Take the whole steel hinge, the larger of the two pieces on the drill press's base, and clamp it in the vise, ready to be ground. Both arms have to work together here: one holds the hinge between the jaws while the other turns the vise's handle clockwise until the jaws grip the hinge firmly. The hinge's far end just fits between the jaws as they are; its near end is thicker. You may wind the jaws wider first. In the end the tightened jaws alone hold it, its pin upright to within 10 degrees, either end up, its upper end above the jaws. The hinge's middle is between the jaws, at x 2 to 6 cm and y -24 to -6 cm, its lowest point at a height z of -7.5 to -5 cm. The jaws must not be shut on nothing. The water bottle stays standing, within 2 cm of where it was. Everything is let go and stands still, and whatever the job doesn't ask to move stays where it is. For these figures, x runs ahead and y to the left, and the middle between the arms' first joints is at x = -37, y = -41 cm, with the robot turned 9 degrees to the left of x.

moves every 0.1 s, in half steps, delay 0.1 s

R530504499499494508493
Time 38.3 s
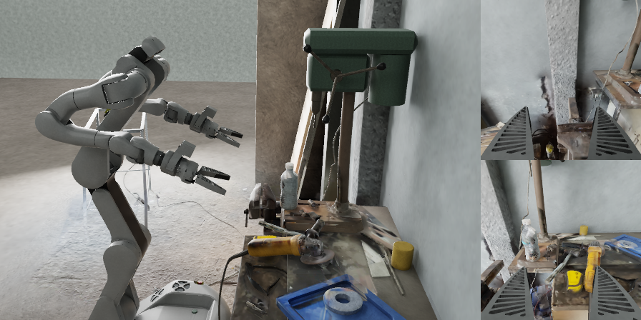C520 R487663632592538491491499400117e333619664 L500664762592538491489503401119e339608779

R560506498498486514493
R580494499497482512500
R561488502497488506500
R561486502497488506492
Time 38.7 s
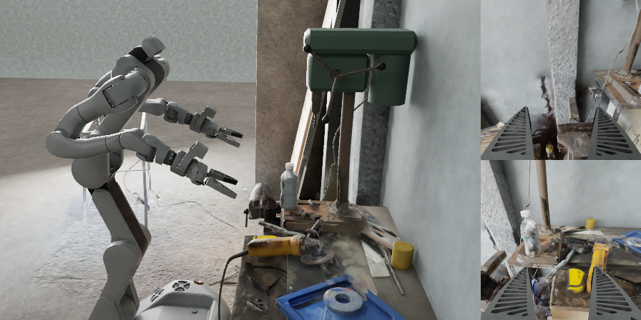C520 R497665631589546498499497400112e346636655 L500664762592538491489503401119e339608779

R568496501497486512491
R584490497496484515500
R562488497497488508500
R562486493497490506492
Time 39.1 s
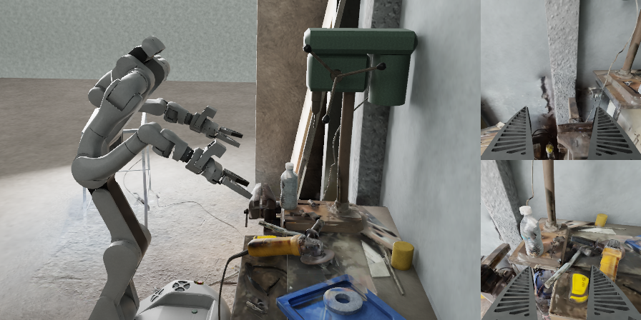C520 R509666631583555505509496400103e370652640 L500664762592538491489503401119e339608779

R568498495497486512492
R579498484494486517500e632458301
R562498479492488515500e604448328
R575496470490486519492e625430334
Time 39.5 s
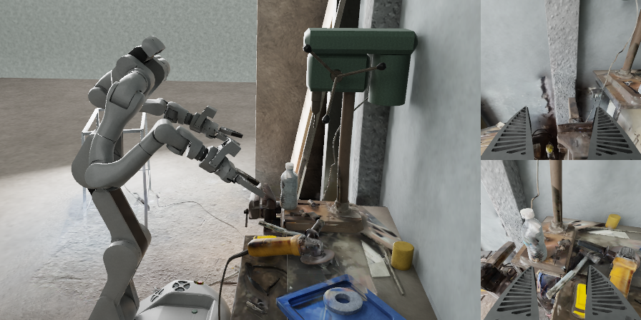C520 R518668634578561513518498402095e389651620 L500664762592538491489503401119e339608779

R589494466490486519492e639420354
R597490464490486517500e637414387
R570480462491492507500
R562482479495492507493
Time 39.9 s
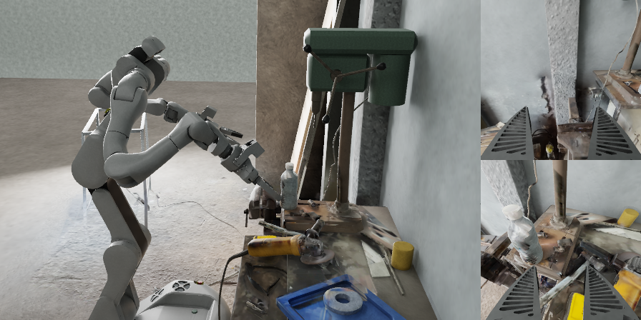C520 R533669629569571517528496404086e411638599 L500664762592538491489503401119e339608779

R568500495497488512492
R581492483495488513500e593412452
R564482479495494507500e560422457
R570476474496496502494
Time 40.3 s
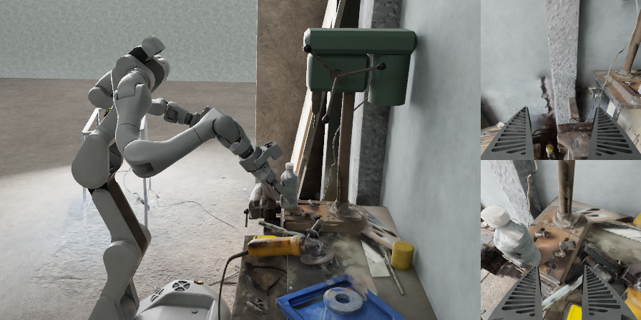C520 R543672630559578521537498407079e426628593 L500664762592538491489503401119e339608779

R570502497499490506494
R578498498497492506500
R562486501498494502500
R545494507e530472499
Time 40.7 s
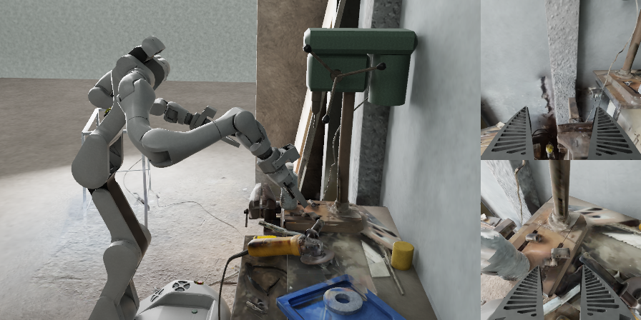C520 R554676630552582524543499410073e438621593 L500664762592538491489503401119e339608779

R531512511e514482497
R528508503
R523510506
R517512508
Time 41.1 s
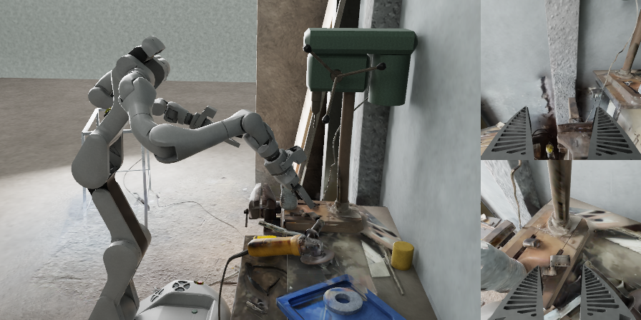C520 R559680632552582524543499410073e441619593 L500664762592538491489503401119e339608779

R513510509e508490499
R511508507e506486495
R516496496
R514500499
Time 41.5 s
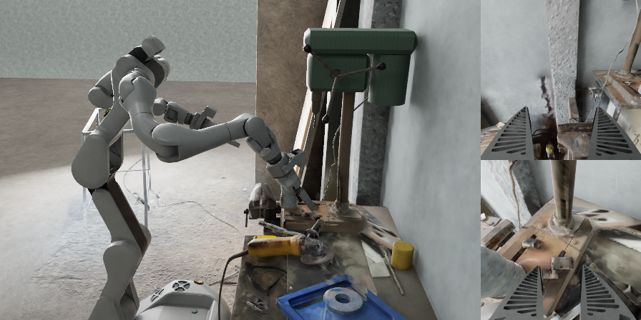C520 R560682634552582524543499410073e442619594 L500664762592538491489503401119e339608779

R510506503
R511506505
R508502503e506488495
R506500501e503486494
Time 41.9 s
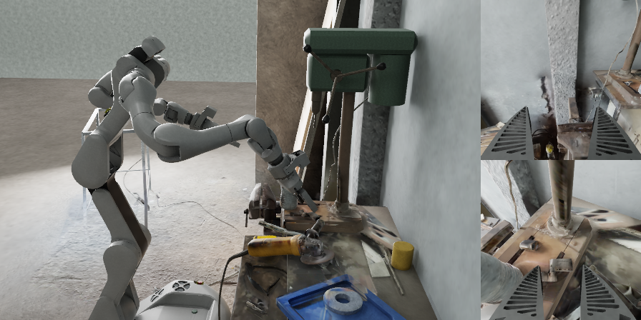C520 R561685636551582524544499410073e443618594 L500664762592538491489503401119e339608779

R509488493
R506492495
R502496498
hold
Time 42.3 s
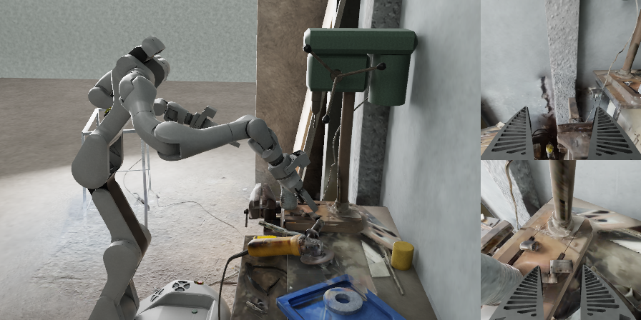C520 R562684635552582524543499410073e443617594 L500664762592538491489503401119e339608779

hold
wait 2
R502504502
R506508503
R508510503
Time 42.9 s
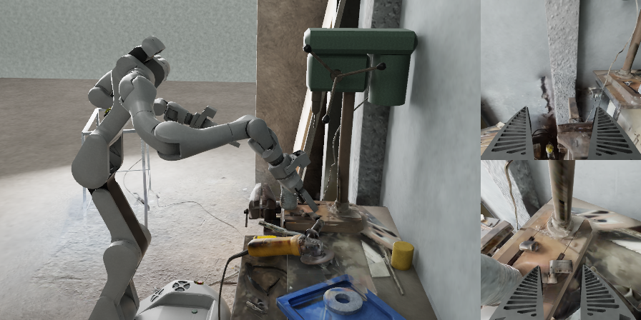C520 R562685635552582524543499410073e443617594 L500664762592538491489503401119e339608779

R510508503
R508508503
R509508505
R509508505e508492501
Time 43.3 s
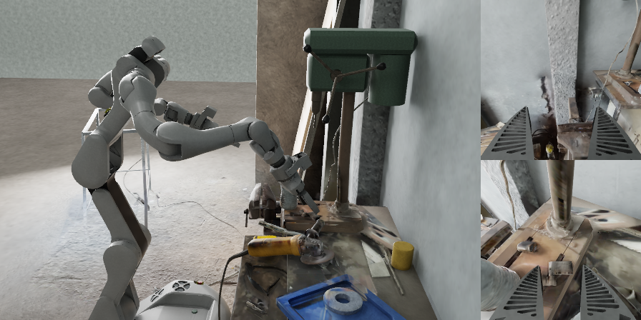C520 R563686635552582524543499410073e444618595 L500664762592538491489503401119e339608779

R509506505e508490499
R514498501
R510502501
R508508503
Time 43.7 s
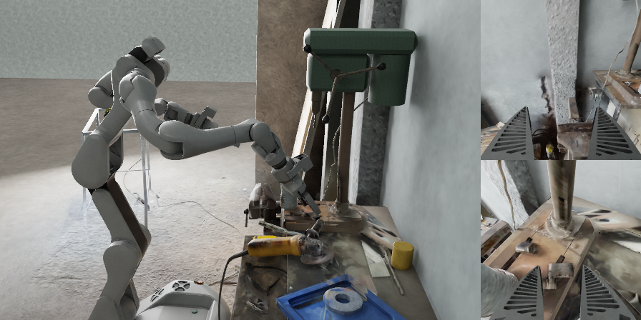C520 R565688636552582524543499410073e445617595 L500664762592538491489503401119e339608779

R509508505
R509508505
R509508505
R509508505
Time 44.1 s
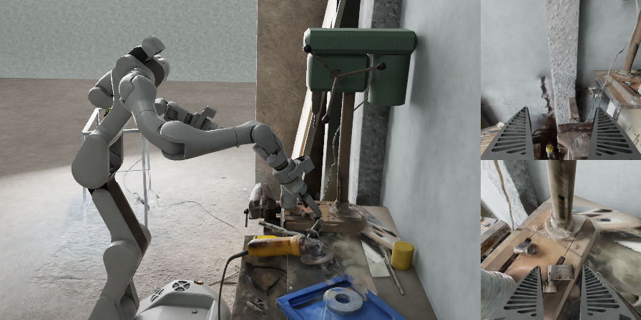C520 R566690637552582524543499410073e446618596 L500664762592538491489503401119e339608779

R509506505
R508508503
R506510503
R507510505
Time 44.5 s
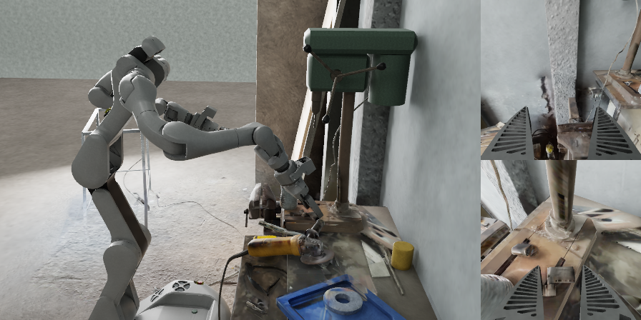C520 R567691637552582524543499410073e447618597 L500664762592538491489503401119e339608779

R507510505500498500500
R507510505
R508508503
R509510505
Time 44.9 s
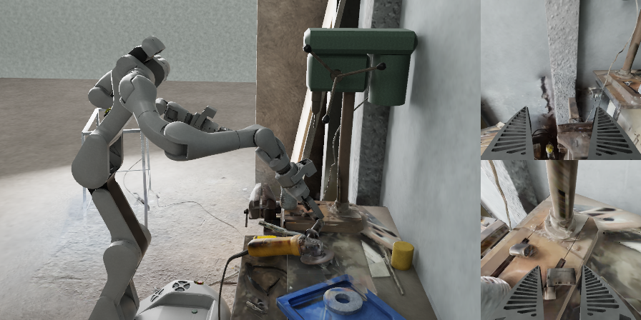C520 R568693638552582524543499410073e448619598 L500664762592538491489503401119e339608779

R506508503
R504504504
R502504502
R500504502
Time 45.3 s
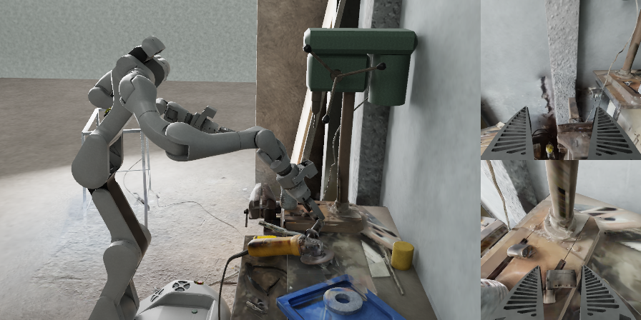C520 R569695638552582524543499410073e448619599 L500664762592538491489503401119e339608779

R500506502
R500508500
R500508500
R498508502
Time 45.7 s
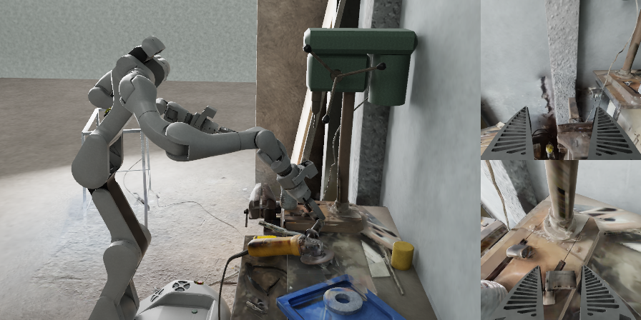C520 R570695638553582524543499410073e448619599 L500664762592538491489503401119e339608779

R498508502
R498510502
R496512500
R496512502
R500500500
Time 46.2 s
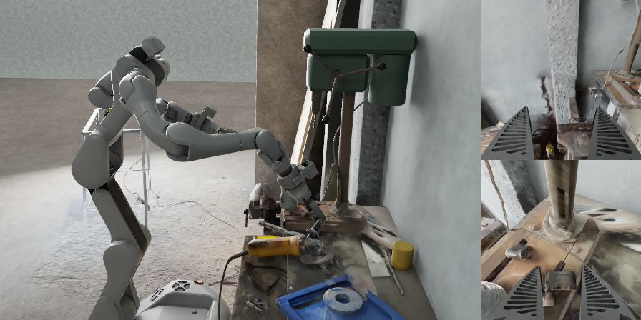C520 R570695638553581524543499410073e448620599 L500664762592538491489503401119e339608779

hold
hold
hold
R498502500500500500460
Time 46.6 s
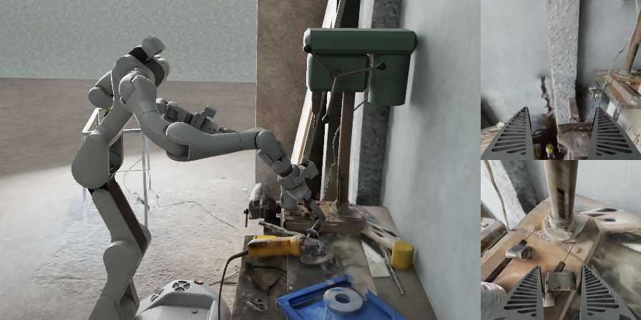C520 R570695638553581524543499410073e449620599 L500664762592538491489503401119e339608779

R498498500500500500460
R494496499500500500460
R496496498500500500460
R498498498500500500460
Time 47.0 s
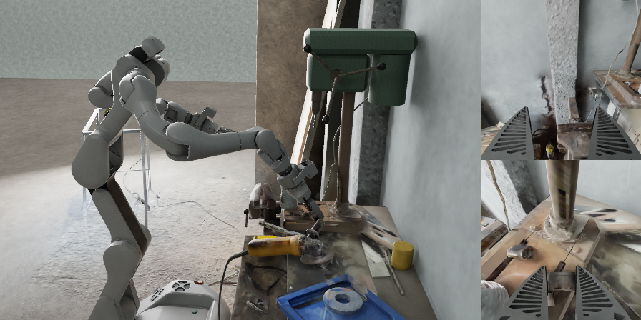C520 R570694638553581524544499410052e448619599 L500664762592538491489503401119e339608779

R498500500500500500460
hold
R496484498
R494470497
R489452493
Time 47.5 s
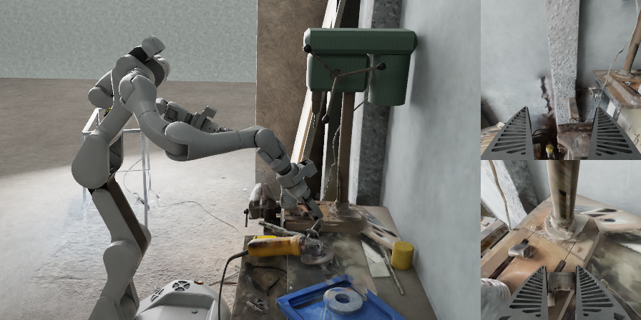C520 R568692638552582524544499410052e448618598 L500664762592538491489503401119e339608779

R485438490
R491458491
R498484496
R500494500
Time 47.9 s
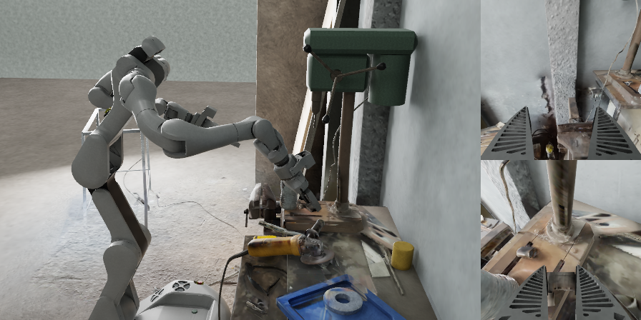C520 R566685637552582524544499410052e447616596 L500664762592538491489503401119e339608779

R502494500
R502494502
R502494502
R502496502
hold
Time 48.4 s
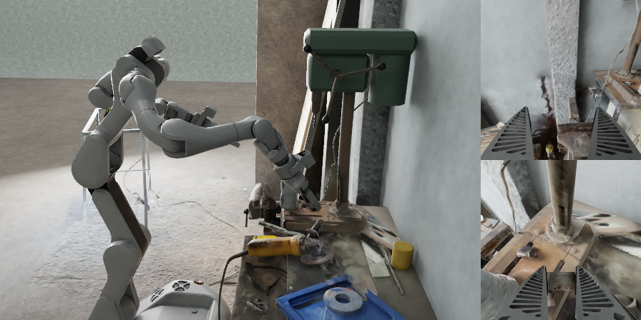C520 R566685637552582524544499410052e446615594 L500664762592538491489503401119e339609779

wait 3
R473492493504496498490 L510502481493506509491
R444484484506492495490 L522504461484512516491
R437492477504492498490 L526498457485512514500
R435496477504492498490 L528498457486512516491
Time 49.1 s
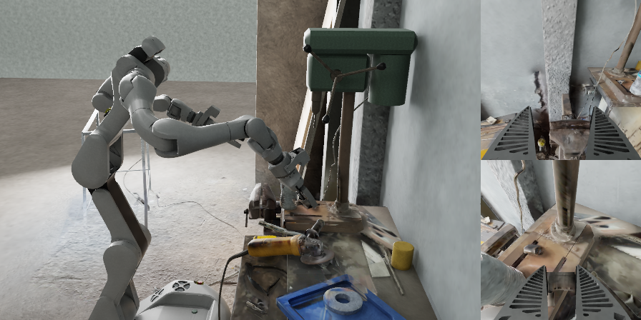C520 R559681635554579529548500412052e438613589 L502665756587545483484494401109e345618780

R433490477504490496490 L529500453482512518491
R437494477502490496490 L528494457485510514500
R435492479504490496490 L530492457485512512490e609604502
R430490481506490495490 L531494452482514516490e627594519
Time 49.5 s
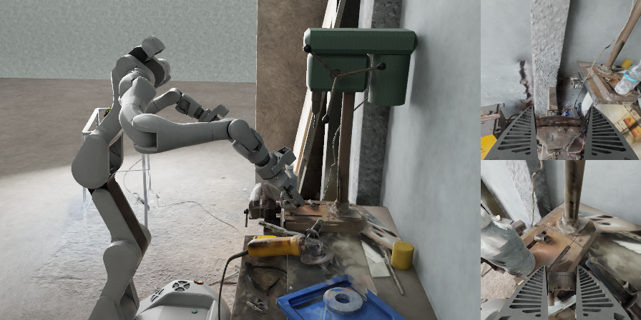C520 R548677632555576535554500416052e424607581 L506666747579553470477480405094e360636782

R436494481504492498490e429466477 L530496461485512514500
R435492495504488496490e430480487 L530498463486512516492e618520606
R417506513508482497490 L530502459484514522491e626498623
R407530516506482501490 L528504463484514522500e621486620
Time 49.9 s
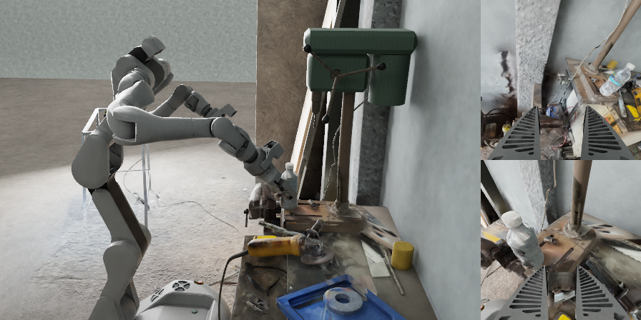C520 R540668630558570542560499420052e412603578 L510666738572556458473467410080e379644793

R404532538508478501490e429526510 L530500461482516524492e628468625
R403528555510474499490e431546515 L534496460481516526492e628452621
R412532558512478501490e440558518 L531498471484512524500e605446599
R427536566512480503490 L530500479488510517492
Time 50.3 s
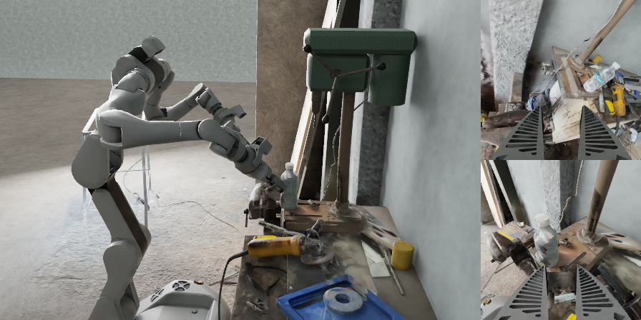C520 R529667637554566553570499429052e403607579 L514666729557560444470451418071e397639810

R455516573510482497490 L520498466486512518492
R479498563507484493490e494546517 L519494468486510516500e565448547
R483500564508484495490e502556522 L521492472487508513493e561442546
R495486571507486493490 L512492464486510518493
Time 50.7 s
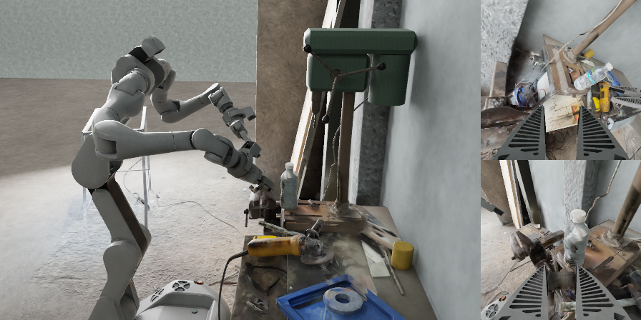C520 R522669651548561563578502438052e399615582 L516666720545559433470439427059e412631819

R501482562505488491490 L515492470486510516500
R500486560505486489490e514540521 L519488470485510514494
R501488568507484489490e519550526 L510486461484512516494e568464511
R499486566509486493490 L511486467485510514500e560460512
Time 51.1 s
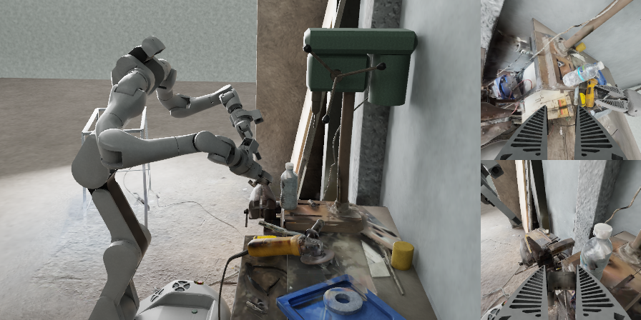C520 R521667664545556570584500446052e402622585 L516665711530555422473427438050e425625822

R503482564507488491490 L517486472487510513493
R501486566505486491490 L515486466486510516493
R500486560505486491490 L515482470485510514500
R504486536503492494490 L510486485491506507500
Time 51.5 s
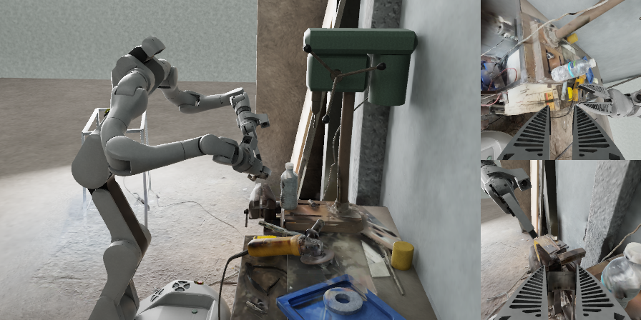C520 R521665677541550576589498454052e406628589 L518663705518549415478418448042e437620822

R503492530504494496490 L508486485492504505493e528478501
R499498532502494496490 L502490480493506507493e530476501
R499496530502494496490 L513490489495504507500
R499496526502494496490 L511488489494502505500
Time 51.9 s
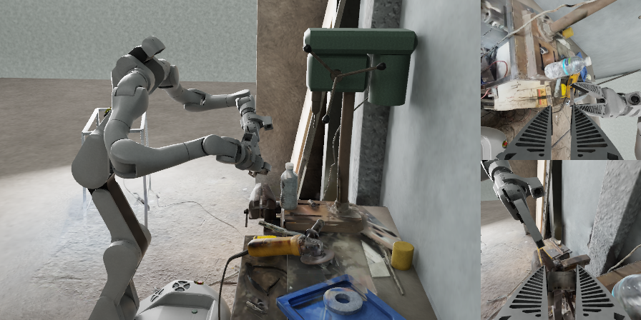C520 R521664682539549578590497457052e408630590 L518662702513546412481415452035e442618821

R498496522502494496490 L503492488494504503500
R498498518 L499494488494504503500e518484500
R499500514502496498490 L501496492496502504500e517478504
R499500514 L510496499498500502500
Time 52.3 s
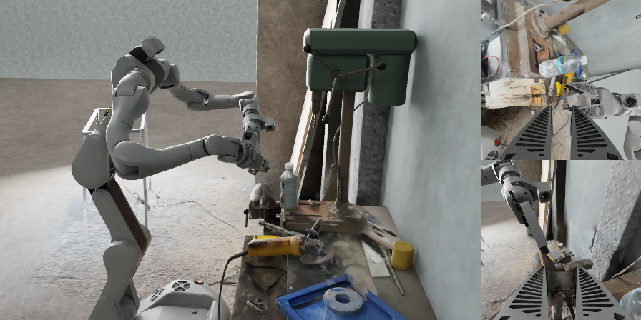C520 R521663686538547580591496459052e410631591 L518661699509544411482412455035e446617820

R499500512 L508494495
R497502512502496498490 L503496492496502502500
R497504510e503512510 L499500494e516484500
R500502504 Le510482503
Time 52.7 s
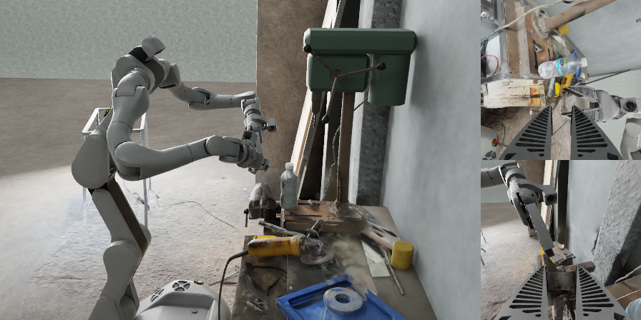C520 R520663688536546581592496461052e410632592 L518661697507541409483411458035e447616819

L509498505
R500506498 L506498501
R500506498 L504498500
R500504498
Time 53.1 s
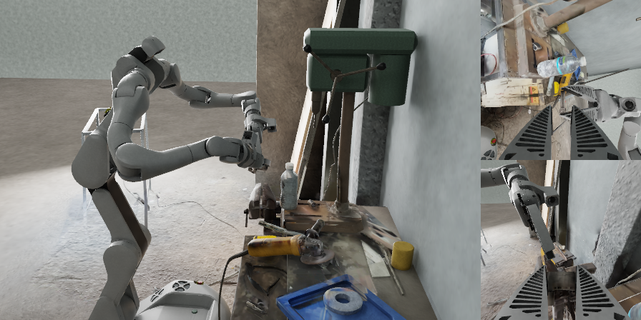C520 R521663688536545581592496461052e411633593 L518661698508542409483411458035e448614820

R500504498
hold
hold
hold
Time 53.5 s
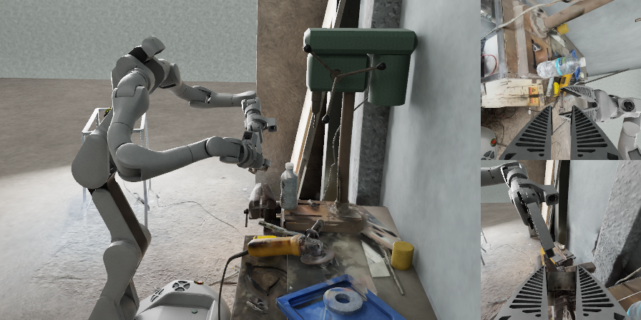C520 R521663688536546581592496461052e411633593 L519661697508542410483411457035e449615819

hold
L502510482
L504518463
L503510472
L503506474500500500494
L503512470500500500494e517502490
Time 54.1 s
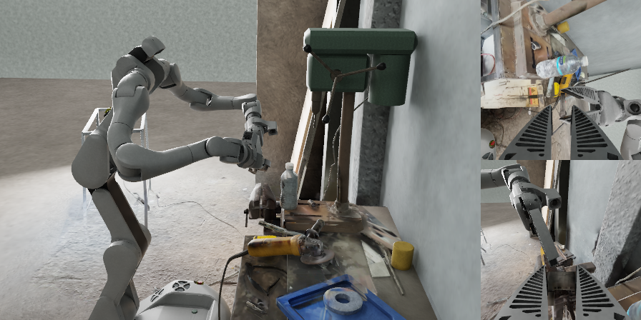C520 R521663688536546581592496461052e411633593 L519664692508542410483411457032e450617817

L503508468e517502488
L506500485
L504500485
L500506484
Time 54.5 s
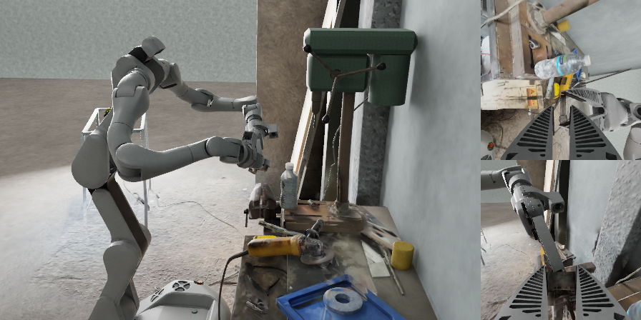C520 R521663688536546581592496461052e411633593 L520665688508542410483411457029e452617816

L502506484
L503504488
L503504488
L503506488
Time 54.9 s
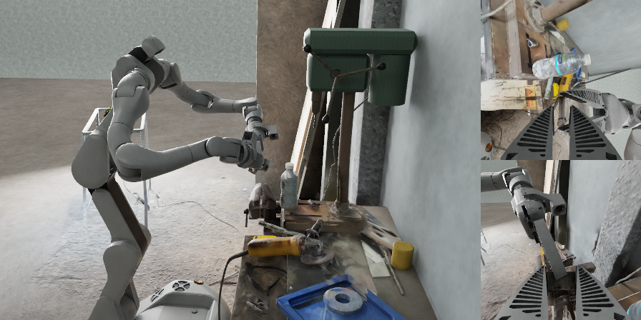C520 R521663688536546581592496461052e411633593 L520666685508542410483411457029e453619814

L503506490
L503504492
L502502496500500500470
L502502498500500500470
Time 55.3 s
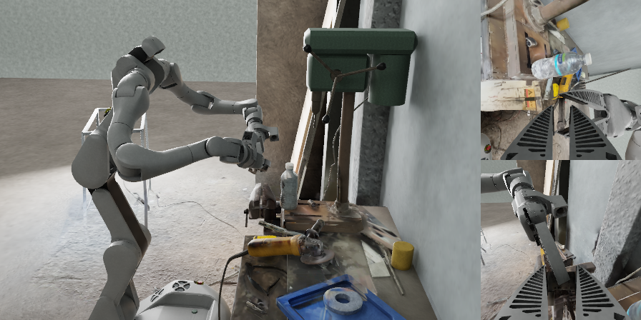C520 R521663688536546581592496461052e411633593 L520667684508542410482411457013e454620813

L500500498500500500488
L500500500500500500488
L500500500500500500488
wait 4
R500500500500500500519
R500500500500500500519
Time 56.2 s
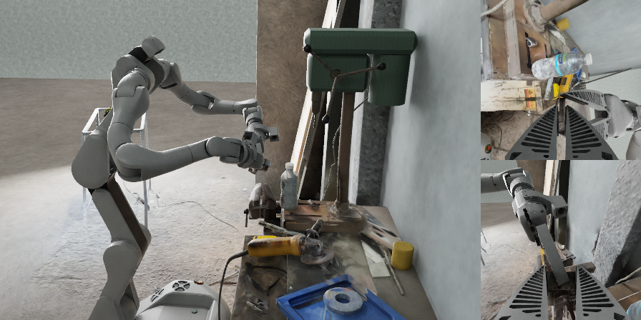C520 R521663688536546581592496461052e411633593 L520667684508542410482411457013e454620813

R500500500500500500518
R500500500500500500505
hold
hold
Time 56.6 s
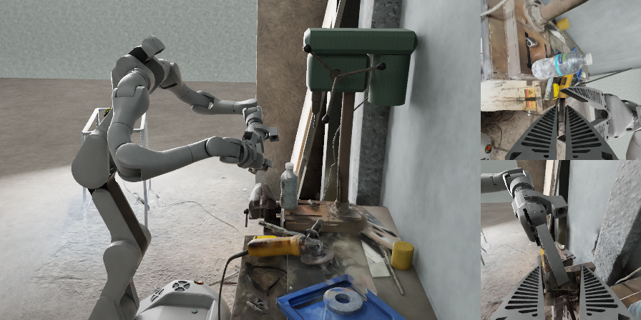C520 R521663688536546581592496461068e410633592 L520667683508542410482411457013e454620813

hold
R493492487
R487484473
R480484468502500504500
R479488468505502506500
R479496470511502511500 L500502504494496499490
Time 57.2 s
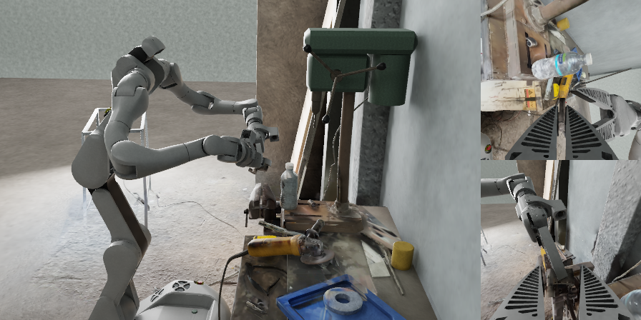C520 R518659681536544582592499460068e407631591 L520667684508542409482411458013e452621814

R475504474518500516500 L501502506488492497490
R482506478524504520493 L497508506486490498490
R484508484528506521493 L495510509486490498490
R486510485529506523491 L495510511486490498490
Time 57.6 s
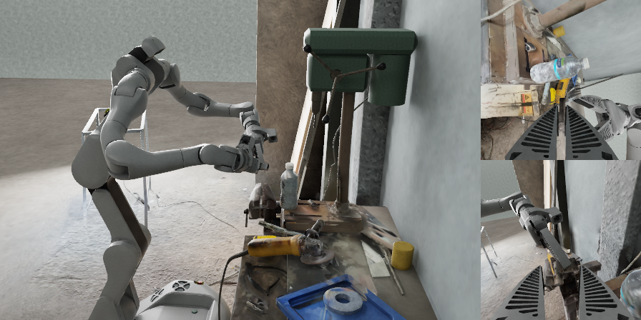C520 R514660678533536588590515460062e404632591 L521667685515533407482408465013e447623815

R491508487529506525495 L495510511486490499490
R491508489529508525494 L495508509484490500490
R489512489529508527500 L497506508484488498490
R489514491529508527494 L497506508484488498490
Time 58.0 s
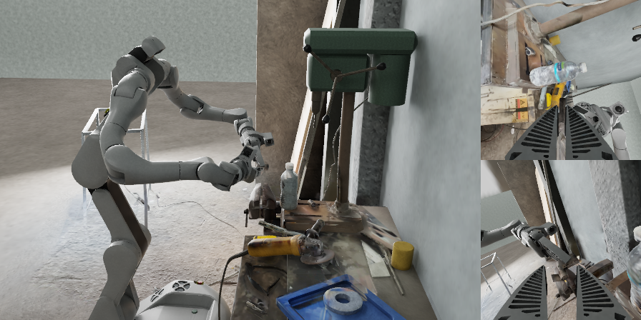C520 R512661675532523592584538462053e402636594 L521668687523523405482405473013e439627816

R491514493529508527495 L495508509484490498490
R489512495527508527494 L497506508486490498490
R492514497527508527500 L501506510486488498490
R490516499527510527495 L501506510484490498490
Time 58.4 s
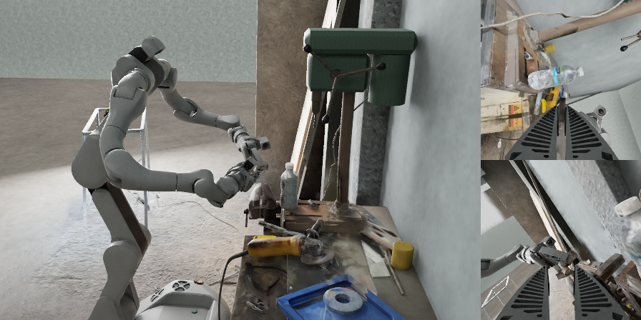C520 R511663674534510593573560467045e400639598 L521669688530512405481404482013e432631816

R492516501527510529500 L499506510484490498490
R492520501525510529495 L501506510486488498490
R494520503525512529500 L499506510486488498490
R490522505525512529495 L501506512483488496490
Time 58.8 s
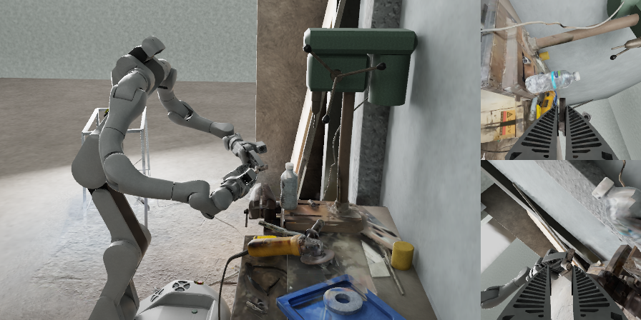C520 R509666674541499591555580477037e396643603 L521669690538499407479403492013e426635814

R490524503523512528500 L501506512483488496490
R496516500514508517500 L501506506490494499490
R496514500512508517500 L500506504492496501490
R498512498514508519500 L501502506492494499490
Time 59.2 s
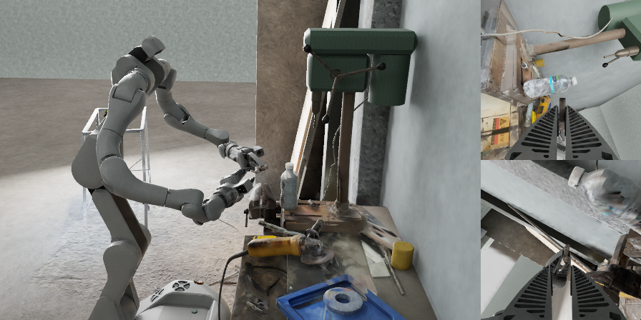C520 R508669674547495588543588482035e393645606 L521670692542492409478403498013e423638812

R494516501514508519500 L501502506492492497490
R498510500509506511500 L498504504494496499490
R496510500509506511494 L498504504494496499490
R498510496512508515494 L500502504492494499490
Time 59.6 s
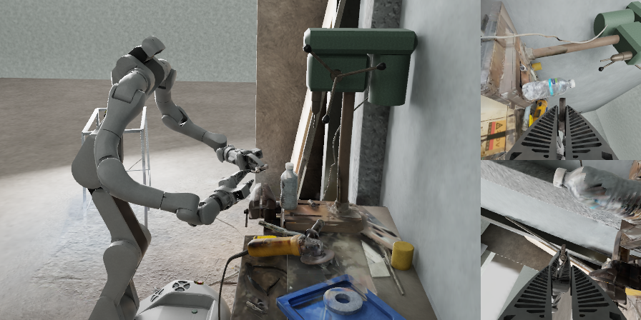C520 R507671675551493586534593488031e389647608 L522670693545487412476403502013e421640810

R496514496514508517500 L498504504490494499490
R498512498511506513500 L498504504494496499490
R500506498505504508500 L500504504
hold
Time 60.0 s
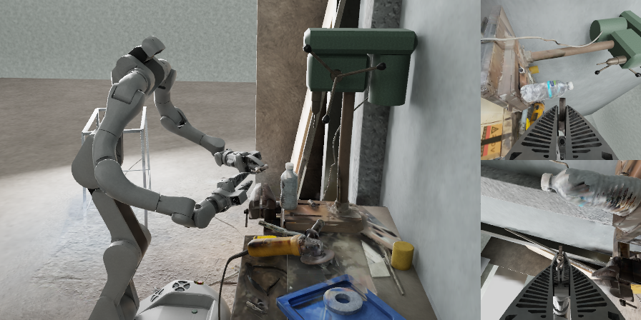C520 R507673674555491583526596493028e387647610 L522671693547483414475403505013e420642808

hold
hold
hold
hold
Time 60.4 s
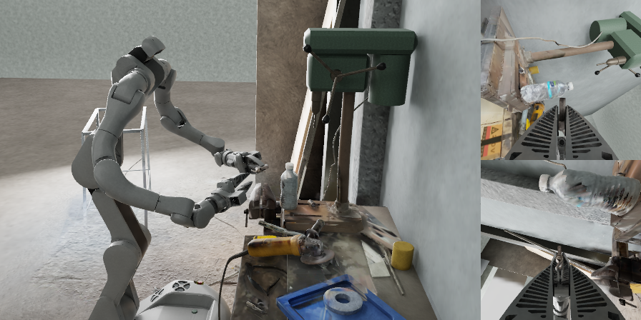C520 R507673674555492583525596493028e387648611 L522671694547483414475403505013e420642808

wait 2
R510496519
R522494536
R517492528
R517488526
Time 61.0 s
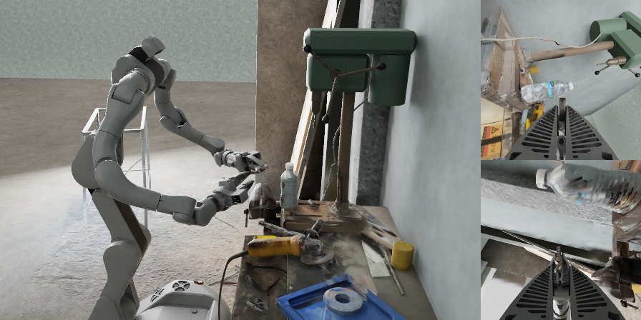C520 R510673679556492583525597493028e388649613 L521671694547483414475403505012e420642808

R519490530
R519490530
R512492519
R510492515
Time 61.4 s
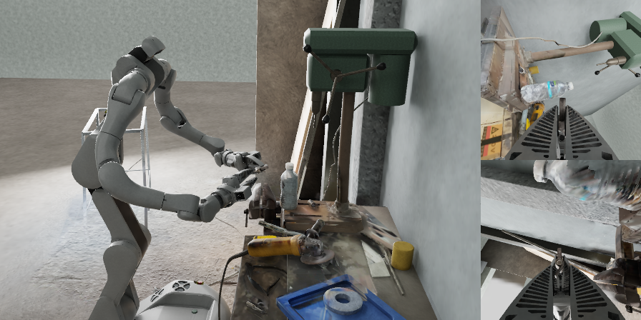C520 R512672683556492583525597493028e390650614 L521671694547483414475403505012e420642808

R512494517
R512494517
R510494515
R507494513
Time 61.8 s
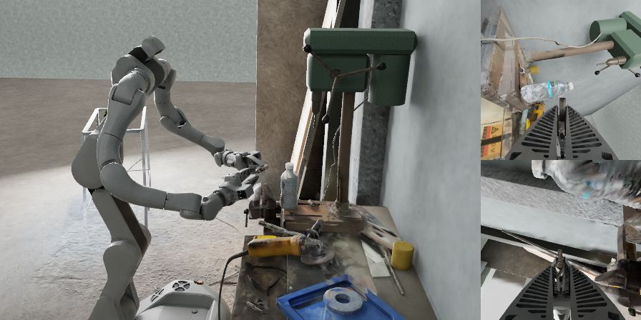C520 R514672685556492583525597493028e391651616 L521671694547483414475403505012e420642808

R509496513
R509496513
R509496509
R505498506502500500472
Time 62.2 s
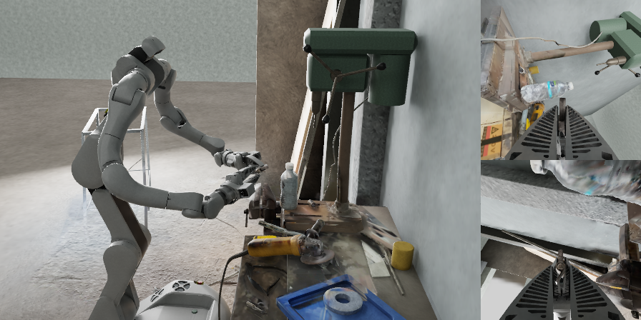C520 R515671687556492583525597493028e392652617 L521671694547483414475403505012e420642808

R502498504502500500472
R502498502500500500485
R502498502500500498486
R502498502500500498486
hold
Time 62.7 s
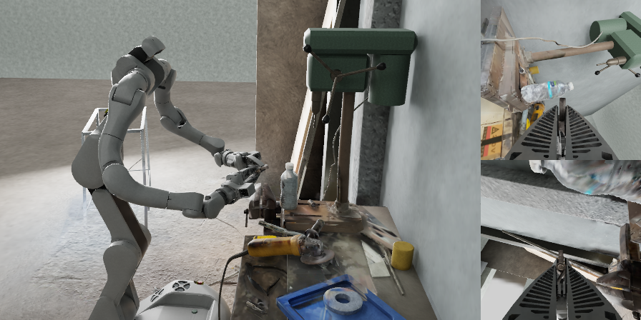C520 R515671688556491583525597493016e392652617 L522671694548483414475403505012e420642808

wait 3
L500500498500500500527
L500500498500500500527
L498500498500500500522
hold
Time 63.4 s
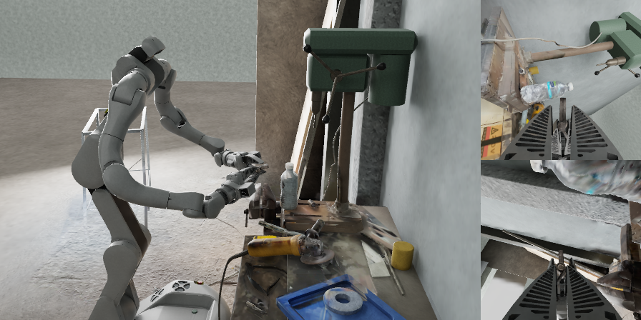C520 R516671688556491583525597493016e392652617 L522671694548483414475403505037e420642809

hold
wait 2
L487506526
L471510551
L467516566
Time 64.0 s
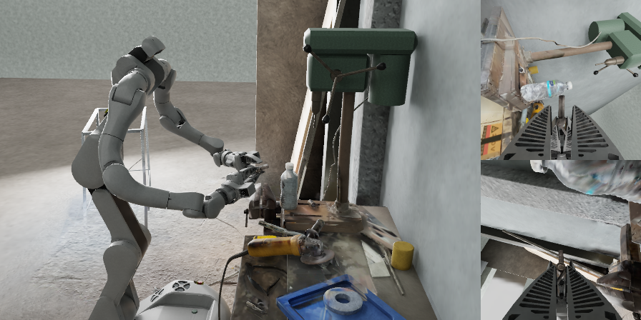C520 R516671688556491583525597493016e392652617 L519671698548482414474404506038e418640810

L475514545
L477518545508498501500
L472520557514496501500
L467524564516496500500
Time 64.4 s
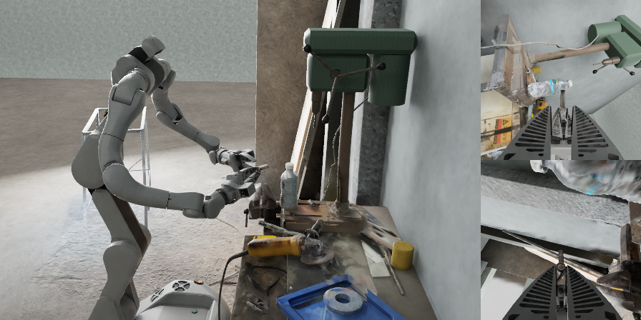C520 R516671688556491583525597493016e392652617 L513674708548486414474403501038e413635816

L478520539510498501500
R501506514491492493490 L481522532518494500496e464470520
R503514526480484486490 L480524542532492497500e449454530
R509512525476484482490 L469534546538492498494
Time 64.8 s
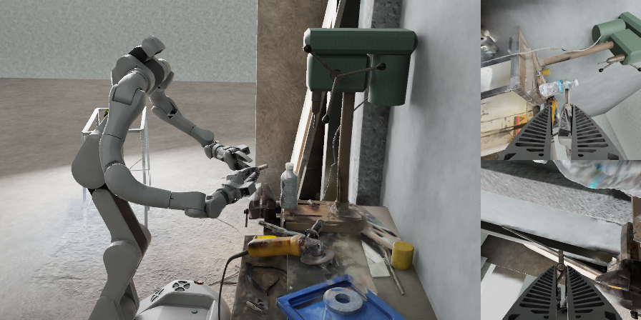C520 R515673692549495587532594487016e397652616 L509679718553502415473406481034e405625822

R511510525476484482490 L466538542538492498500
R509512527478482482490 L466536540538490498500
R511510525478482482490 L466534540538490500500
R513510525476484482490 L466534540536492500495
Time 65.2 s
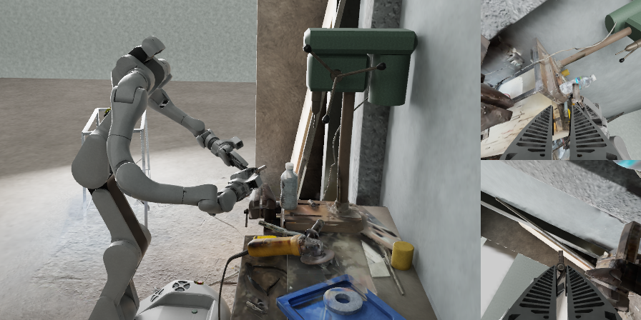C520 R516676698538504592544587478016e405651614 L505685726558521422473414457031e396615827

R511510525476484480490 L466534540536492498495
R509508527476482480490 L468534542538490498494
R511506527478482480490 L470532541536490498500
R511506527478482482490 L472536541536490498500
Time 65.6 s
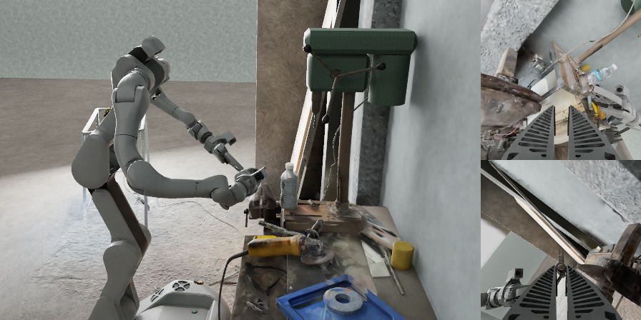C520 R517680704528516595558576471016e414649613 L500692735564540434474430433022e388606828

R511508527478484482490 L474542543536490498500
R509506527478484482490 L478548541534490498494
R507506527480484484490 L482554540532492499494
R506502517485488490490 L489540525520494498500
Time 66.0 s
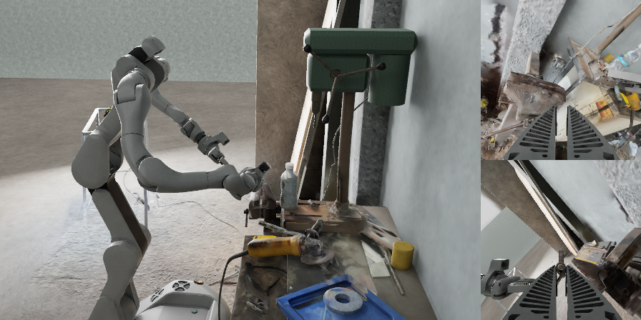C520 R518683710519528594570564467016e422647613 L495703744568554451478451416016e383604828

R506500515487490489490 L494542523516494498500e487524487
R504506518487490489490 L497558526520494498500
R504506522485488490490 L499566530522492498500
R503502514491492493490 L504538522514494497500
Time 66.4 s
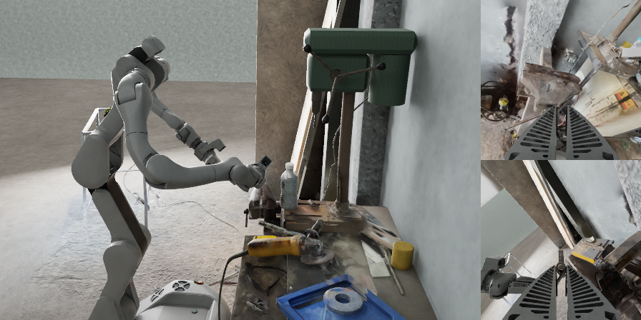C520 R518685714514536592577555467016e428646613 L492715748570560461481463409016e381609825

R505500512491494493490 L510536517510496497495
R502508516487492491490 L506556519514496499495
R504506520485488490490 L507566523516496498500
R505504513491492493490 L510540517510496497500
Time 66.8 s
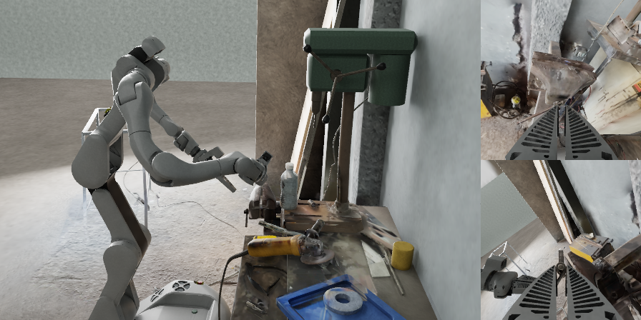C520 R518686717511543590582547468016e432644614 L492726751571563468483472406011e381616822

R507500513491494491490 L512542515508496497500e498536478
R504510516487492489490 L510558515510496497500
R504506520485488490490 L508570515510496497500
R505502512489492493490 L511542513506496497500
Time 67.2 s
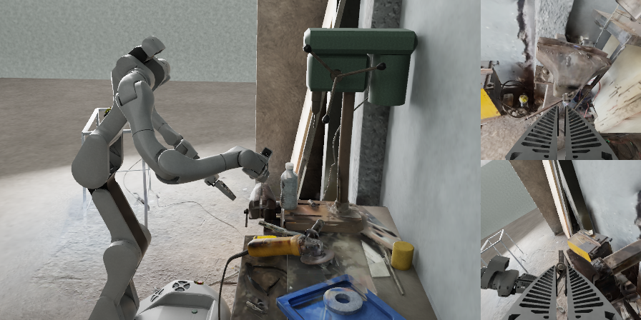C520 R519688720508550586587539469016e437643615 L491737753572564473484478404011e382623818

R507500511491494493490 L513542513506496497500
R504512516487492491490 L509558513508498497500
R504510520485488490490 L510570515508496499500
R505502513491492491490 L513542511506496497500
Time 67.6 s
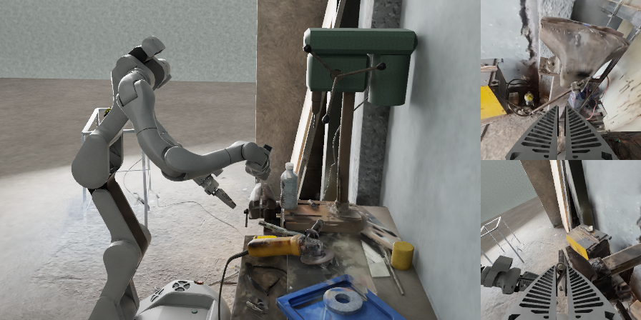C520 R519690723505557582591531472016e441641617 L492749756573565478485483402011e384631813

R507502513491494493490 L511542509506498497500
R504512516487492491490 L507560511508498499500
R506510519485490490490 L509570513508496499500
R505506513491492491490 L513542509506496497500
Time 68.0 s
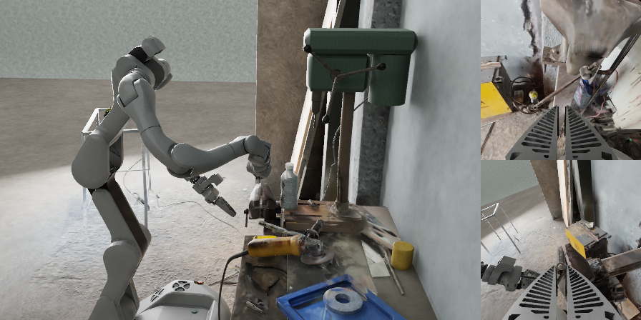C520 R520692726504563577594524476016e445639620 L492761758573566483487489402011e387638807

R507508513491492491490 L511542509506498497500
R506518515487492489490 L509558511508498497500
R506514517487490489490 L509566511508496497500e523542451
R505510512489494493490 L511544507506496497500e516530462
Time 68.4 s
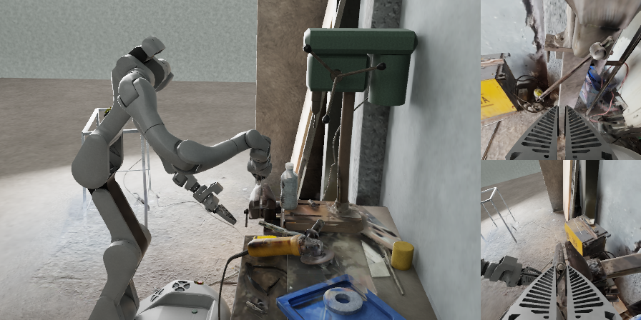C520 R520695730503569572597515481016e449638622 L492772760574566487488495401011e391644801

R507512509491496495490 L508536503504498500495
R505518508491494495490 L509534505504498500495
R507516505493496495490 L509532505
R507510505495496494490 L508526503502498498500
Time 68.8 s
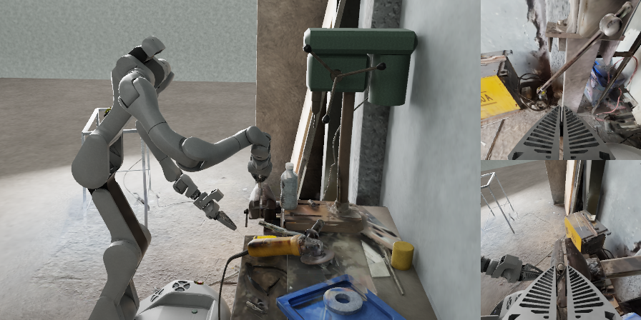C520 R520698731503573569598511484016e452637625 L493780761574567490489497401002e395649795

R503512506496496496490 L506520503504500498500
R505508506496498496490 L506516499
R502506504 L506512501
R502506502498500498490 L506510501502498500500
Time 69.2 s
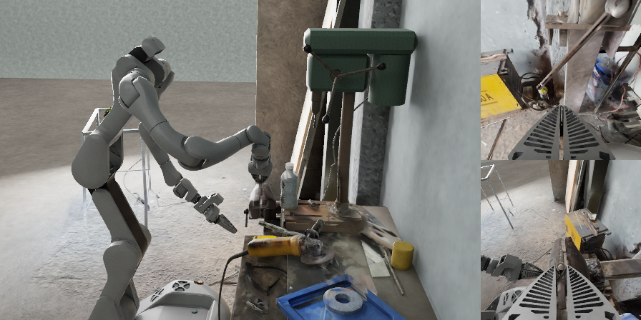C520 R521700733503574567599508486016e453636626 L493784761574566491489499401002e398652791

R504508500496500498490 L504510502
R504508502496498498490 L504510502
R504508500 L504510502
R504504500e497506506 L506504499
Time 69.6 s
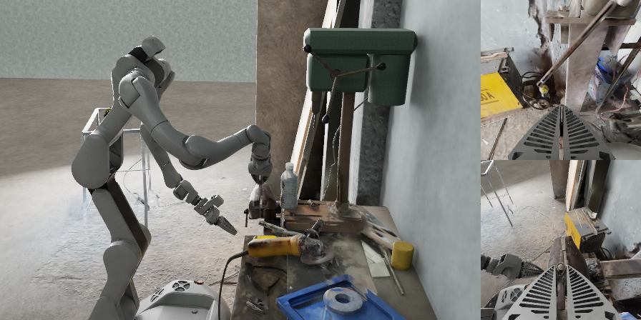C520 R521701733503576565599506487016e454636627 L493786762574567493490500400002e400653789

L506500499
L504498500
R498504498
R498504498
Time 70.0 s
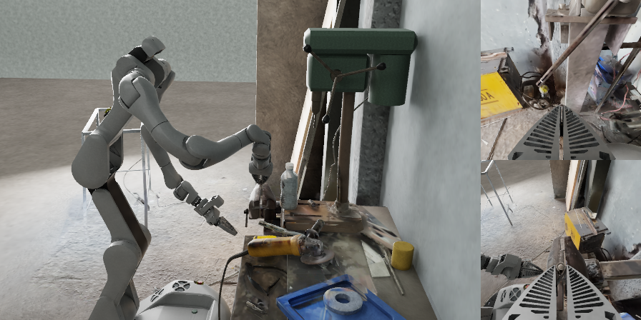C520 R521701733503576565599506488016e453637628 L493786762574567493490500400002e401653789

hold
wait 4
R504504496
R505510493
R506512495
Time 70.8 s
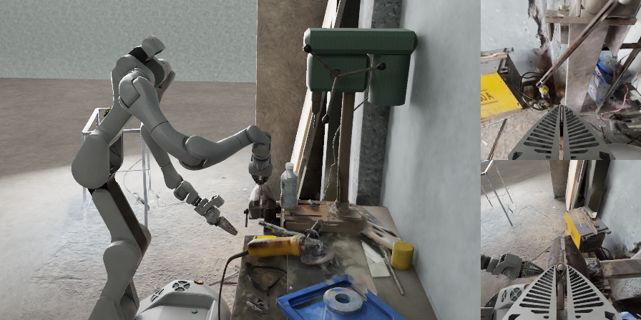C520 R522702733504576565599507487016e453637628 L494786762574566492490500400002e401653789

R500512498
R496510500
R496510502
R498512502
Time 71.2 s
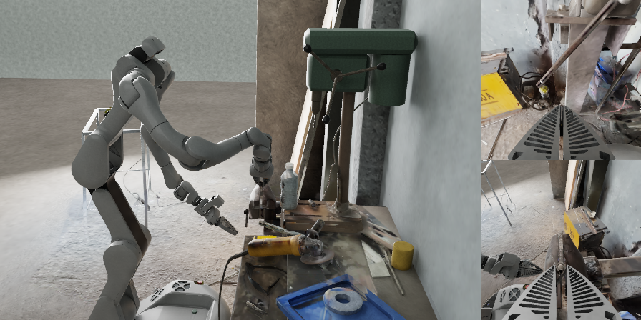C520 R522704732504576565599507486016e453637628 L494786762574566492490500400002e401653789

R500512502
R500510502
R502510502
R504510502
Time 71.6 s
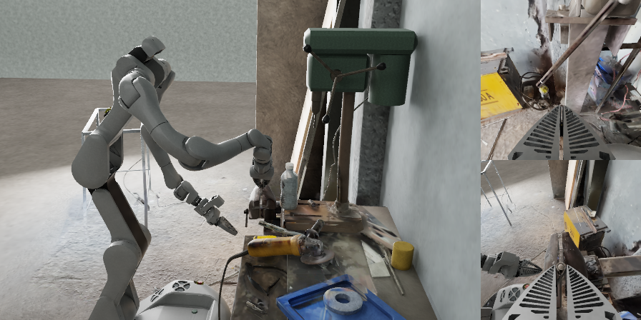C520 R522706732503576565599507487016e453637629 L494786762574566492490500400002e401653789

R506510499
R506510499
R508510499
R510510499
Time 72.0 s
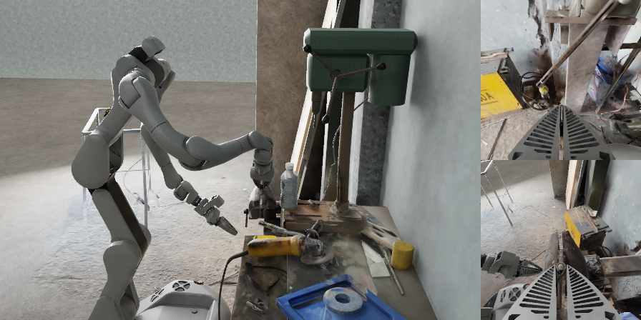C520 R522707732502575566599508487016e453638629 L494786762574566492490500400002e401653789

R512510499
R510508497497500492490
R508506495497500490490
R506504495497502490490
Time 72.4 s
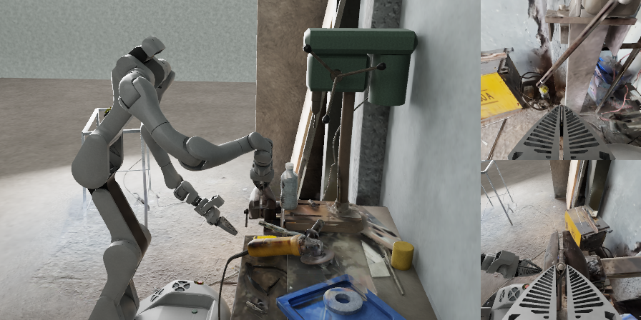C520 R522708733504575566599506488016e452638629 L494786762574566492490500400002e401653789

R503508494497502490490
R501510494499500490490
R501512494499500492490
R502508496
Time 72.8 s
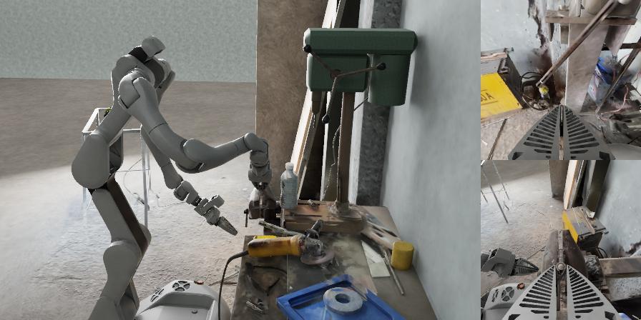C520 R522709733508576565599501487016e450640628 L494786762574566492490500400002e401653789

R504506498
R504508500
R504510500
R500500500500500500490
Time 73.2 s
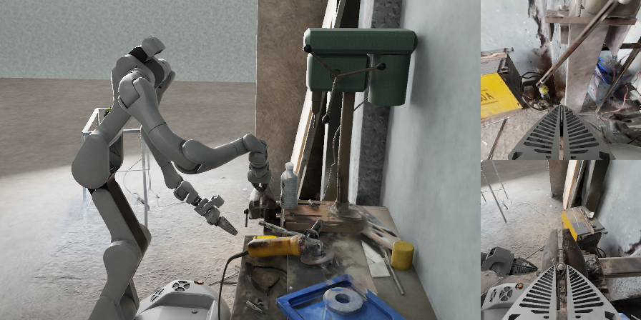C520 R522711732508576565599500487016e449640627 L494786762574566492490500400002e401653789

R500500500
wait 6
L529502491
L557502484
L562502481
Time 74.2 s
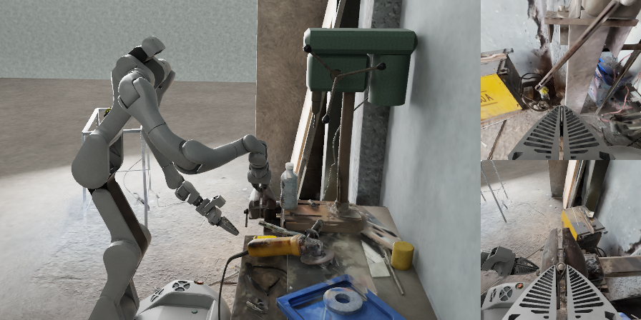C520 R522711732508576565599500487016e449640627 L499786760575566492490500400002e404654788

R500502500 L565502489
L570502495
L548500497
L523492512502500498500
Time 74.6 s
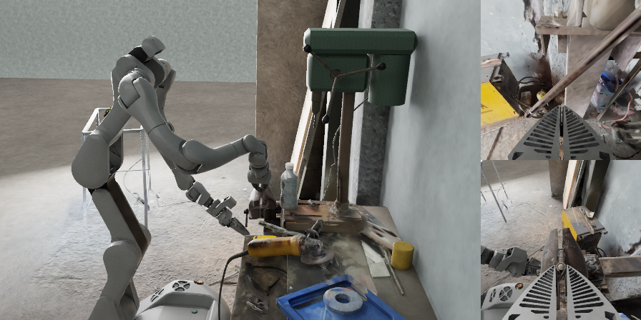C520 R522711732508575565599500487016e449640627 L511786759575566492489500401002e411655787

R500504500 L511488527502500496500
R500504500 L510476541499500494500
L512464553499498492500
L513452561501496488500
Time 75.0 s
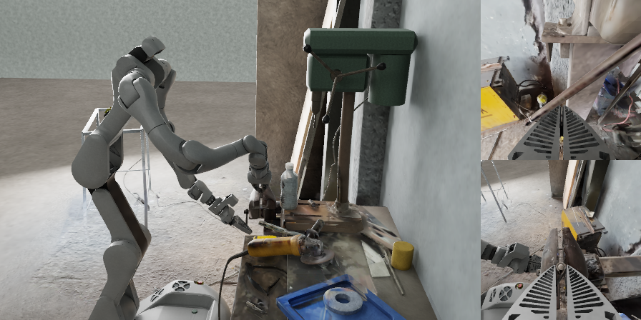C520 R522711732508576565599500487016e449640627 L513782763577563491488500401002e410654789

L511444561501498486500
L507462544499498492500
L506458540499498490500
L506442540499498486500
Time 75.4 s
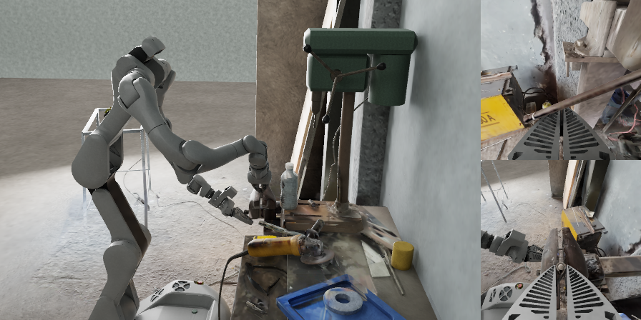C520 R522711732508576565599500487016e449640627 L514774771581558491489500401002e405651795

L507434546501498486500
L504430540501498488500
L502426534499498488500e451474527
L501426530499498490500e450474525
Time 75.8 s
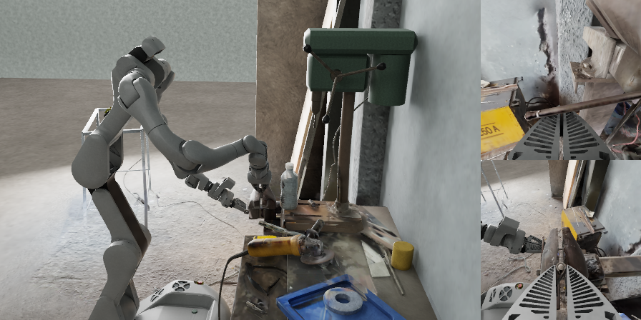C520 R522711732508576565599500487016e449640627 L516757778587549491490500401002e397646801

L496430515
L492430503
L490430501
L489430493
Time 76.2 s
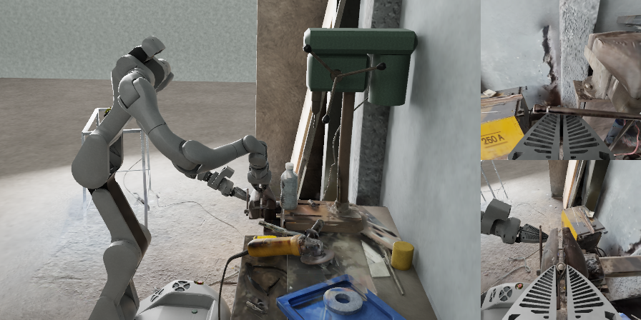C520 R522711732508576565599500487016e449640627 L515745779587548491490500401002e390640807

L490430485502500502500
L492430479
L491436469501500506500
L492440461501500508500
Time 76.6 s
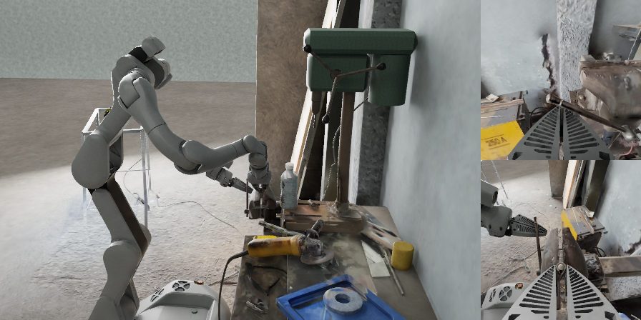C520 R522711732508576565599500487016e449640627 L514732774586550492490501400002e384632812

L493440456501500508500
L493446450501500508500
L494452442501502508500
L493454438501502506500e491504491
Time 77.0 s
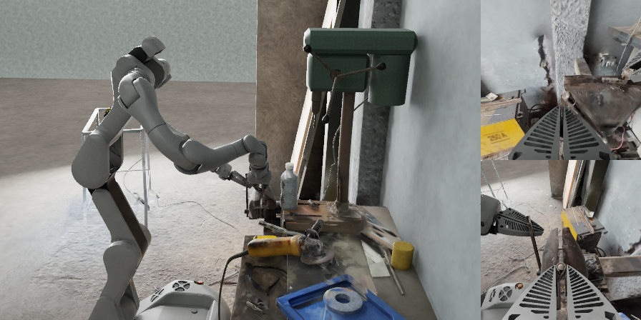C520 R522711732508576565599500487016e449640627 L512722765583555492490501400002e382629814

L493462434e490516481
L495470430
L497474430
L499482430
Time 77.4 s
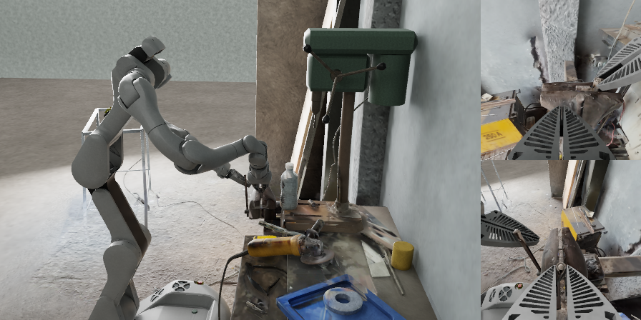C520 R522711732508576565599500487016e449640627 L509716749582557492489501401002e382633810

L499488430
L499492432
L501502434
L501512434
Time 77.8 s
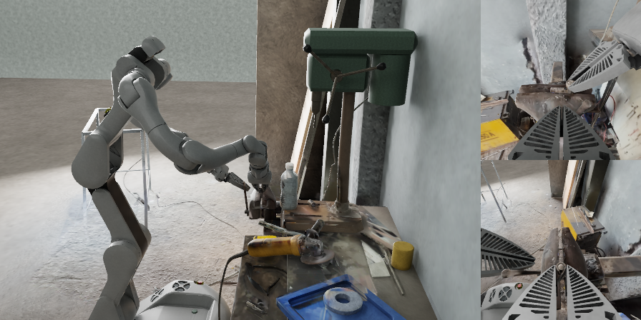C520 R522711732508576565599500487016e449640627 L508715735582556491489501401002e383639804

L499518436
L500528440
L500536444e506534445
L500538446e506532445
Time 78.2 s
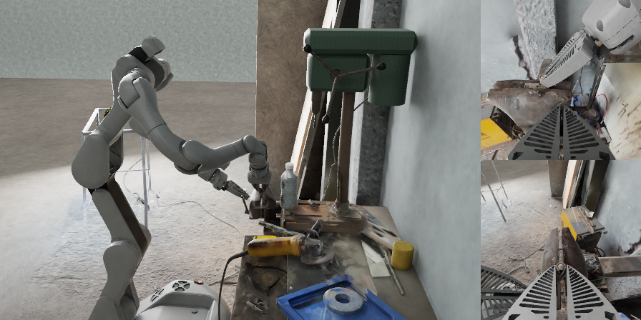C520 R522711732509576565599500487016e449640627 L507721723582556492489502401002e386647794

L498546446
L499552454
L502554460
L502530478
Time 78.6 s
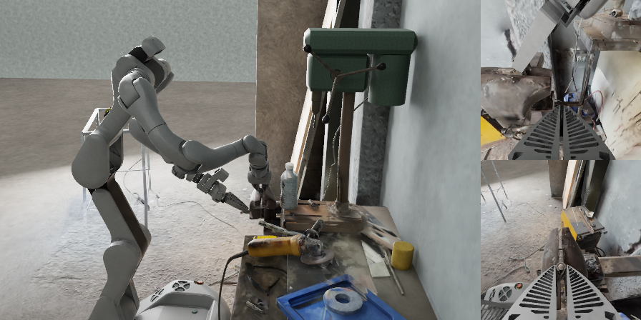C520 R522711732509576565599500487016e449640627 L506732712582556491489501401002e389652785

L504536485
L504554485
L504566479
L505568487
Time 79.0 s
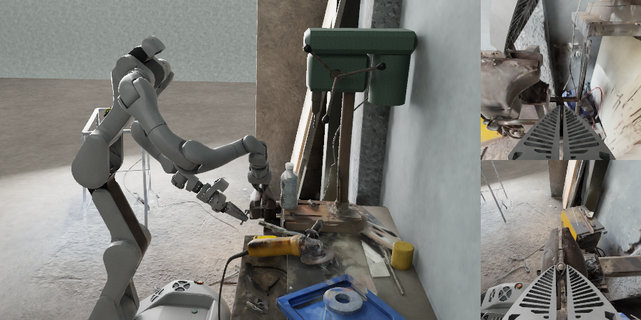C520 R522711732509576565599500487016e449640627 L506742709582556492490501401002e393655779

L505570493
L506568497
L507564505500500502500
L507558513500500504500
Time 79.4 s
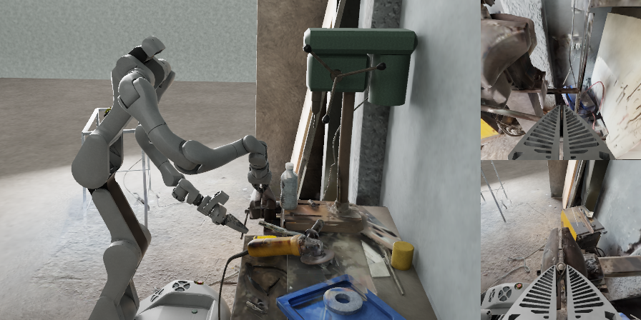C520 R522711732509576565599500487016e449640627 L506757708582557492489501401002e399657774

L506552517499498506500
L506542515e512504483
L505522510e505502487
L501516508500500502500
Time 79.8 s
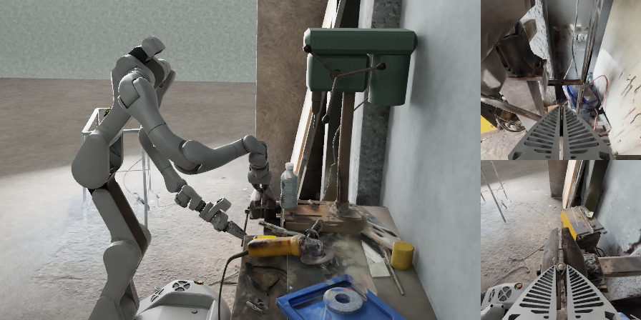C520 R522711732509576565599500487016e449640627 L507765711580559492490500401002e403658772

L501518512500500504500
L502520516
L502520516
L501518514502498504500
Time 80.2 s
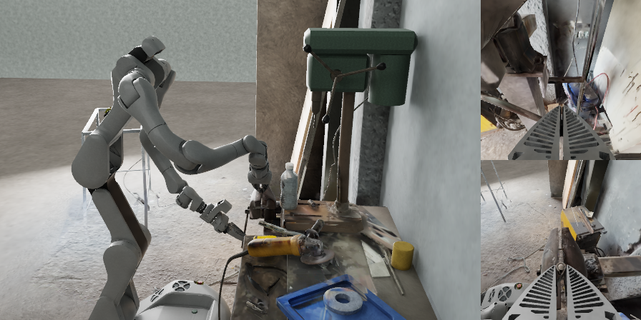C520 R522711732509576565599500487016e449640627 L508768712580560491489500401002e404658771

L501514512
L501514510
L499514512
L499514510
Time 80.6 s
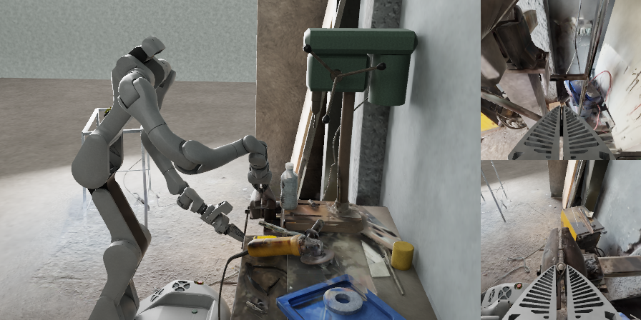C520 R522711732509576565599500487016e449640627 L508770713579561492489501401002e405658771

L499510508
L501504506
L500502504
L500502504
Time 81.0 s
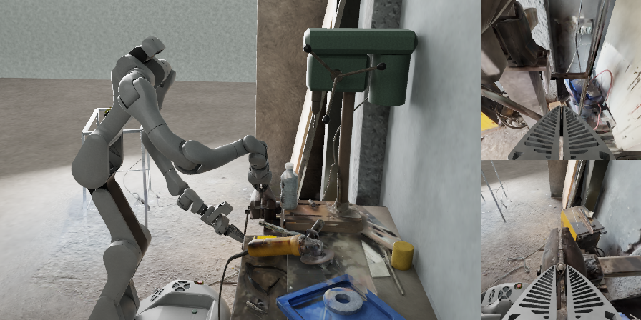C520 R522711732509576565599500487016e449640627 L508771714579561492490501401002e406659770

L500502504
L500502504
L500502504
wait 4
L500504504
L501508506500500502500
L501510508
L499510508
L499510508
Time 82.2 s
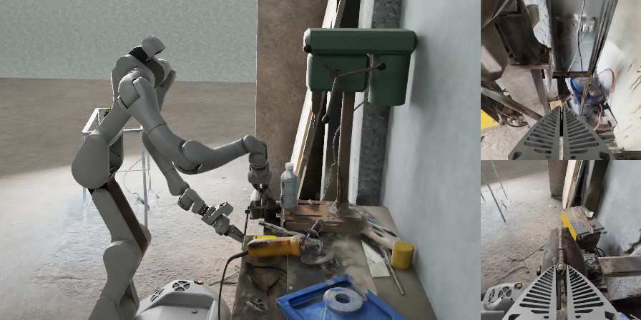C520 R522711732509576565599500487016e449640627 L508773716578562493490501401002e407659770

L500506504
L500506504
L501508506
L501508508
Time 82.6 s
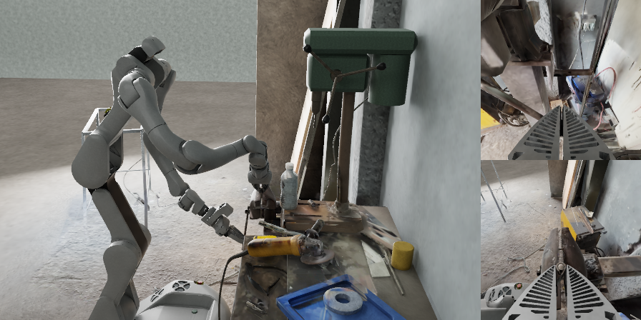C520 R522711732509576565599500487016e449640627 L508775717578562493490501401002e408659770

L501508506
L501508506
L500504504
L501504506
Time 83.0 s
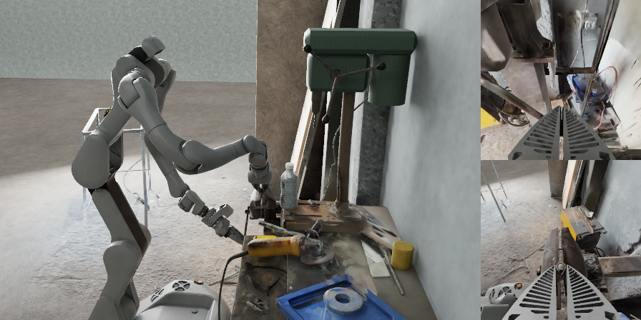C520 R522711732509576565599500487016e449640627 L508776718578562493490501401002e409659770

L501506508
L501508508
L501508508
L501508508
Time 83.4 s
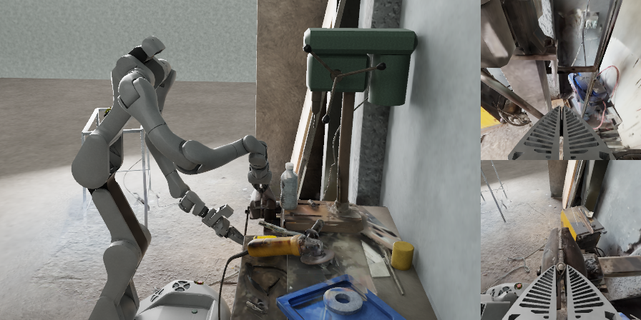C520 R522711732509576565599500487016e449640627 L508778720578562493490501401002e410659770

L501504506
L503504506
L503504508
L501506510
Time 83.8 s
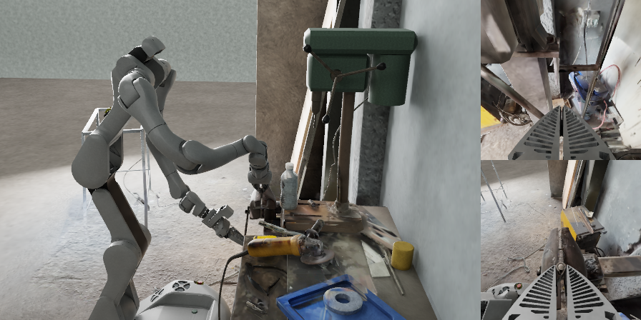C520 R522711732509576565599500487016e449640627 L508779721578562493490501401002e411659770

L501506510
L501506510
L503504506
hold
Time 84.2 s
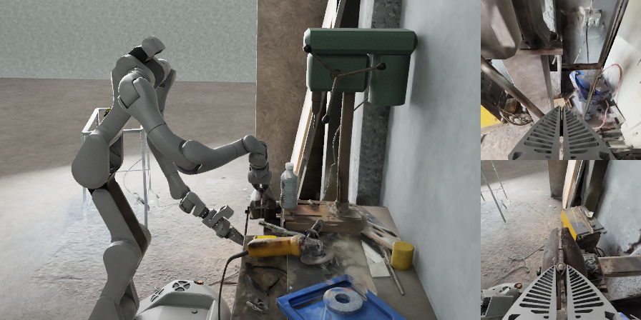C520 R522711732509576565599500487016e449640627 L508780723578562493490501401002e412659769

hold
hold
hold
R498500500500500500526 L482492502
R498500500500500500526 L464486504
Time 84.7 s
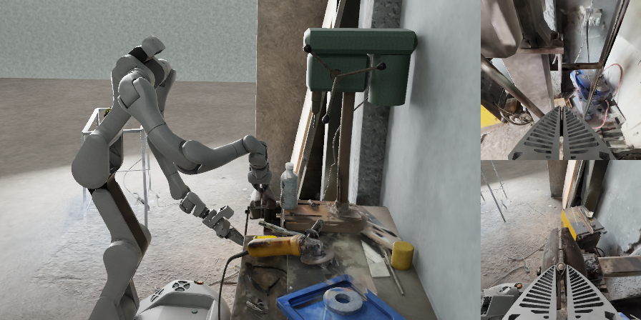C520 R522711732509576565599500487019e449640627 L508779723579561492490500400002e410659770

R496482482500500500524 L450488505
R494460466500500500507 L446490504
R498448458500500500505 L446490502
R498444458 L446490504
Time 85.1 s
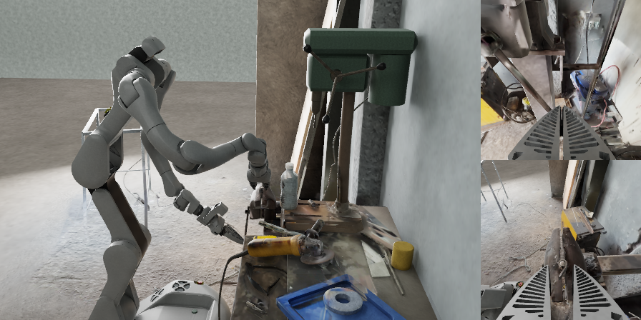C520 R520706728508576565599500488042e448639623 L500776724579561493491500400002e403658774

R503462474 L464496502
R504468479 L468498499
R500460480 L466494500
R504458477 L464494500
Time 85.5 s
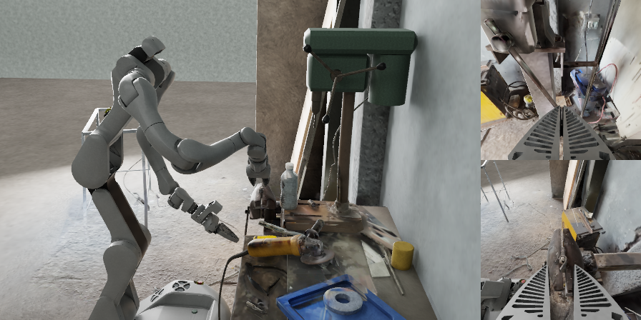C520 R520699723508576565599500488043e448637618 L494774725579561493491500400002e398657776

R502474486 L478496498
R503478490 L482496498
R501476490 L482496498
R503476490 L480496498
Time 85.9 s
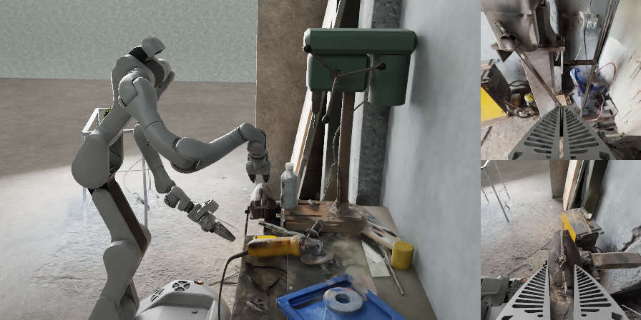C520 R520695720508576565599500488043e448635616 L490774725578562493491500400002e395656777

R503478492 L484496498
R503480492 L486498498
R503482494 L487498495
R501482494 L487496495
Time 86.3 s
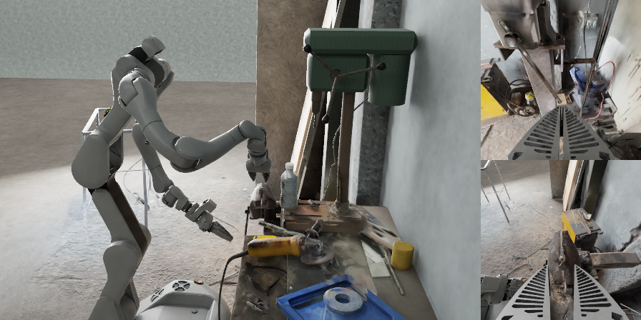C520 R520692719508576565599500488043e448634614 L488773726578562493491500400002e393655778

R501482494 L488494497
R503484494 L490496497
R504488496 L494496497
R502490500 L498498496
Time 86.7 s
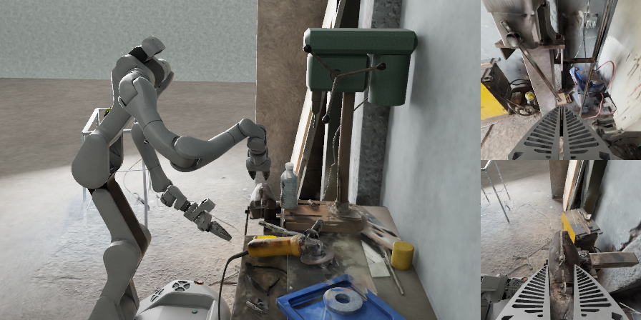C520 R520691718508576565599500488043e448633613 L487773726578562493491500400002e392655778

R502492500 L498498496
R504492500 L498498496
R504492500 L498498496
R504492500
R502494500
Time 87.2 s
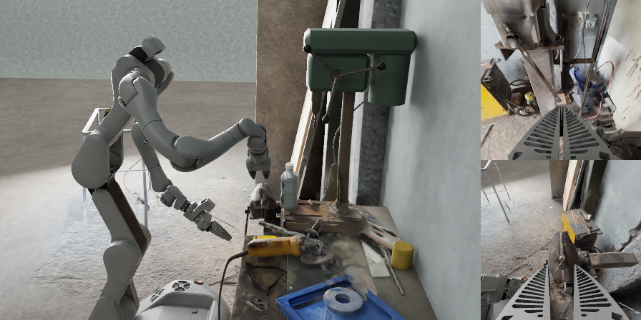C520 R520690718508576565599500488043e449633613 L487772725578562493490500400002e392655778

hold
hold
hold
hold
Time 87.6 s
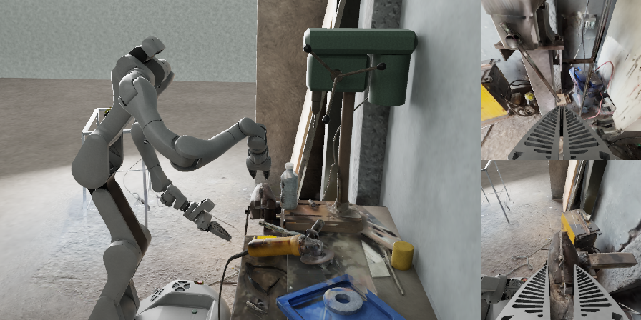C520 R520690718508576565599500488043e449633613 L487772725578562493490501400002e392655778

hold
hold
hold
hold
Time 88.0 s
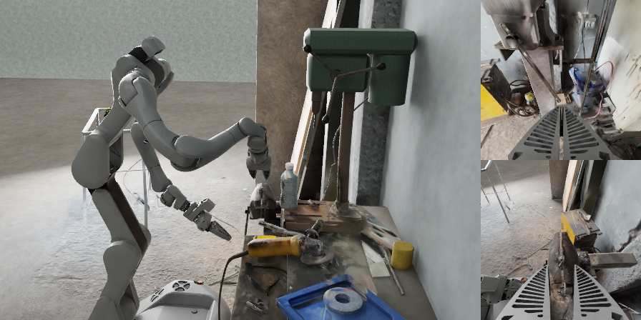C520 R520689718508576565599500488043e449633613 L487772725578562493490501400002e392655778

hold
hold
hold
hold
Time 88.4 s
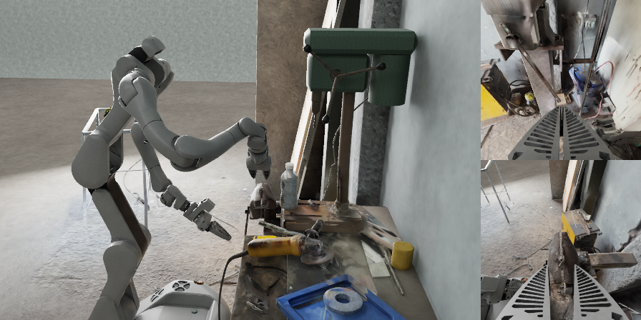C520 R520689718508576565599500488043e449633613 L487772725578562493490501400002e392655778

hold
hold
hold
hold
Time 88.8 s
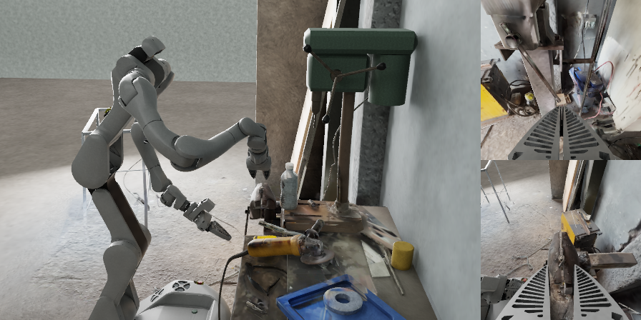C520 R520689718508576565599500488043e449633613 L487772725578562493490501400002e392655778

done
